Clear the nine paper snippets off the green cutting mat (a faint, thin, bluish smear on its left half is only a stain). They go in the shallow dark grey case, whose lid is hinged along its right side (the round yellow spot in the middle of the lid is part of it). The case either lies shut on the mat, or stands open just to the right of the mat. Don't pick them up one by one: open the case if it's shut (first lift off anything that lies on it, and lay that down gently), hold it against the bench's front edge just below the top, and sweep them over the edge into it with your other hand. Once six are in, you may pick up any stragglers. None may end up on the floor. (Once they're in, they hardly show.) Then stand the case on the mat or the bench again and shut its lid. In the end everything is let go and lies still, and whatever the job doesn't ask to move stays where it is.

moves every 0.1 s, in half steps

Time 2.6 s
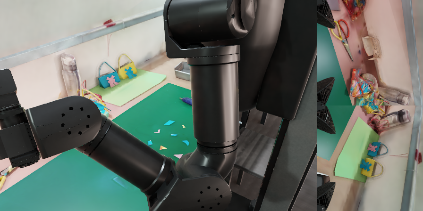C534 R531614557419558512517503599093e597606475 L410612376452557567582503557092e517604339

R499500504502500498500e502498504
R496500515507498493500e510496515
R492502529516498484500e518490528
R487504542523496475500e527484543
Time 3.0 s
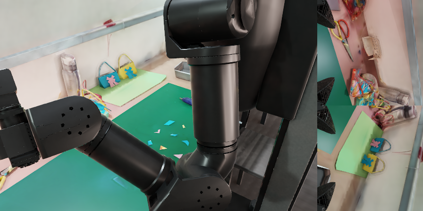C534 R530614562424563516516494598093e599605479 L410612376452557567582503557092e517604339

R480502551531492470500e535478556
R477500561538490465500e540470566
R474502566545488458500e545460573
R472500566553484453500e546450579
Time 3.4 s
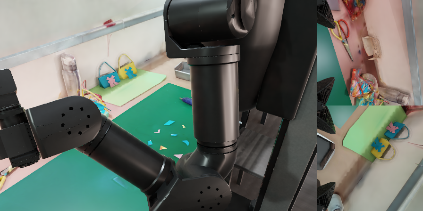C534 R526613576440573533505462592093e607598492 L410612376452557567582503557092e517604339

R469498562556480451500e546438581
R469498558560478450500e546428583
R468498554564472450500e542418581
R469504542564468450500e538410576
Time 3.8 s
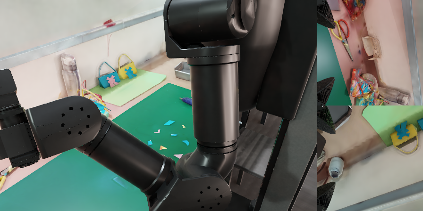C534 R519610590457569559474428564093e616583509 L410612376452557567582503557092e517604339

R474508533564464450500e531402573
R479512523564460450500e524396568
R485520512560456450500e517392558
R494528501554454451500e508392551
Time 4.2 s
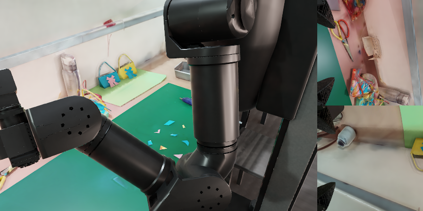C534 R514610595457550575437424515093e620562522 L410612376452557567582503557092e517604339

R505532495548454452500e503394542
R517534492541454455500e498398534
R527536489535456459500e493404527
R535536488530462462500e488416520
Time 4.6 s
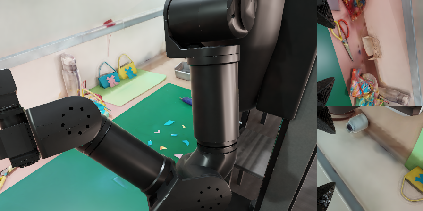C534 R517615593447542573420447472093e619543528 L410612376452557567582503557092e517604339

R539536489522468465500e488428514
R534522496517472474500e489440509
R528518495512480480500e491456505
R524516495506490487500e494476503
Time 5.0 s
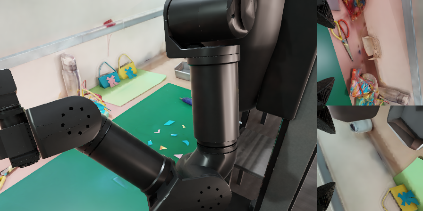C534 R522618592442543569419464454093e618532530 L410612376452557567582503557092e517604339

R510506497503496496500e498490500
R504504500
hold
hold
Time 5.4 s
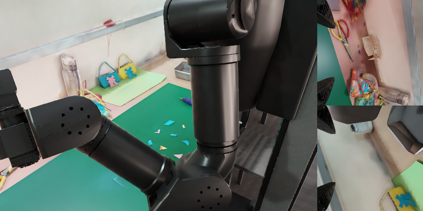C534 R523619592441543569419466452093e617531530 L410612376452557567582503557092e517604339

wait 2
R498498502502496498500e496492502
R493492509509486491500e490480503
R488486518518472484500e483466506
R482486518527456475500e471454510
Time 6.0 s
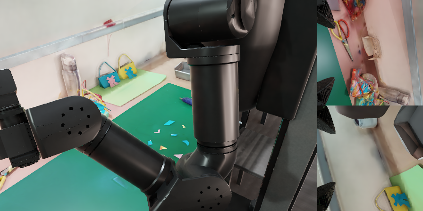C534 R520617593434543562425477437093e614527532 L410612376452557567582503557092e517604339

R480496515530444464500e455446512
R476514505531432454500e437442514
R481534494529422442500e419444516
R494560483526416430500e401452514
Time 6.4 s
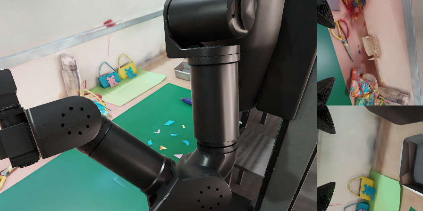C534 R516622591426558534466513407093e600516534 L410612376452557567582503557092e517604339

R510576481521414423500e383464512
R526586485516414413500e368482508
R540588495515418408500e357502501
R539576505513424410500e354524492
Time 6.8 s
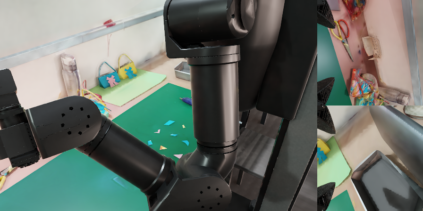C534 R523639589464593506538521410093e575513535 L410612376452557567582503557092e517604339

R531562510511434410500e355544484
R516548514514442416500e364560472
R489534509515450426500e375570463
R474528499516460434500e390578457
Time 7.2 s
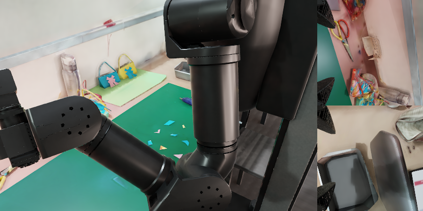C534 R527646592514598510572497431093e551523530 L410612376452557567582503557092e517604339

R458524487515468446500e408578453
R448522474513474458500e428572452
R454518471512482468500e447560458
R462516472508488481500e462544466
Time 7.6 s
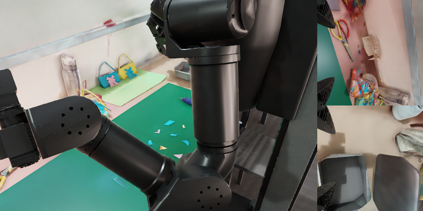C534 R519650588543586526580477444093e535537521 L410612376452557567582503557092e517604339

R477512481503492490500e477526479
R493504493e491510491
hold
hold
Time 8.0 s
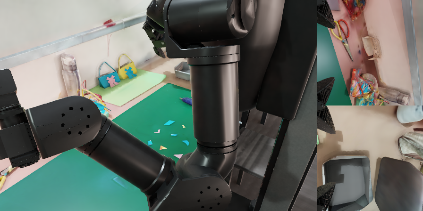C534 R517651586545585528580475446093e533540519 L410612376452557567582503557092e517604339

hold
hold
R504510503500500500481
R509520505500500500481
R513526504500500500483
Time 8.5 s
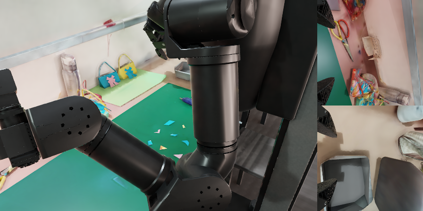C534 R518653587545585528580475446078e533543519 L410612376452557567582503557092e517604339

R511528505500500500473
R509528507500500500479
R511526507500502500485
R513526506500502500475
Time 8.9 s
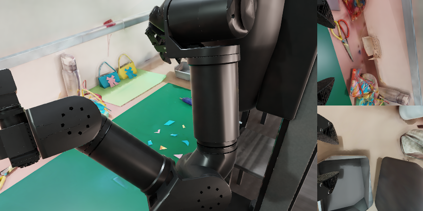C534 R520658588545584529580475445053e535548519 L410612376452557567582503557092e517604339

R513526506500500502480
R513528504500500500484e517530504
R508520503500500500494
R508524501498502502483
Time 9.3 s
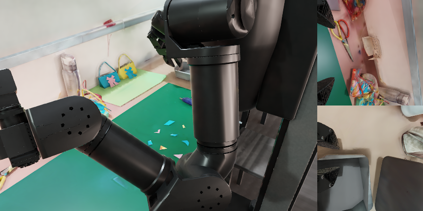C534 R522662589545584529580475446034e537554519 L410612376452557567582503557092e517604339

R509524507500500502484
R515526510500502500487
R515526506500500500495
R509516505500500500479
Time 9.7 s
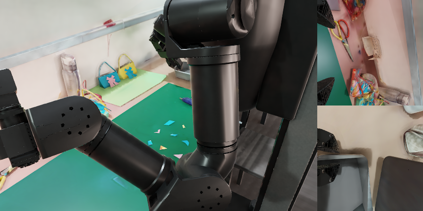C534 R524667591545584529580475445017e539560518 L410612376452557567582503557092e517604339

R502506500500500500479
R498500502500500502486
hold
hold
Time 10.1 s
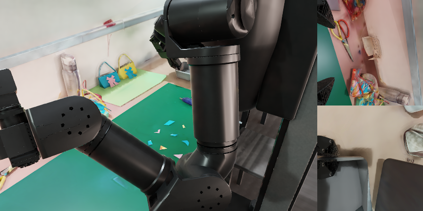C534 R525667591545584529580476445002e539560518 L410612376452557567582503557092e517604339

hold
R498488498
R498476498
R498466502
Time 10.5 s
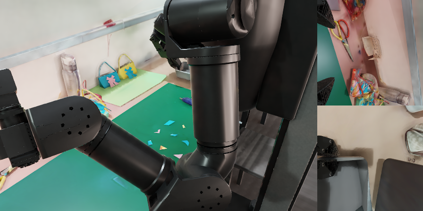C534 R524665589545585528580475446002e539555519 L410612376452557567582503557092e517604339

R499460508
R501462508
R501462506
R501462508
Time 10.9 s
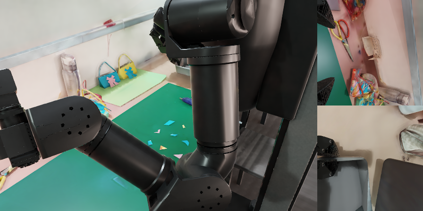C534 R524660590545585528580475446002e538548521 L410612376452557567582503557092e517604339

R501468508
R501468508
R501468506
R501464508
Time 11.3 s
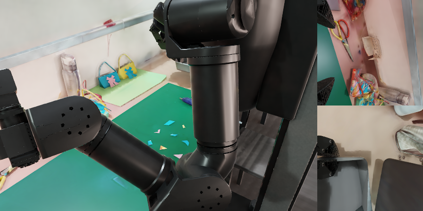C534 R524654590545585528580475446002e538541523 L410612376452557567582503557092e517604339

R501462508
R503462508
R501462506e511470511
R501464506e513472510
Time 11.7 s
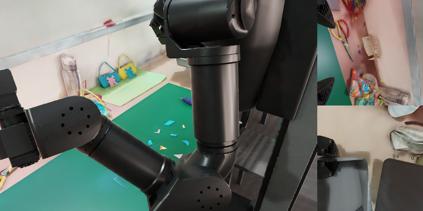C534 R525648590545585529580475446002e539535524 L410612376452557567582503557092e517604339

R498472502
R496482502
R500490504
R502496502
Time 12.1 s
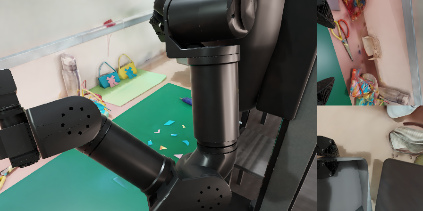C534 R524645590545585528580476446002e540532525 L410612376452557567582503557092e517604339

R502496504
R500494504
R500494504
R500496504
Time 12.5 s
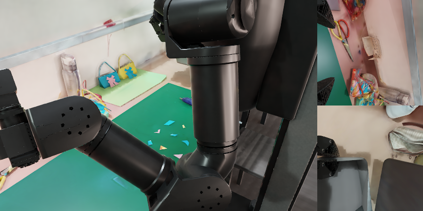C534 R524645590545585528580476446002e540532525 L410612376452557567582503557092e517604339

hold
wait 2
R498500496500502500498e498500498
R490500483501510506498e496494497
R479500464499518512498e493484495
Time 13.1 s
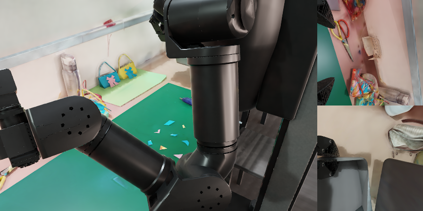C534 R524645589544586526578478441002e540531524 L410612376452557567582503557092e517604339

R471498445496522517498e493474493
R467494431496528517498e491466491
R474488419498536514498e491462489
R482484405497540512498e490456487
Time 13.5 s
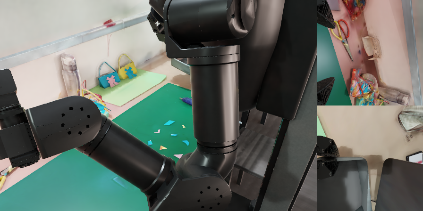C534 R520644575540590515563485424002e538525523 L410612376452557567582503557092e517604339

R495480394495540509498e492450485
R510472388494540503498e492448483
R526466384496540497498e494448483
R536460385495536491498e496452482
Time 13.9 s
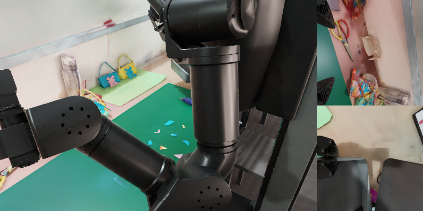C534 R524639555541591502540483410002e537517520 L410612376452557567582503557092e517604339

R543456388494530487498e498456484
R544456398494526487498e500460484
R542458412494520487498e500466486
R534466435497514488498e501474488
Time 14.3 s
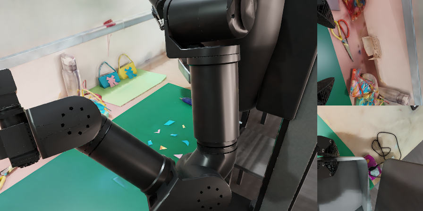C534 R534630533550586488518476405002e537509517 L410612376452557567582503557092e517604339

R519478459499508492498e499486492
R506490483e500494496
R497498494
R498500496
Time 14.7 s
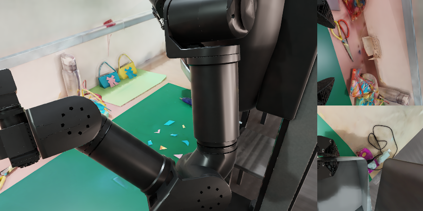C534 R536628530552584487515476404002e536507516 L410612376452557567582503557092e517604339

R498500496
R498500496
R498500496
hold
R501504492498500502498e502500502
R504516479494502503498e505502505
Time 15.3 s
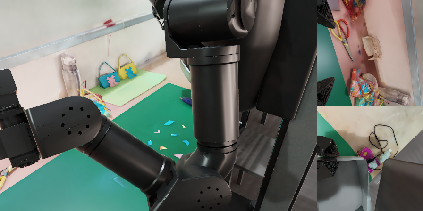C534 R535629529551585486515475404002e537507517 L410612376452557567582503557092e517604339

R507528459491506505498e505508509
R512542436489510507498e507512511
R516550415487514508498e510518515
R516554403485518508498e510522517
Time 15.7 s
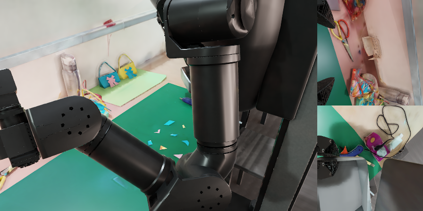C534 R536637515544587476509469405002e538509519 L410612376452557567582503557092e517604339

R513554394485524508498e512524519
R513550390487528508498e515526520
R513546390489532505498e517526520
R513540392492536501498e517528520
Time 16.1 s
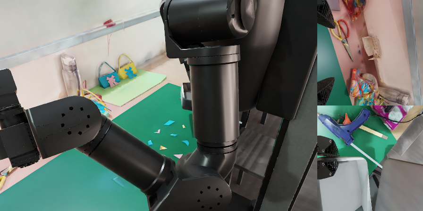C534 R537647494531587461491462408002e541514523 L410612376452557567582503557092e517604339

R516534403498540496498e517528520
R518526413499540492498e519526520
R523520425503540488498e518524518
R528516436504538485498e518522516
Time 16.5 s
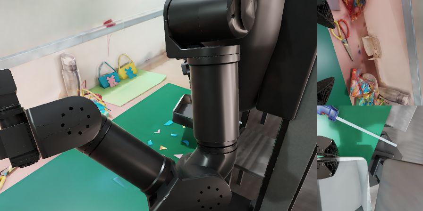C534 R539652478523586455463465414002e544519526 L410612376452557567582503557092e517604339

R534512445504532483498e518520514
R537508457506528481498e516520512
R534506466504524481498e511518511
R529502472502516486498e509514507
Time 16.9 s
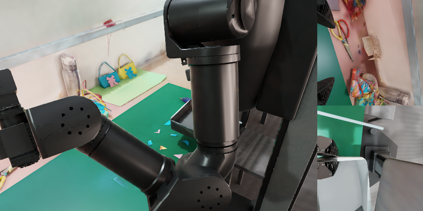C534 R544654470524585454444474421002e547522528 L410612376452557567582503557092e517604339

R520502483501508490498e505510505
R511500491500504496498e502504502
R503500496
R504500498
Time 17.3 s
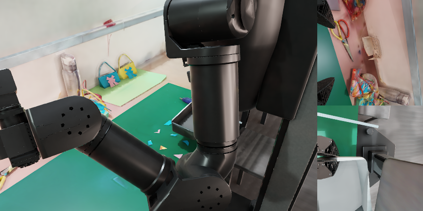C534 R546654469525585454441475423002e548522529 L410612376452557567582503557092e517604339

hold
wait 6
R517508492500498498498e509514507
R563532470e535546524
R611550436496498497498e571586538
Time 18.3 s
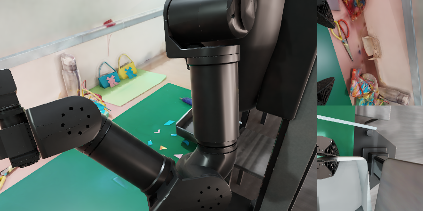C534 R553658467526586455442476422002e553528531 L410612376452557567582503557092e517604339

R641548404493502495498e604608540
R626534396496508497498e619604530
R599512405496512499498e611580515
R559500436498510500498e577548505
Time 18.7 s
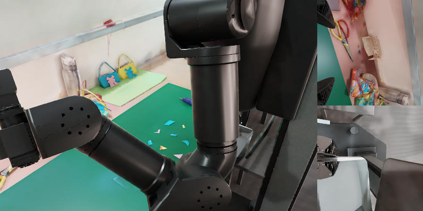C534 R574665450524585453438476425002e573545537 L410612376452557567582503557092e517604339

R527496471e534520500
R505498491
hold
hold
hold
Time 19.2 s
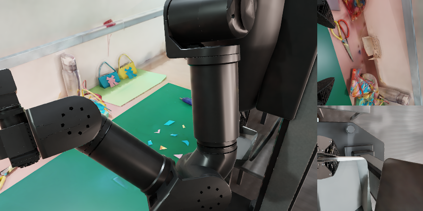C534 R576664448523585452437476426002e576547537 L410612376452557567582503557092e517604339

R498512500 L500500500500500500460
R498524500 L500500500500500500460
R498532502 L500500500500500500460
R500530500 L500500500500500500460
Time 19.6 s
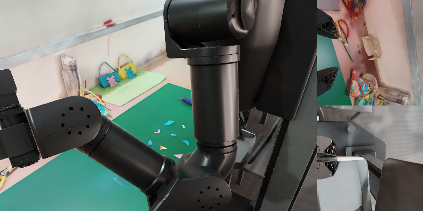C534 R576668448523585453437476426002e574549536 L410612376452557567582503557055e517604339

R498530500 L500500500500500500460e504492483
R498528500 L500500500500500500460e504492479
R498524502 L502502498498500500467
R500516500 L500500500500500500481
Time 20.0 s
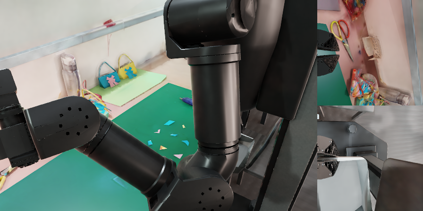C534 R575674449523585453437476426002e571553535 L410612376452557566582503557002e517603337

R498514500 L500500502500500500494
R498516500
R496516502
R498514502 Le502492482
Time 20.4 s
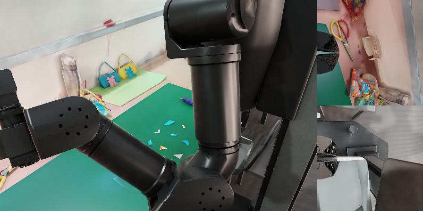C534 R575677449523585453437476426002e570555534 L410612376452557567582503557000e518603336

R498514500 Le502490480
R498514500
R498512500
R498510500
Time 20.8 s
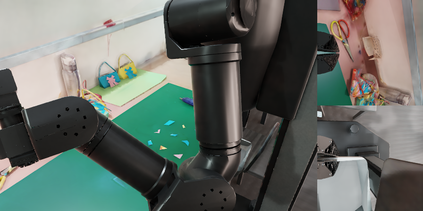C534 R574679450523585453437476426002e569556533 L410612376452557566582503557000e518602334

R498508500
R498508500
R498510500
R500508500 Le502492486
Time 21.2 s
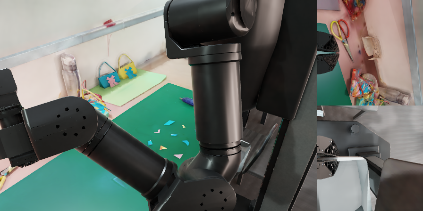C534 R574681450523585453437476426002e568557533 L410612376452557566582503557000e518602334

R498506502 Le502492484
R494504503 L501500496
R491502505
R491502505
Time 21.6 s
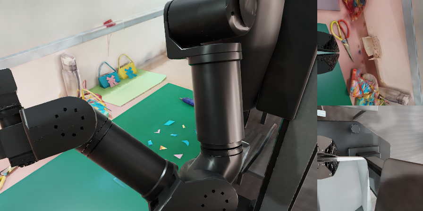C534 R573682451524585452437476426002e567557533 L410612376452557566582503557000e518601332

R491504505
R491502505
R494500503
R494500503
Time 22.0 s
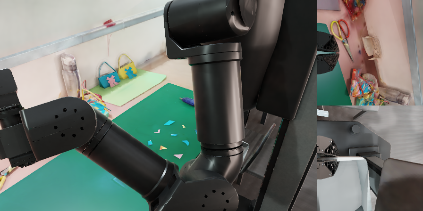C534 R573682451524585452437476426002e567557532 L410612376452557566582503557000e518601332

R494502503
R494502503
R494500503
R496500500
R496500500
R496500500
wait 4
R494502503
R493502505
R495502505
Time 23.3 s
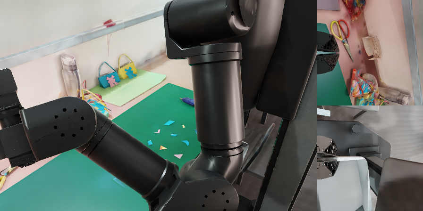C534 R572682451524585452437476426002e566557532 L410612376452557566582503557000e518601332

R497502504
R496502502
R496502502
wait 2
L497502504e498500502
L490504513498502502500e493502505
L480508531497506506500e487504510
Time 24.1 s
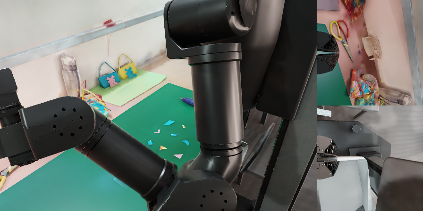C534 R572682451524585452437476426003e566557532 L409612378452557566583505556000e517601333

L472512548495510511500e480506515
L466514565492512515500e474508521
L460514584490516519500e469510526
L459514606491520521500e463510529
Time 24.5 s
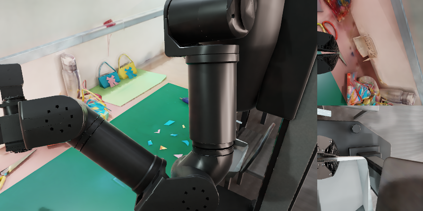C534 R572682451524585452437476426003e566557532 L401614391450555567586519548000e512602337

L461514624489522526500e458508531
L467508643488526530500e456508536
L478504662488530534500e453506540
L490498679489534538500e451504540
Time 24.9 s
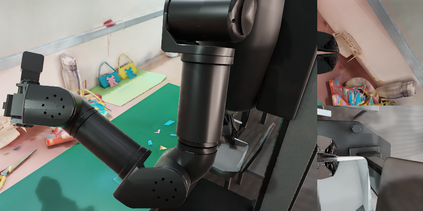C534 R572682451524585452437476426003e566557532 L394615418450550571585543530000e504603343

L510496692487538540500e449500543
L531492702487542544500e447498545
L556492709489548546500e449494545
L584496707489552546500e449492545
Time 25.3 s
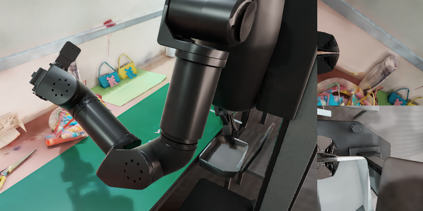C534 R572682451524585452437476426003e566557532 L401613458457541581571570502000e495603351

L611502700492554547500e451490542
L640512688494558547500e455488540
L664530667493562545500e456484538
L680546639493562543500e458482535
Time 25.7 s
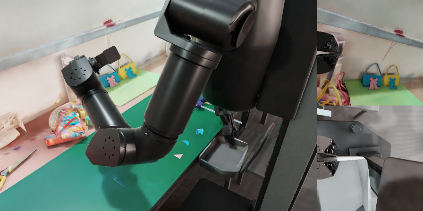C534 R572682451524585452437476426003e566557532 L424614490477533591544588480000e487601358

L691562608491564539500e460482533
L699580574490566535500e461480531
L688592541490564531500e463480529
L676606507487560526500e467480524
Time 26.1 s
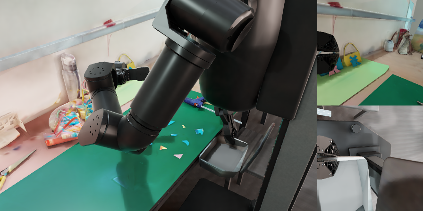C534 R572682451524585452437476426003e566557532 L467630506514536592503593463000e479597364

L661608478487558522500e470480522
L640610455484554518500e472480518
L613604440484548514500e476482515
L590594430483542512500e479484513
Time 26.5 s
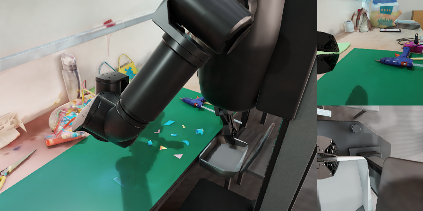C534 R572682451524585452437476426003e566557532 L492648499538546580480589459000e474594368

L568582431485536510500e483486510
L549566438489528507500e485488508
L530550452491520505500e489490505
L516532468492512503500e492494503
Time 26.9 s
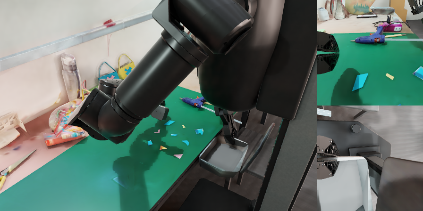C534 R572682451524585452437476426003e566557532 L503661487551554567468584457000e472591369

L504514487e496498502
L502504498
hold
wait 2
L503508496
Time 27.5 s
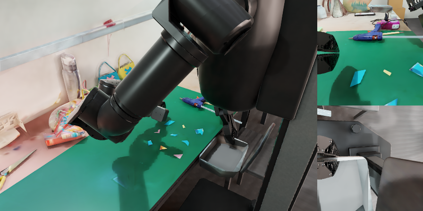C534 R572682451524585452437476426003e566557532 L504663485552555565466583457000e471591369

L505514493
L507518491
L507518491
L507516491
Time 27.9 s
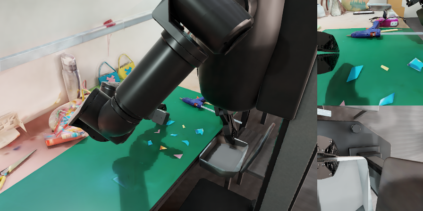C534 R572682451524585452437476426003e566557532 L505665484552555565466583457000e472592369

L505514493
L505514493
L505514493
L505510493
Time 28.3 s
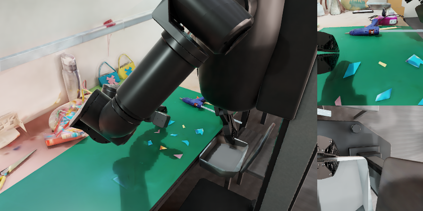C534 R572682451524585452437476426003e566557532 L506667483552555565466583457000e472592369

L503510496
L502512498
L502514498
L504512500
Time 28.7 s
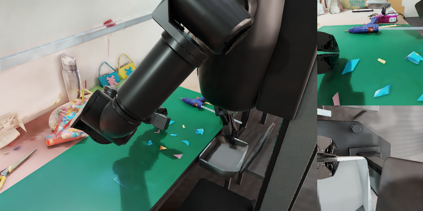C534 R572682451524585452437476426003e566557532 L506669482552555565466583457000e473593369

L504510500
L502512500
L502512500
L502512500
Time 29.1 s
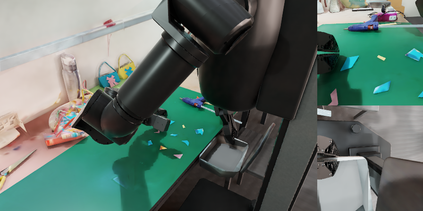C534 R572682451524585452437476426003e566557532 L506671482552555565466583457000e473593370

L502510500
L502508500
L502504502
hold
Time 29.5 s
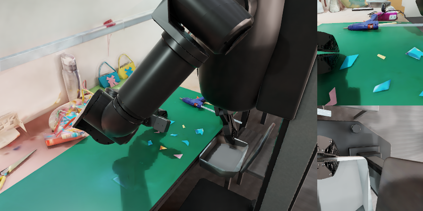C534 R572682451524585452437476426003e566557532 L506672482552555565466584457000e474593370

hold
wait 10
L500506498
L500508498
L500508498
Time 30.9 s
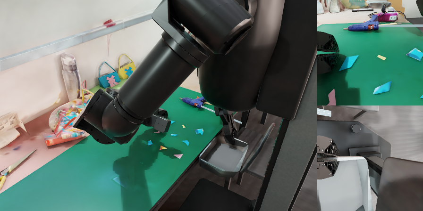C534 R572682451524585452437476426003e566557532 L506672483552554566467584457000e474593371

L500508496
L497508494
L497508494
L497508494
L497508494
L497508494
L497508494
L497508494
L497508494
L497508494
L497508494
L497508494
R500500502 L503506494
R500500500 L507504493
L517504488
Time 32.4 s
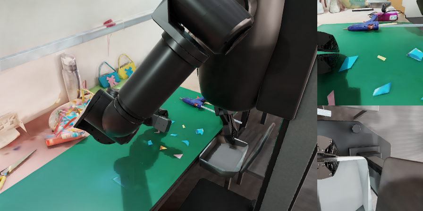C534 R572682451524585452437476426003e566557532 L507672483552555566466584457000e474593371

L526504481
L529504476
L529504476
L522504481
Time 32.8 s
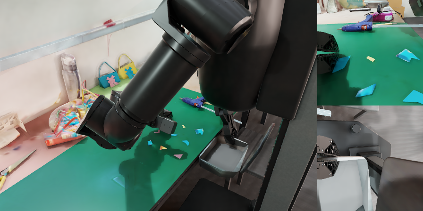C534 R572682451524585452437476426003e566557532 L512672481552555566466584457000e476595366

L522504481
L524504479
L529504476
L529504476
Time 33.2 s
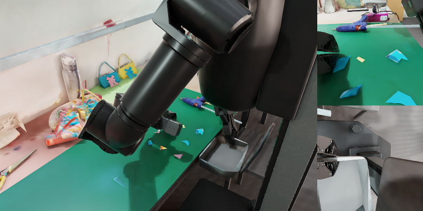C534 R572682451524585452437476426003e566557532 L516672478552555566466584457000e477595363

L522504481
L522504481
L526504479
L531504476
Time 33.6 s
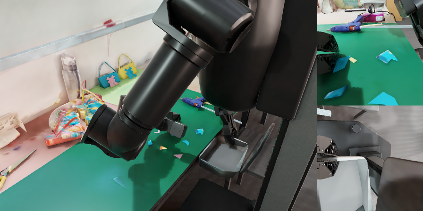C534 R572682451524585452437476426003e566557532 L520672476552555566466584457000e478596360

L531504474
L522504479
L522504481
L524504479
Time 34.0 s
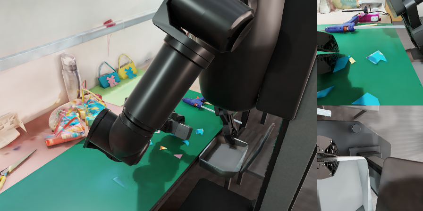C534 R572682451524585452437476426003e566557532 L524672473552555566466584457000e480597357

L531504476
L531504476
L522504481
L522504479
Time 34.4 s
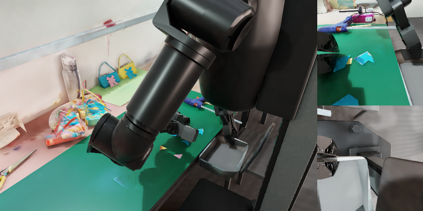C534 R572682451524585452437476426003e566557532 L529672471552555566466584457000e481597355

L524504479
L531504476
L529504476
L522504479
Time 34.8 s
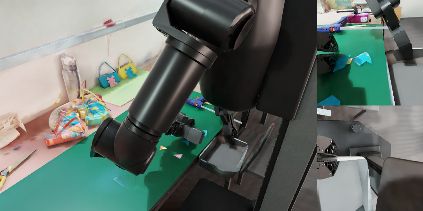C534 R572682451524585452437476426003e566557532 L534672468552555566466584457000e483598351

L522504479
L524504479
L529504476
L529504476
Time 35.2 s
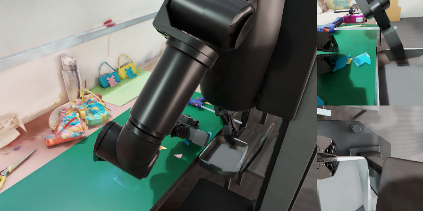C534 R572682451524585452437476426003e566557532 L537672466552555566466584457000e485598349

L522504479
L522504479
L524504479
L531504476
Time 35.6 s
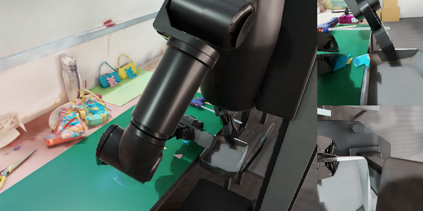C534 R572682451524585452437476426003e566557532 L542672463552555566466584457000e487598347

L531506474
L522506479
L520506479
L523506477
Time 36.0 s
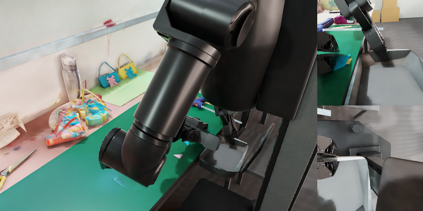C534 R572682451524585452437476426003e566557532 L546672460552554566466584457000e488598345

L529506474
L531506472
L521506477
L521506477
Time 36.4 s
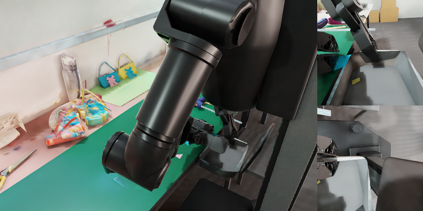C534 R572682451524585452437476426003e566557532 L551672458552554566466584457000e490599342

L521506477
L529506474
L531506474
L522506479
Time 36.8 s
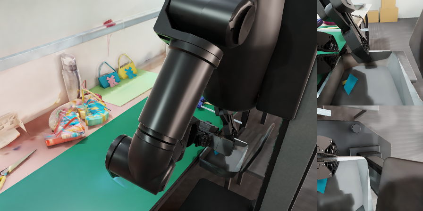C534 R572682451524585452437476426003e566557532 L556672455552554566466584457000e492599340

L510494485
L503484488
L501474494
L502468500
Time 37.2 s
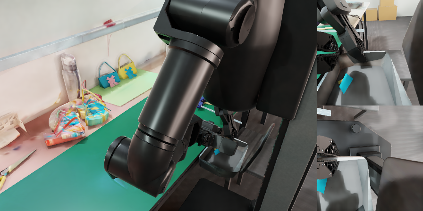C534 R572682451524585452437476426003e566557532 L557670452552556565465583456000e492598339

L500470502
L498474502
L499478504
L499480504
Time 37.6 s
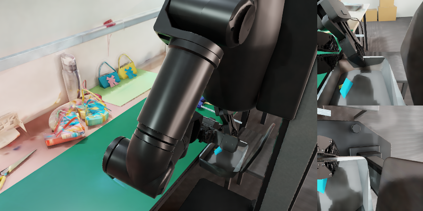C534 R572682451524585452437476426003e566557532 L557666452552556565465583456000e492597337

L499480504
L498480502
L496480502
L496482502
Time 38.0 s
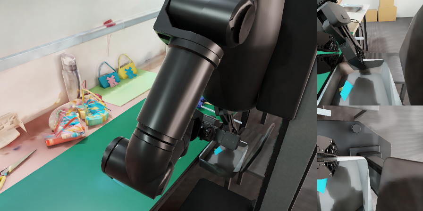C534 R572682451524585452437476426003e566557532 L558664452552556565465583456000e491596337

L497484504
L499484504
L498482502
L498482502
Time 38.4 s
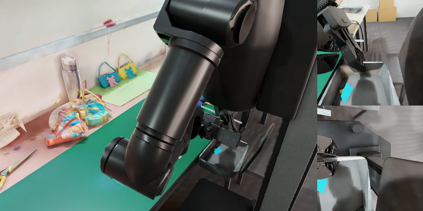C534 R572682451524585452437476426003e566557532 L558662452552556565465583456000e491596336

L496484502
L497484504
L499482504
L499482504
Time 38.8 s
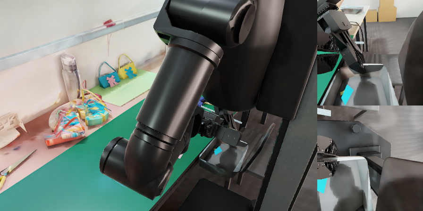C534 R572682451524585452437476426003e566557532 L558660452552556565465583456000e491596336

L498482502
L496488502
L496492502
L496494502
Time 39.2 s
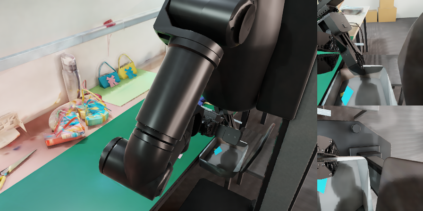C534 R572682451524585452437476426003e566557532 L558659452552556565465583456000e491596335

L496494502
L497492504
L499494504
L500496502
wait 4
L488510503500502502500e495500505
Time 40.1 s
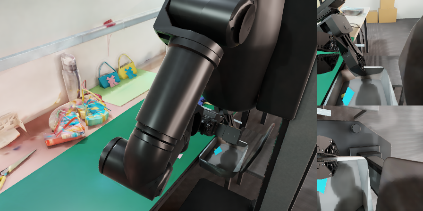C534 R572682451524585452437476426003e566557532 L558658452552555565466583457000e490595336

L457532509499506504500e478500521
L408558523497508508500e457498542
L356566542497508510500e439492562
L317554553497506508500e428484573
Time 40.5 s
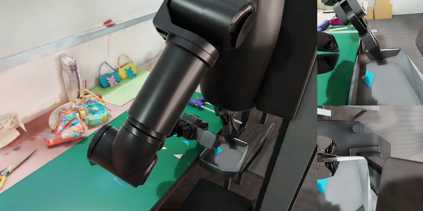C534 R572682451524585452437476426003e566557532 L540668456555558560461582457000e482594344

L290524564499502506500e423474580
L289488568500498502500e425466578
L311458566504496498500e434462571
L350446555506494497500e450464554
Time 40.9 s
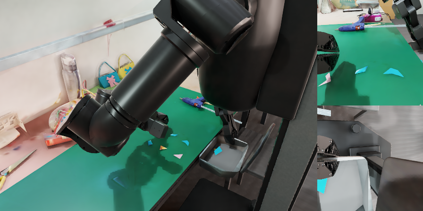C534 R572682451524585452437476426003e566557532 L503664467556556561463583458000e469588357

L404458536504496500500e468474534
L460482517e486488516
L493496505
hold
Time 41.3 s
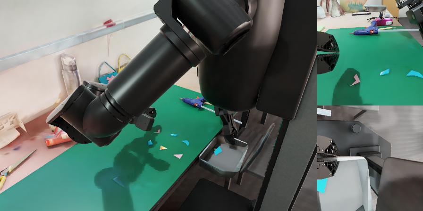C534 R572682451524585452437476426003e566557532 L494661471555555563463583459000e466586361

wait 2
R502500500 L502512498
R504500500 L502524498
R506500497 L501532496
R508500497 L501534496
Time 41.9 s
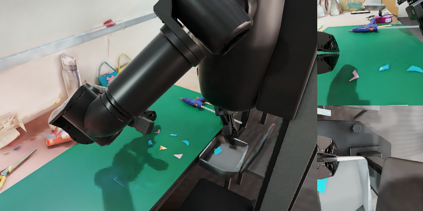C534 R572682451523585453437476426003e566557532 L494664470555555563463583459000e466586362

R508500497 L501534494
R509500495 L503534494
R511500495 L501528496
R504500485 L505520495
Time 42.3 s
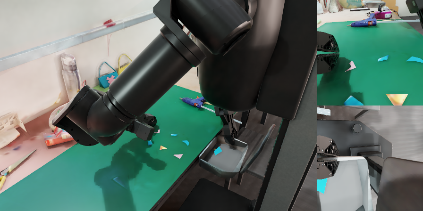C534 R571682451523585453437476426003e566557532 L495670469555555563463583459000e467588363

R497500476 L505514495
R490498469 L509512495
R490496467 L509512495
R490496469 L509512495
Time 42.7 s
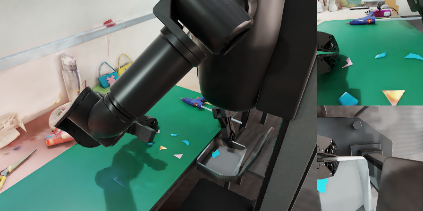C534 R568682447523585453437476426003e564559531 L496672468555555563463583459000e468588363

R493496473 L517508490
R495498476 L524504485
R497498478 L528504478
R497498478 L524504479
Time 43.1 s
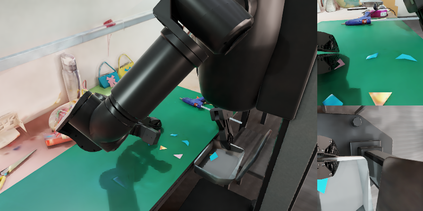C534 R566682444523585453437476426003e562561530 L500672467555555563463584459000e469589360

R497498478 L524506479
R495498478 L526506479
R495498478 L525504477
R498498482 L524506479
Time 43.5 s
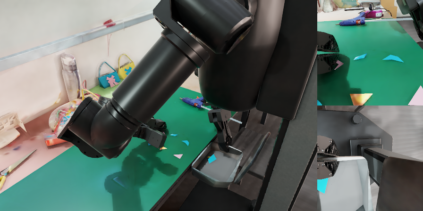C534 R564682440523585453437476426003e559562528 L505672463555555563463584459000e471589355

R503498488 L522506481
R505500493 L524506479
R506500497 L525506477
R506500497 L525506477
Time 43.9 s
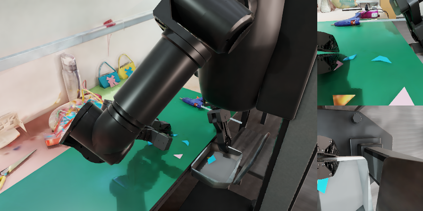C534 R563682440523585453437476426003e559563528 L510672460555555563464584459000e472590351

R504498498 L525506477
R504498500 L527506476
R502500500 L527506476
L524506479
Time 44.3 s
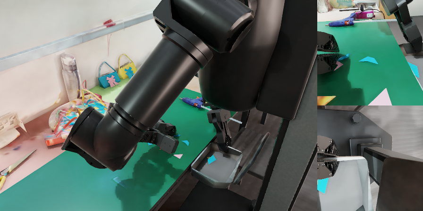C534 R563682440523585453437476426003e559563528 L514672457555555563464584459000e474590347

L524506479
L526506479
R502500500 L527506476
R500500500 L527506476
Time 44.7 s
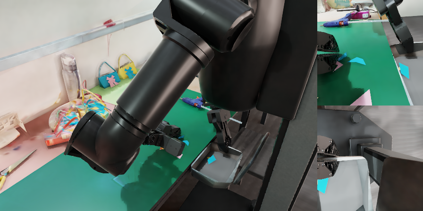C534 R563682440523585452437476426003e559563528 L518672454555555563464584459000e475590345

L527506476
R500500502 L527506476
L527506476
L524506479
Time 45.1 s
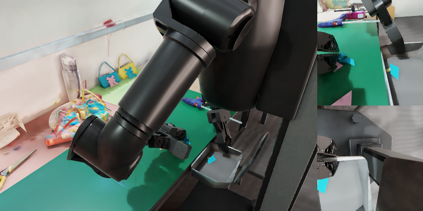C534 R563682440524585452437476426003e559563528 L524672451555555563464584459000e477590341

L525506477
L525506477
L527506476
L527506476
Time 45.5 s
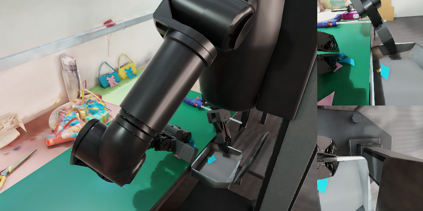C534 R563682440524585452437476426003e559563528 L529672448555555563463584459000e479589338

L527506476
L527506475
L527506475
L523506477
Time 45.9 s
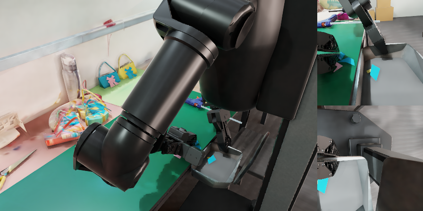C534 R563682440524585452437476426003e559563528 L533672444555555563464584459000e480589335

L526506479
L526506479
L529506474
L527506475
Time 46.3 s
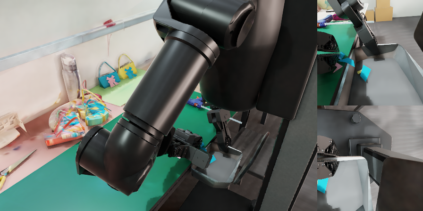C534 R563682440524585452437476426003e559563528 L538672441555555563463584459000e482589333

L527506475
L527506476
L527506476
L525506477
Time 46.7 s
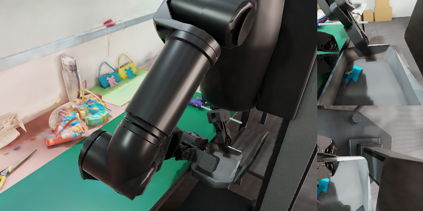C534 R563682440524585452437476426003e559563528 L543672438555555563463584459000e484588330

L516494482
L507484489
L501476496
L500476498
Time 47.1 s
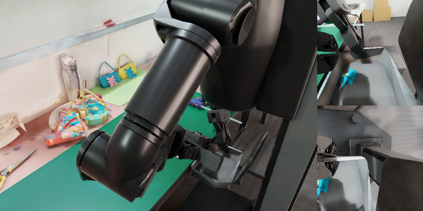C534 R563682440524585452437476426003e559563528 L545669436555555562463583459000e484587328

L500480498
L500482500
L500486500
L500488498
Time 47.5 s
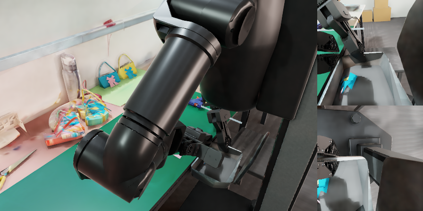C534 R563682440524585452437476426003e559563528 L545665436555555562463583459000e483585327

L498488498
L498488498
L498488500
L498490498
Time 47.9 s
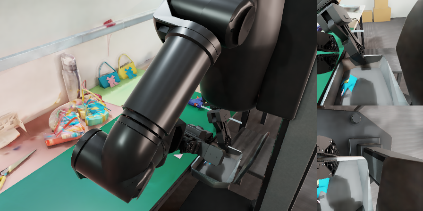C534 R563682440524585452437476426003e559563528 L545663436555555562463583459000e483584326

L498490500
L498492498
L500492500
L500492498
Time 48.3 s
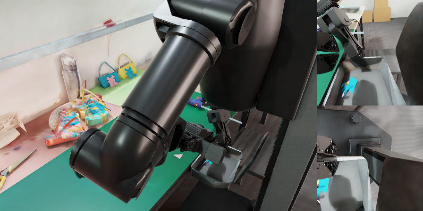C534 R563682440524585452437476426003e559563528 L546661436555555562463583459000e482584325

L500490500
L498490498
L498492500
L498492498
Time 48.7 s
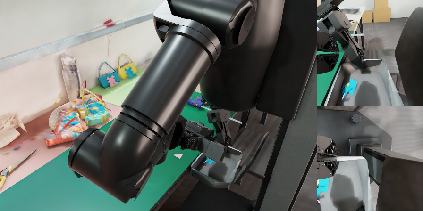C534 R563682440524585452437476426003e559563528 L546659435555555562463583459000e482583325

L498492498
L498496498
hold
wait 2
L490506503e498500502
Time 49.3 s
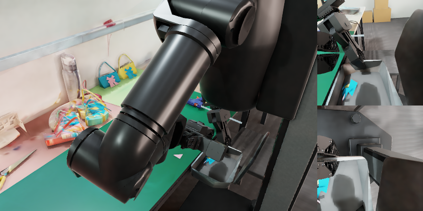C534 R563682440524585452437476426003e559563528 L546658435555555562463583459000e481583325

L469522508498502502500e490504513
L433544516499504504500e479508529
L395554529499506508500e469508544
L363554537499504508500e460506555
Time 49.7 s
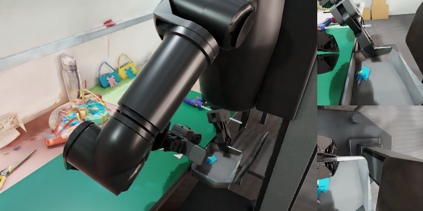C534 R563682440524585452437476426003e559563528 L535665437557557560461582459000e478584329

L342540546499502506500e453502562
L331522549e452496566
L329498555500496502500e452490568
L340478556502492498500e455486564
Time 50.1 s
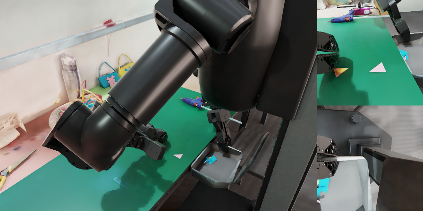C534 R563682440524585452437476426003e559563528 L505670445556558559460581458000e469583341

L363466549504492498500e460482555
L396466539504494498500e469484544
L437474526e481490528
L473488513e492496513
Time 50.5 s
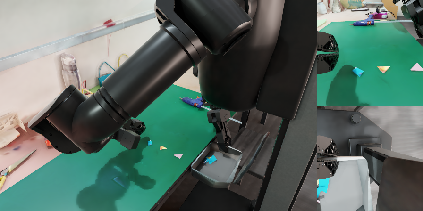C534 R563682440524585452437476426003e559563528 L484664452555556562463583458000e463580350

L493496507
L500498502
hold
hold
R502500498 L506512499
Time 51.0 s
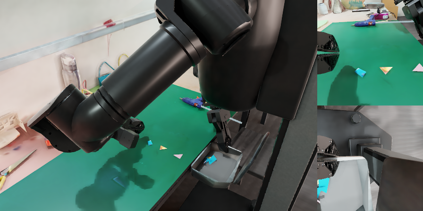C534 R563682440524585452437476426003e559563528 L483663453555556562463583458000e463580351

R504500498 L508522497
R505500495 L509530495
R507500495 L509532493
R507498493 L509532493
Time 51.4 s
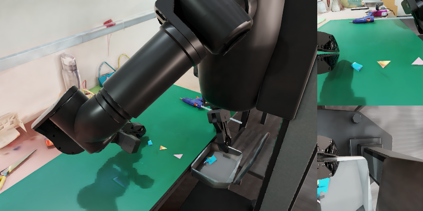C534 R563682440523585453437476426003e559563528 L485668452555555562463583459000e464582352

R507498493 L507522495
R500498484 L508514497
R493498475 L506508497
R488496465 L505508495
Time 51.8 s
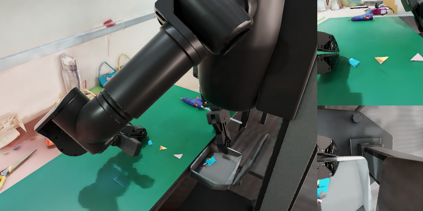C534 R562683438523585453437477426003e557564527 L486670451555556562463583459000e465583352

R485494464 L507510495
R485494464 L507510495
R486496465 L507510495
R488496469 L505508495
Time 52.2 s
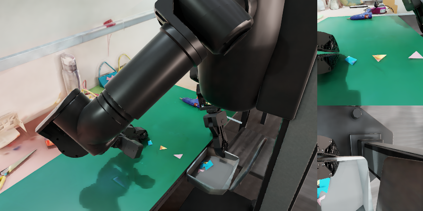C534 R559682434523585453437477426003e555566525 L486672451555556562463583458000e465583352

R488496469 L515504490
R488496467 L524504483
R486494467 L528504478
R486494467 L526504479
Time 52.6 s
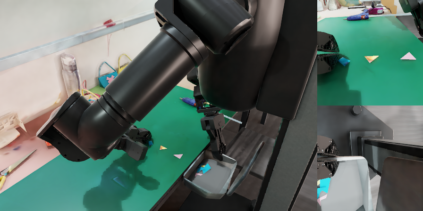C534 R555682429523585453437477426003e551568522 L490672449555555562463583459000e467583348

R486496467 L528506478
R486496467 L527506476
R486496467 L527504476
R491496473 L520506481
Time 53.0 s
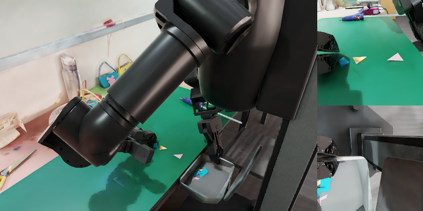C534 R552682425523585453437477426003e549569519 L495672446555555563463583459000e468583344

R496496482 L520506481
R501496490 L522506479
R501496492 L527506476
R499496494 L527506476
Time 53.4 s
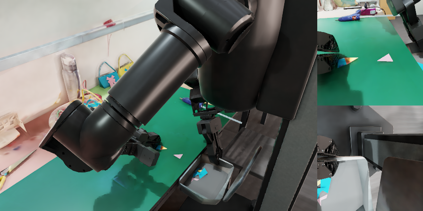C534 R552682424523585453437476426003e548570519 L499672443555555563463584459000e469582341

R499496494 L529506474
R497496494 L529506474
R498496496 L529506474
R498496496 L522506481
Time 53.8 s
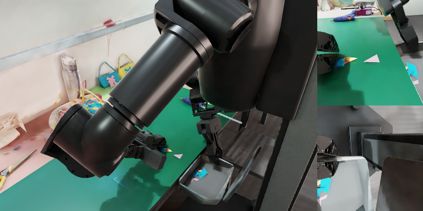C534 R552682424524585453437476426003e548570519 L504672440555555563463584459000e471582337

R498496496 L522506481
R498496496 L524506479
R498498498 L529506474
R498498498 L529506474
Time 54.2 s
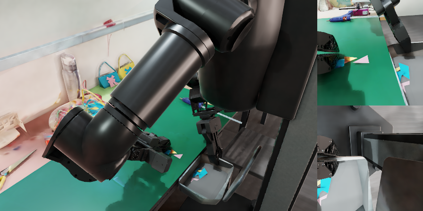C534 R552682424524585453437476426003e548570519 L508672437555555563463584459000e472581334

R498498500 L529506474
R496498500 L529506474
L529506474
L522506479
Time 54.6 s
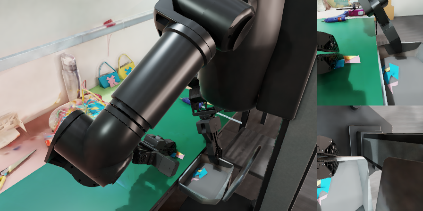C534 R551682424524585452437476426003e548570519 L513672434555555563463584459000e473580331

L522506479
L524506479
L529506474
L529506474
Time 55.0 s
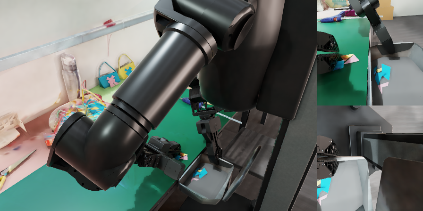C534 R551682424524585452437476426003e548570519 L518672431555555563463584459000e475580328

L529506474
L529506474
L529506474
L522506479
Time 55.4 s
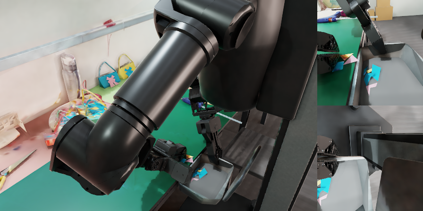C534 R551682424524585452437476426003e548570519 L522671428555555563463584459000e476579326

L522506479
L523506477
L531506474
L531506474
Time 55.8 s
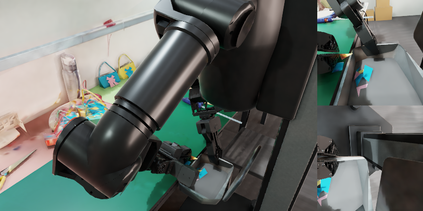C534 R551682424524585452437476426003e548570519 L527671425555555563463584459000e478578324

L529506474
L529506472
L529506472
L523506477
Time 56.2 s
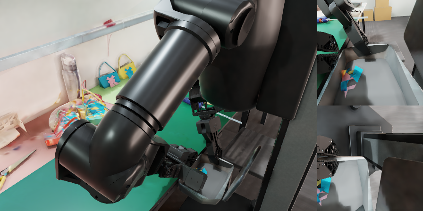C534 R551682424524585452437476426003e548570519 L532671422555555563463584459000e479577321

L512494484
L505484489
L503476496
L504476498
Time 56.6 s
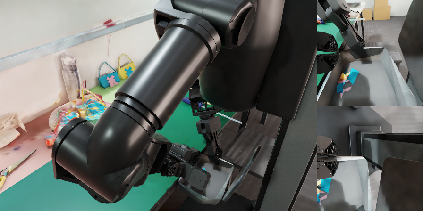C534 R551682424524585452437476426003e548570519 L533668420555556562463583459000e479575320

L502478498
L500482498
L500486498
L500486498
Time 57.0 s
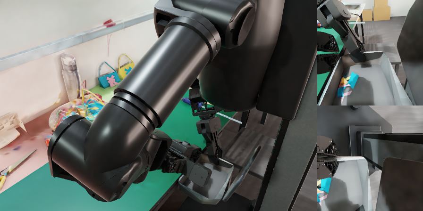C534 R551682424524585452437476426003e548570519 L533665420555555562463583459000e478573318

L500486498
L498488500
L498490500
L500490500
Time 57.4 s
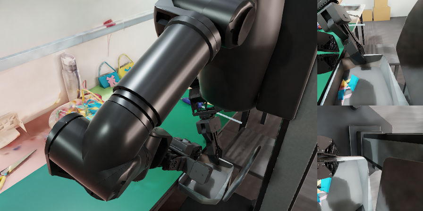C534 R551682424524585452437476426003e548570519 L534663420555555562463583459000e478571318

L500490498
L498490498
L498490498
L500490500
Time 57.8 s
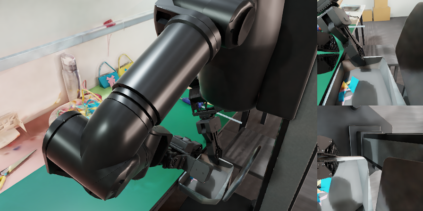C534 R551682424524585452437476426003e548570519 L534661419555555562463583459000e478570317

L500490500
L500490500
L498490498
L498490498
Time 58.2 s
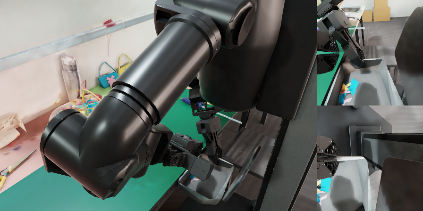C534 R551682424524585452437476426003e548570519 L534659419555555562463583459000e477569316

L498490500
L500494500
hold
hold
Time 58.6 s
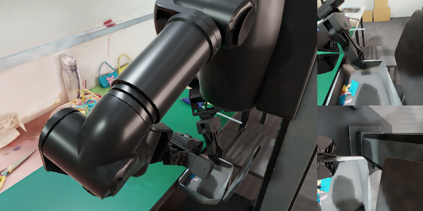C534 R551682424524585452437476426003e548570519 L534658419555555562463583459000e477568316

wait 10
L490506501e498502502
L464520502500504502500e491506511
L426538505501508506500e483510522
L385546512501508510500e474512533
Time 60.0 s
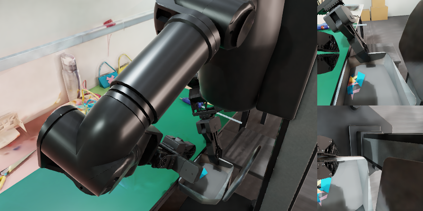C534 R551682424524585452437476426003e548570519 L525662419557556560460583460000e475569319

L351544516501506510500e465512545
L323532520499504508500e458508553
L306510526497502506500e453504560
L302482532498496502500e451498562
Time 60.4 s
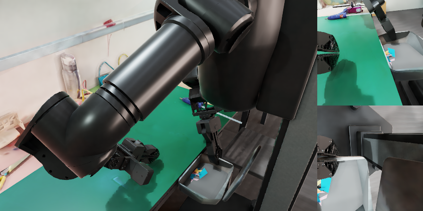C534 R551682424524585452437476426003e548570519 L493667421557559557457581460000e467570329

L309456538500492500500e453490562
L331440533502490498500e457484558
L361430533503488496500e462480549
L396438527503490496500e472482538
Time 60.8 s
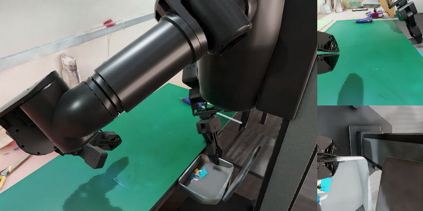C534 R551682424524585452437476426003e548570519 L463655426555556561462583458000e459568338

L438458520503492496500e483488526
L473482511e491496511
L496496502
hold
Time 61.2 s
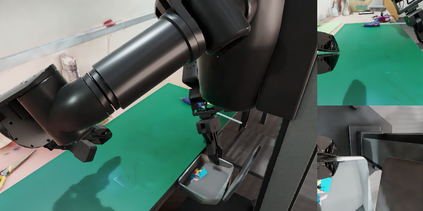C534 R551682424524585452437476426003e548569519 L457652428554555563464584458000e458566341

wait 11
R505492505 L500500500500500500540
R511484511 L500500500500500500540
R518480514 L500500500500500500540
R524480513 L500500500500500500534
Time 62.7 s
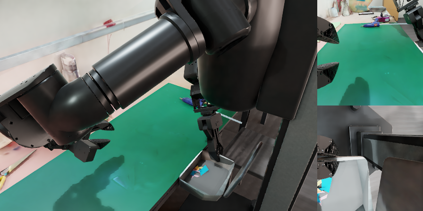C534 R552679425523585452437475426003e550568521 L457652428554555563464584458036e458567341

R526478513 L500500500500500500523
R528480511 L500500500500500500513
R528480511 L500500500500500500505
R528480513
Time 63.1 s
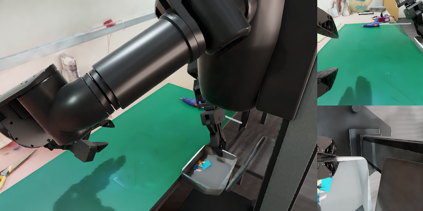C534 R555675428522585452437475426002e553564525 L457652428555555563464584458058e458567341

R528478517
R528478517
R526478515
R526480513
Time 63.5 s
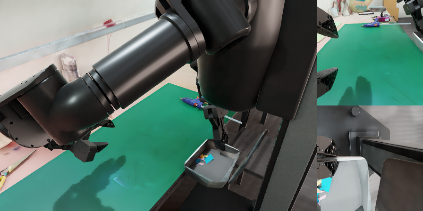C534 R557671431522585453437475426002e556561528 L457652428555555563464584458058e458567341

R526482511
R523490505
R521490504
R523486503
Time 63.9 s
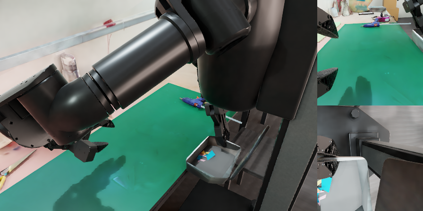C534 R558669433522585453437475426002e558558529 L457652428555555563464584458058e458567341

R523484505
R523486503
R523488503
R526486499498496496498
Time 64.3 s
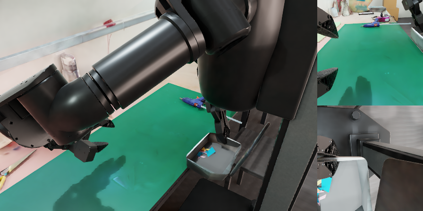C534 R559667435521586453437475427002e560556531 L457652428555555563464584458058e458567341

R526486499498496496498
R526488499
R526488499
R526488499
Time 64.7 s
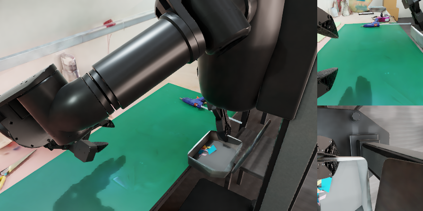C534 R560666436521586453437475426002e561554532 L457652428555555563464584458058e458567341

R526488497
R526488499
R526488499
R524488499
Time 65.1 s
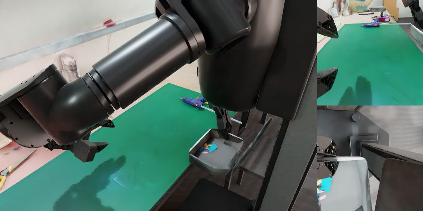C534 R560664438521586453437475426002e563553533 L457652428555555563464584458058e458567341

R524488497
R524488497
R524488497
R524492495
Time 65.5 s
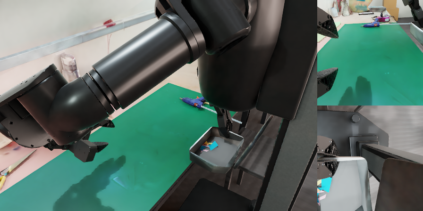C534 R561663439521586453437475426002e564551534 L457652428555555563464584458058e458567341

R521494493
R521496491
R521496491
R521496491
R517496492
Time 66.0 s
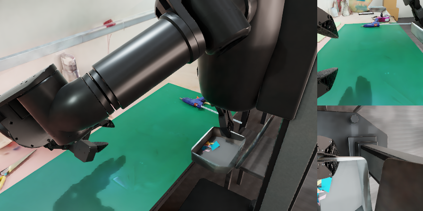C534 R562662438522585453438475426002e564551534 L457652428555555563464584458058e458567341

R511498495
R506498497
R504498498
hold
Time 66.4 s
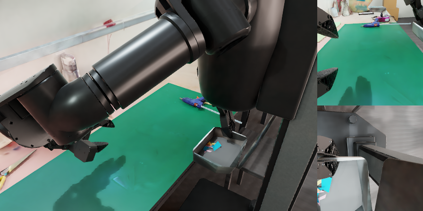C534 R564662438523585452438476426002e565552534 L457652428555555563464584458058e458567341

hold
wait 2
R491500507500512500498
R480500515500522500498
R474502519500526500498
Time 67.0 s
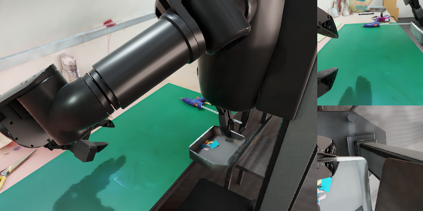C534 R562662439520585451432476431002e568551535 L457652428555555563464584458058e458567341

R480500515500516500498
R480500515500516500498
R474500517500522502498
R469502524502526502498
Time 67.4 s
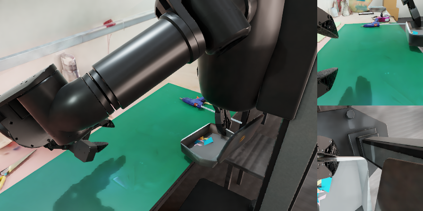C534 R558662442512585448422476442002e574550536 L457652428555555563464584458058e458567341

R480500515500516500498
R479498513500516502498
R472500518500522502498
R468500522500526502498
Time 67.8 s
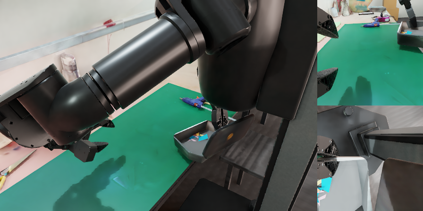C534 R554662444505584447415476454002e580549537 L457652428555555563464584458058e458567341

R478500515500516502498
R478500515500516502498
R472498516500522502498
R470500520502526500498
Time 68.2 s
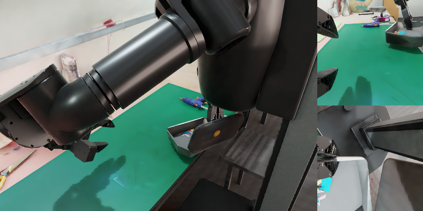C534 R550662448498585447409476466002e585548537 L457652428555555563464584458059e458567341

R481498510500516500498
R481498510500514502498
R476498515500520502498
R470498520500526502498
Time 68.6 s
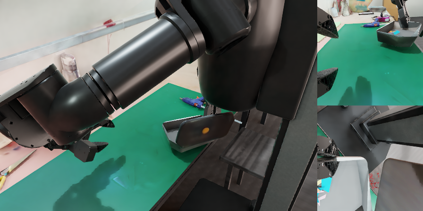C534 R546662450491585448405476478002e589548537 L457652428555555563464584458059e458567341

R479498513500516502498
R481498510500516500498
R475498513498522500498
R470498520500526502498
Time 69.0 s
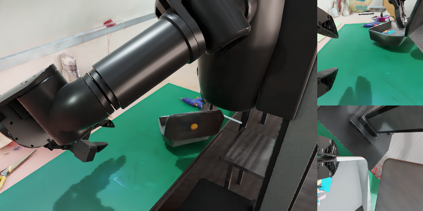C534 R543662452485585449403476490002e592548536 L457652428555555563464584458059e458567341

R482500514500516502498
R481498510500514502498
R476498515500520502498
R468498522500526502498
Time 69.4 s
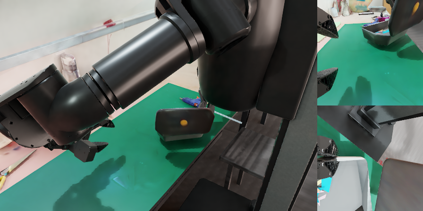C534 R539662455478585452403476503002e595548536 L457652428555555563464584458059e458567341

R479498513500516500498
R479498513500516502498
R476498515500520502498
R472498520500524502498
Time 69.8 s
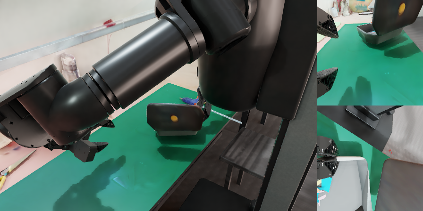C534 R535662459470585456405476519002e596549536 L457652428555555563464584458059e458567341

R479496513500516502498
R481496512500516502498
R478498515500518500498
R474498517500520500498
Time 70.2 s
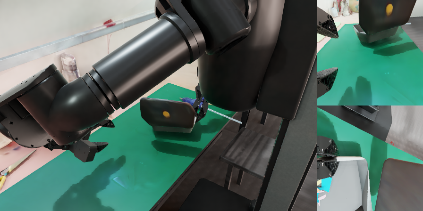C534 R532662461466585459407477529002e597549535 L457652428555555563464584458059e458567341

R475498513500516502498
R479498511500514502498
R481498512500514502498
R481496512502514502498
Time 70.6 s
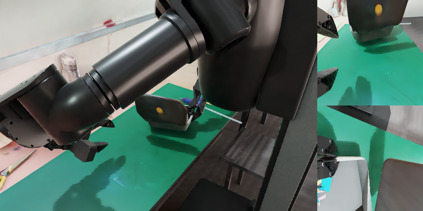C534 R528662464461585464412477541002e597550535 L457652428555555563464584458059e458567341

R483496510502512502498
R483496506500510502498
R483498508500510502498
R485498510500508502498
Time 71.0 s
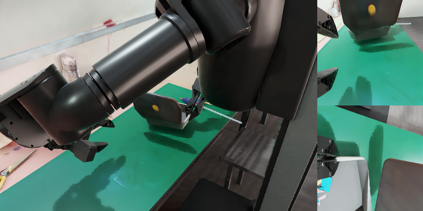C534 R526662464459585467415477547002e596551535 L457652428555555563464584458059e458567341

R487498510500508502498
R487498510500508502498
R487500512502508502498
R485500512502508502498
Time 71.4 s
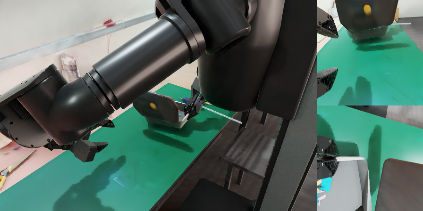C534 R525662466457585470418477552002e596552535 L457652428555555563464584458059e458567341

R485498510500508502498
R485498510500508502498
R485500512502508502498
R485500512502508502498
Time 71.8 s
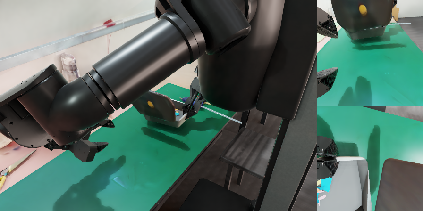C534 R523662467455585472420477556002e595552535 L457652428555555563464584458059e458567341

R485498510502508502498
R487498512502508502498
R491498505
R492498503
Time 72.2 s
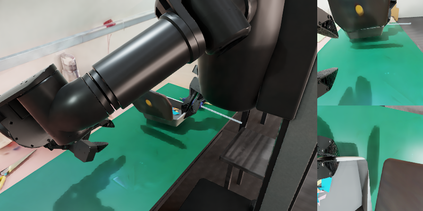C534 R522662468454585474423476559002e595553535 L457652428555555563464584458059e458567341

R494498503
R493496505
R495498505
R495498505
R496498502
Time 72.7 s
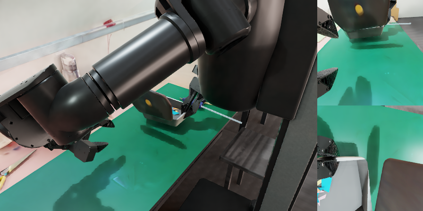C534 R521662468454585475423476559002e594553535 L457652428555555563464584458059e458567341

R496498502
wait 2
R500510500
R500522500
R504530500
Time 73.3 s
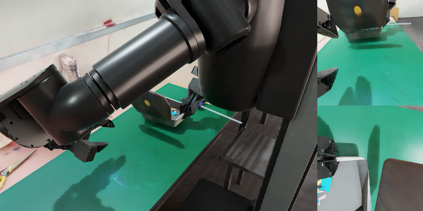C534 R520664468453584475424475559002e594554535 L457652428555555563464584458059e458567341

R506530497
R506520497498498498538
R506510497498498498538
R508506501500500498532
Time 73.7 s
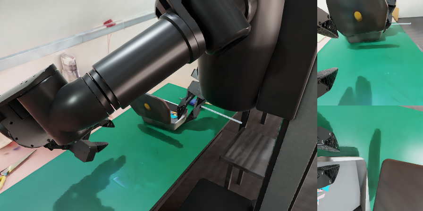C534 R520666468453584474423475559031e592555535 L457652428555555563464584458059e458567341

R508506501502500498514
R508506501
R508504497
R506504497
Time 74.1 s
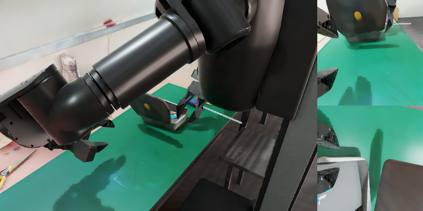C534 R520667468453584474423475559039e592555535 L457652428555555563464584458059e458567341

R504502498
R510492501
R515482506
R513474510
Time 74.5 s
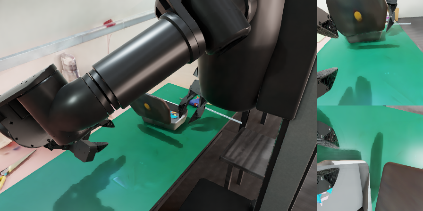C534 R523665468454585474423476559039e595554535 L457652428555555563464584458059e458567341

R509472511
R505482507
R505482509
R509478511
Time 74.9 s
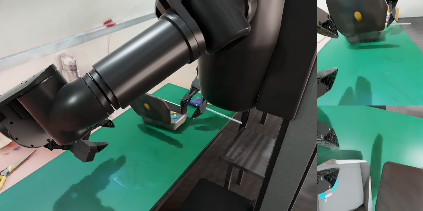C534 R525661470454585474423476559039e600550535 L457652428555555563464584458059e458567341

R511474511
R511474511
R505482507
R501492506
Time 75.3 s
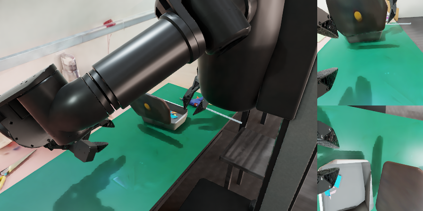C534 R527657471454585474423476559039e605548534 L457652428555555563464584458059e458567341

R498498502
hold
R496498502
R496498502
hold
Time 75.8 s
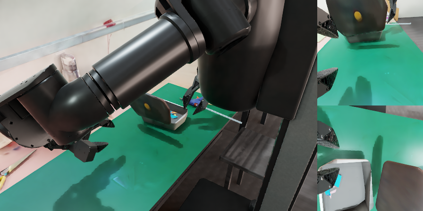C534 R527657471454585474423476559039e605547534 L457652428555555563464584458059e458567341

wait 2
R485492496499496504500e494500503
R450474484497484512500e477498507
R410450471497466523500e451494514
R380424458500448530500e428484519
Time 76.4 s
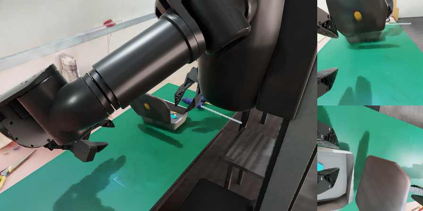C534 R518651467451580466418471550039e601547535 L457652428555555563464584458059e458567341

R377406453508432533500e410470519
R393400451518420532500e397452517
R419404466530412531500e394432509
R446420490543410525500e401416500
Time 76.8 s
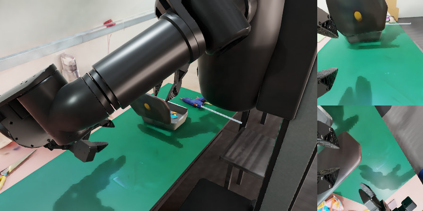C534 R498631455463576447415449487039e579536538 L457652428555555563464584458059e458567341

R467440524555414519500e412408491
R476454551558424515500e425406481
R479464571558440511500e443414477
R480472571549456506500e461432479
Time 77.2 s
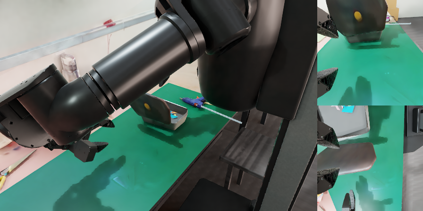C534 R495623463478590462438457434039e566520535 L457652428555555563464584458059e458567341

R486480550531474504500e478458485
R489490524512490503500e493480493
R497498508
hold
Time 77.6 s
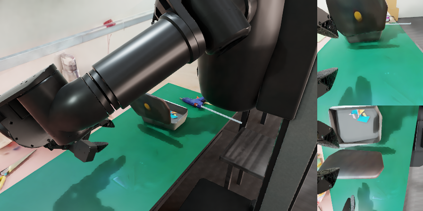C534 R493620468481594471447466423039e563515533 L457652428555555563464584458059e458567341

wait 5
R495502489500500500505
R489506479500500500505
R488508471
R488508469
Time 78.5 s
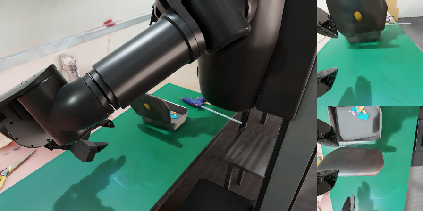C534 R491621466481594472446466423043e559515532 L457652428555555563464584458059e458567341

R486506469
R486506469
R486506469
R489506473
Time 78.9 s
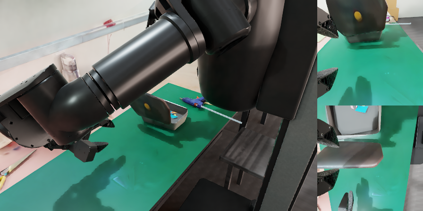C534 R488622460481594472447466422043e553516530 L457652428555555563464584458059e458567341

R489514477
R489520479
R491524479
R489524479
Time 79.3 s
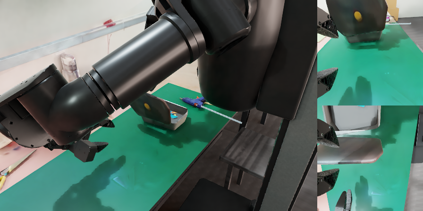C534 R486626457481594472447466423043e549518528 L457652428555555563464584458059e458567341

R492520483
R501518496496502502500
R507518509493502507500
R513516510494500503500
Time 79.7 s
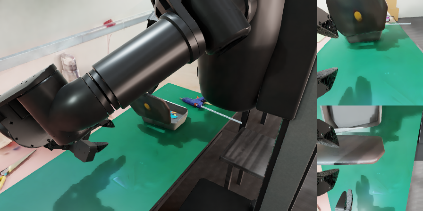C534 R485629457478593470447463424043e549520529 L457652428555555563464584458059e458567341

R518508512494500501500
R516498516493500505500
R519496524491500505500
R517496522491500505500
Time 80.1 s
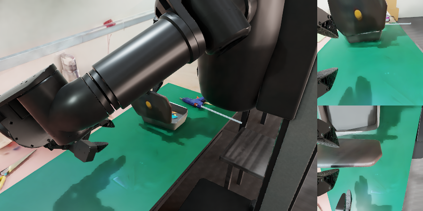C534 R489629460476590465449457426044e556521533 L457652428555555563464584458059e458567341

R515498524493502505500
R515500524493502505500
R519500522493500505500
R517500522493500505500
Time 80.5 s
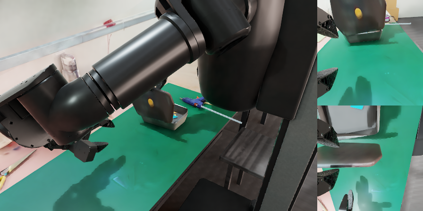C534 R493629465473587460450451428044e565523535 L457652428555555563464584458059e458567341

R515502524493500507500
R513506527493502507500
R515508526493502505500
R515506524493500505500
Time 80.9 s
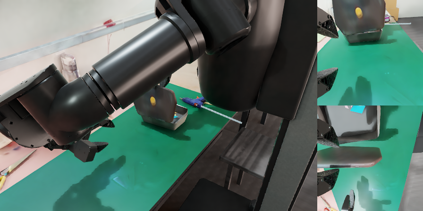C534 R496630469469584455453446431044e573524537 L457652428555555563464584458059e458567341

R515508524493500505500
R515510524491502505500
R515512524491502505500
R517514522493502505500
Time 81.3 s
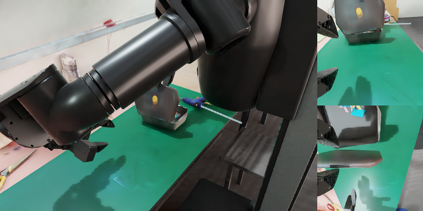C534 R498631474465580450455440434044e579527538 L457652428555555563464584458059e458567341

R517516520493502505500
R516518518492500503500
R517520520492500503500
R515518520495502505500
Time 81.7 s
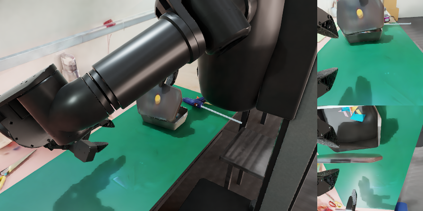C534 R501634478463576447457435437044e583529538 L457652428555555563464584458059e458567341

R517520520495502505500
R516520516492500503500
R514524518492500503500
R514524516492500503500
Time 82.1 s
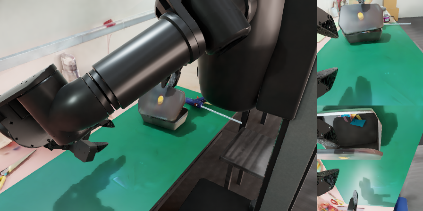C534 R503638482460572443460430441044e585531538 L457652428555555563464584458059e458567341

R516524514492502503500
R514526514493502505500
R514528514493500505500
R514526514492500503500
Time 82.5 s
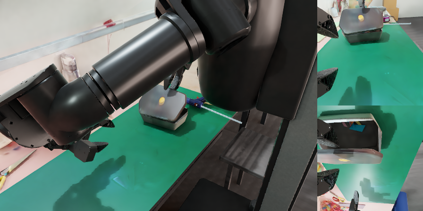C534 R505642485457567439462426445044e586534538 L457652428555555563464584458059e458567341

R513526510492500503500
R513528510493500505500
R513530510491500505500
R511524509492500503500
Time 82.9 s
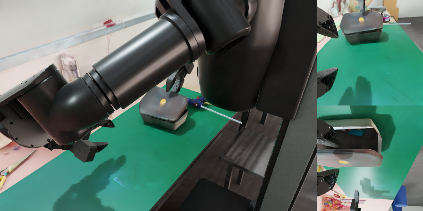C534 R507646487455562436465421449044e584537538 L457652428555555563464584458059e458567341

R511524509492500503500
R509524507491500505500
R513532508491500505500
R511524505494500503500
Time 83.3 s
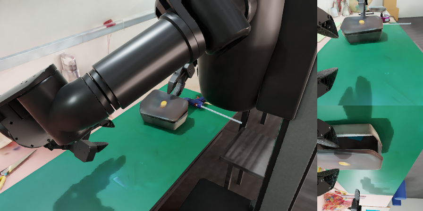C534 R509651489453556432468417454044e582541538 L457652428555555563464584458059e458567341

R514516512
R514506516498500502500
R519508520
R516508514
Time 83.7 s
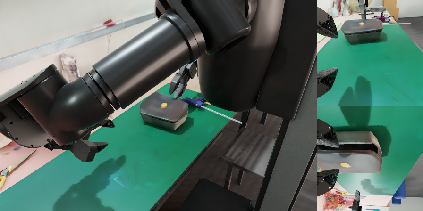C534 R511652493452555432469417454044e583541538 L457652428555555563464584458059e458567341

R514494512498500500524
R514484512498500500524
R512478519500500500519
R508478513500500500508
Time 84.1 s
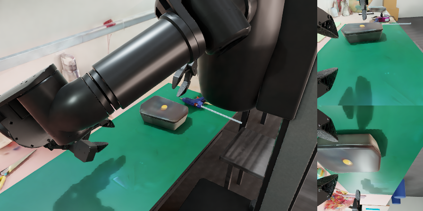C534 R514649496452555432469416455067e585540538 L457652428555555563464584458059e458567341

R505476509498500500526
R507474509500500500525
R507472511500500502520
R505478509500500502508
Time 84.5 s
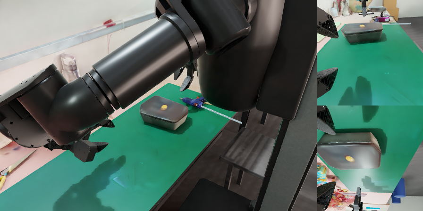C534 R515645498452555432469416455092e589538538 L457652428555555563464584458059e458567341

R502488504
R500496500
hold
hold
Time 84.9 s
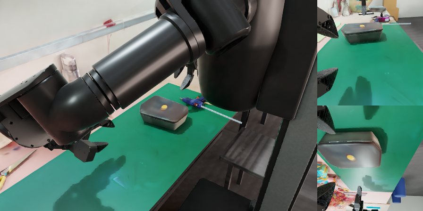C534 R515644498452555432469416455092e590537538 L457652428555555563464584458059e458567341

hold
hold
hold
hold
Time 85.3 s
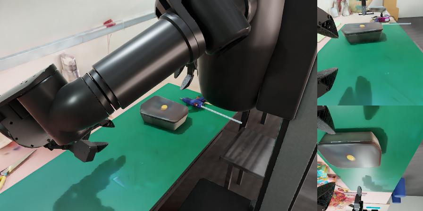C534 R515644498452555432469416455092e590537538 L457652428555555563464584458059e458567341

hold
hold
hold
hold
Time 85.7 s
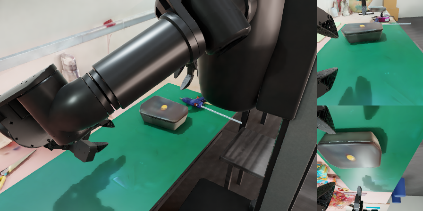C534 R515644498452555432469416455092e590537538 L457652428555555563464584458059e458567341

hold
hold
hold
hold
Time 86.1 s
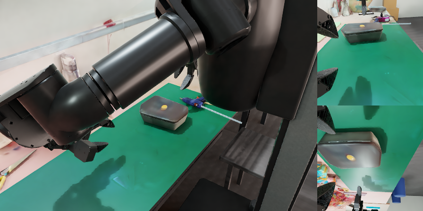C534 R515644498452555432469416455092e590537538 L457652428555555563464584458059e458567341

done
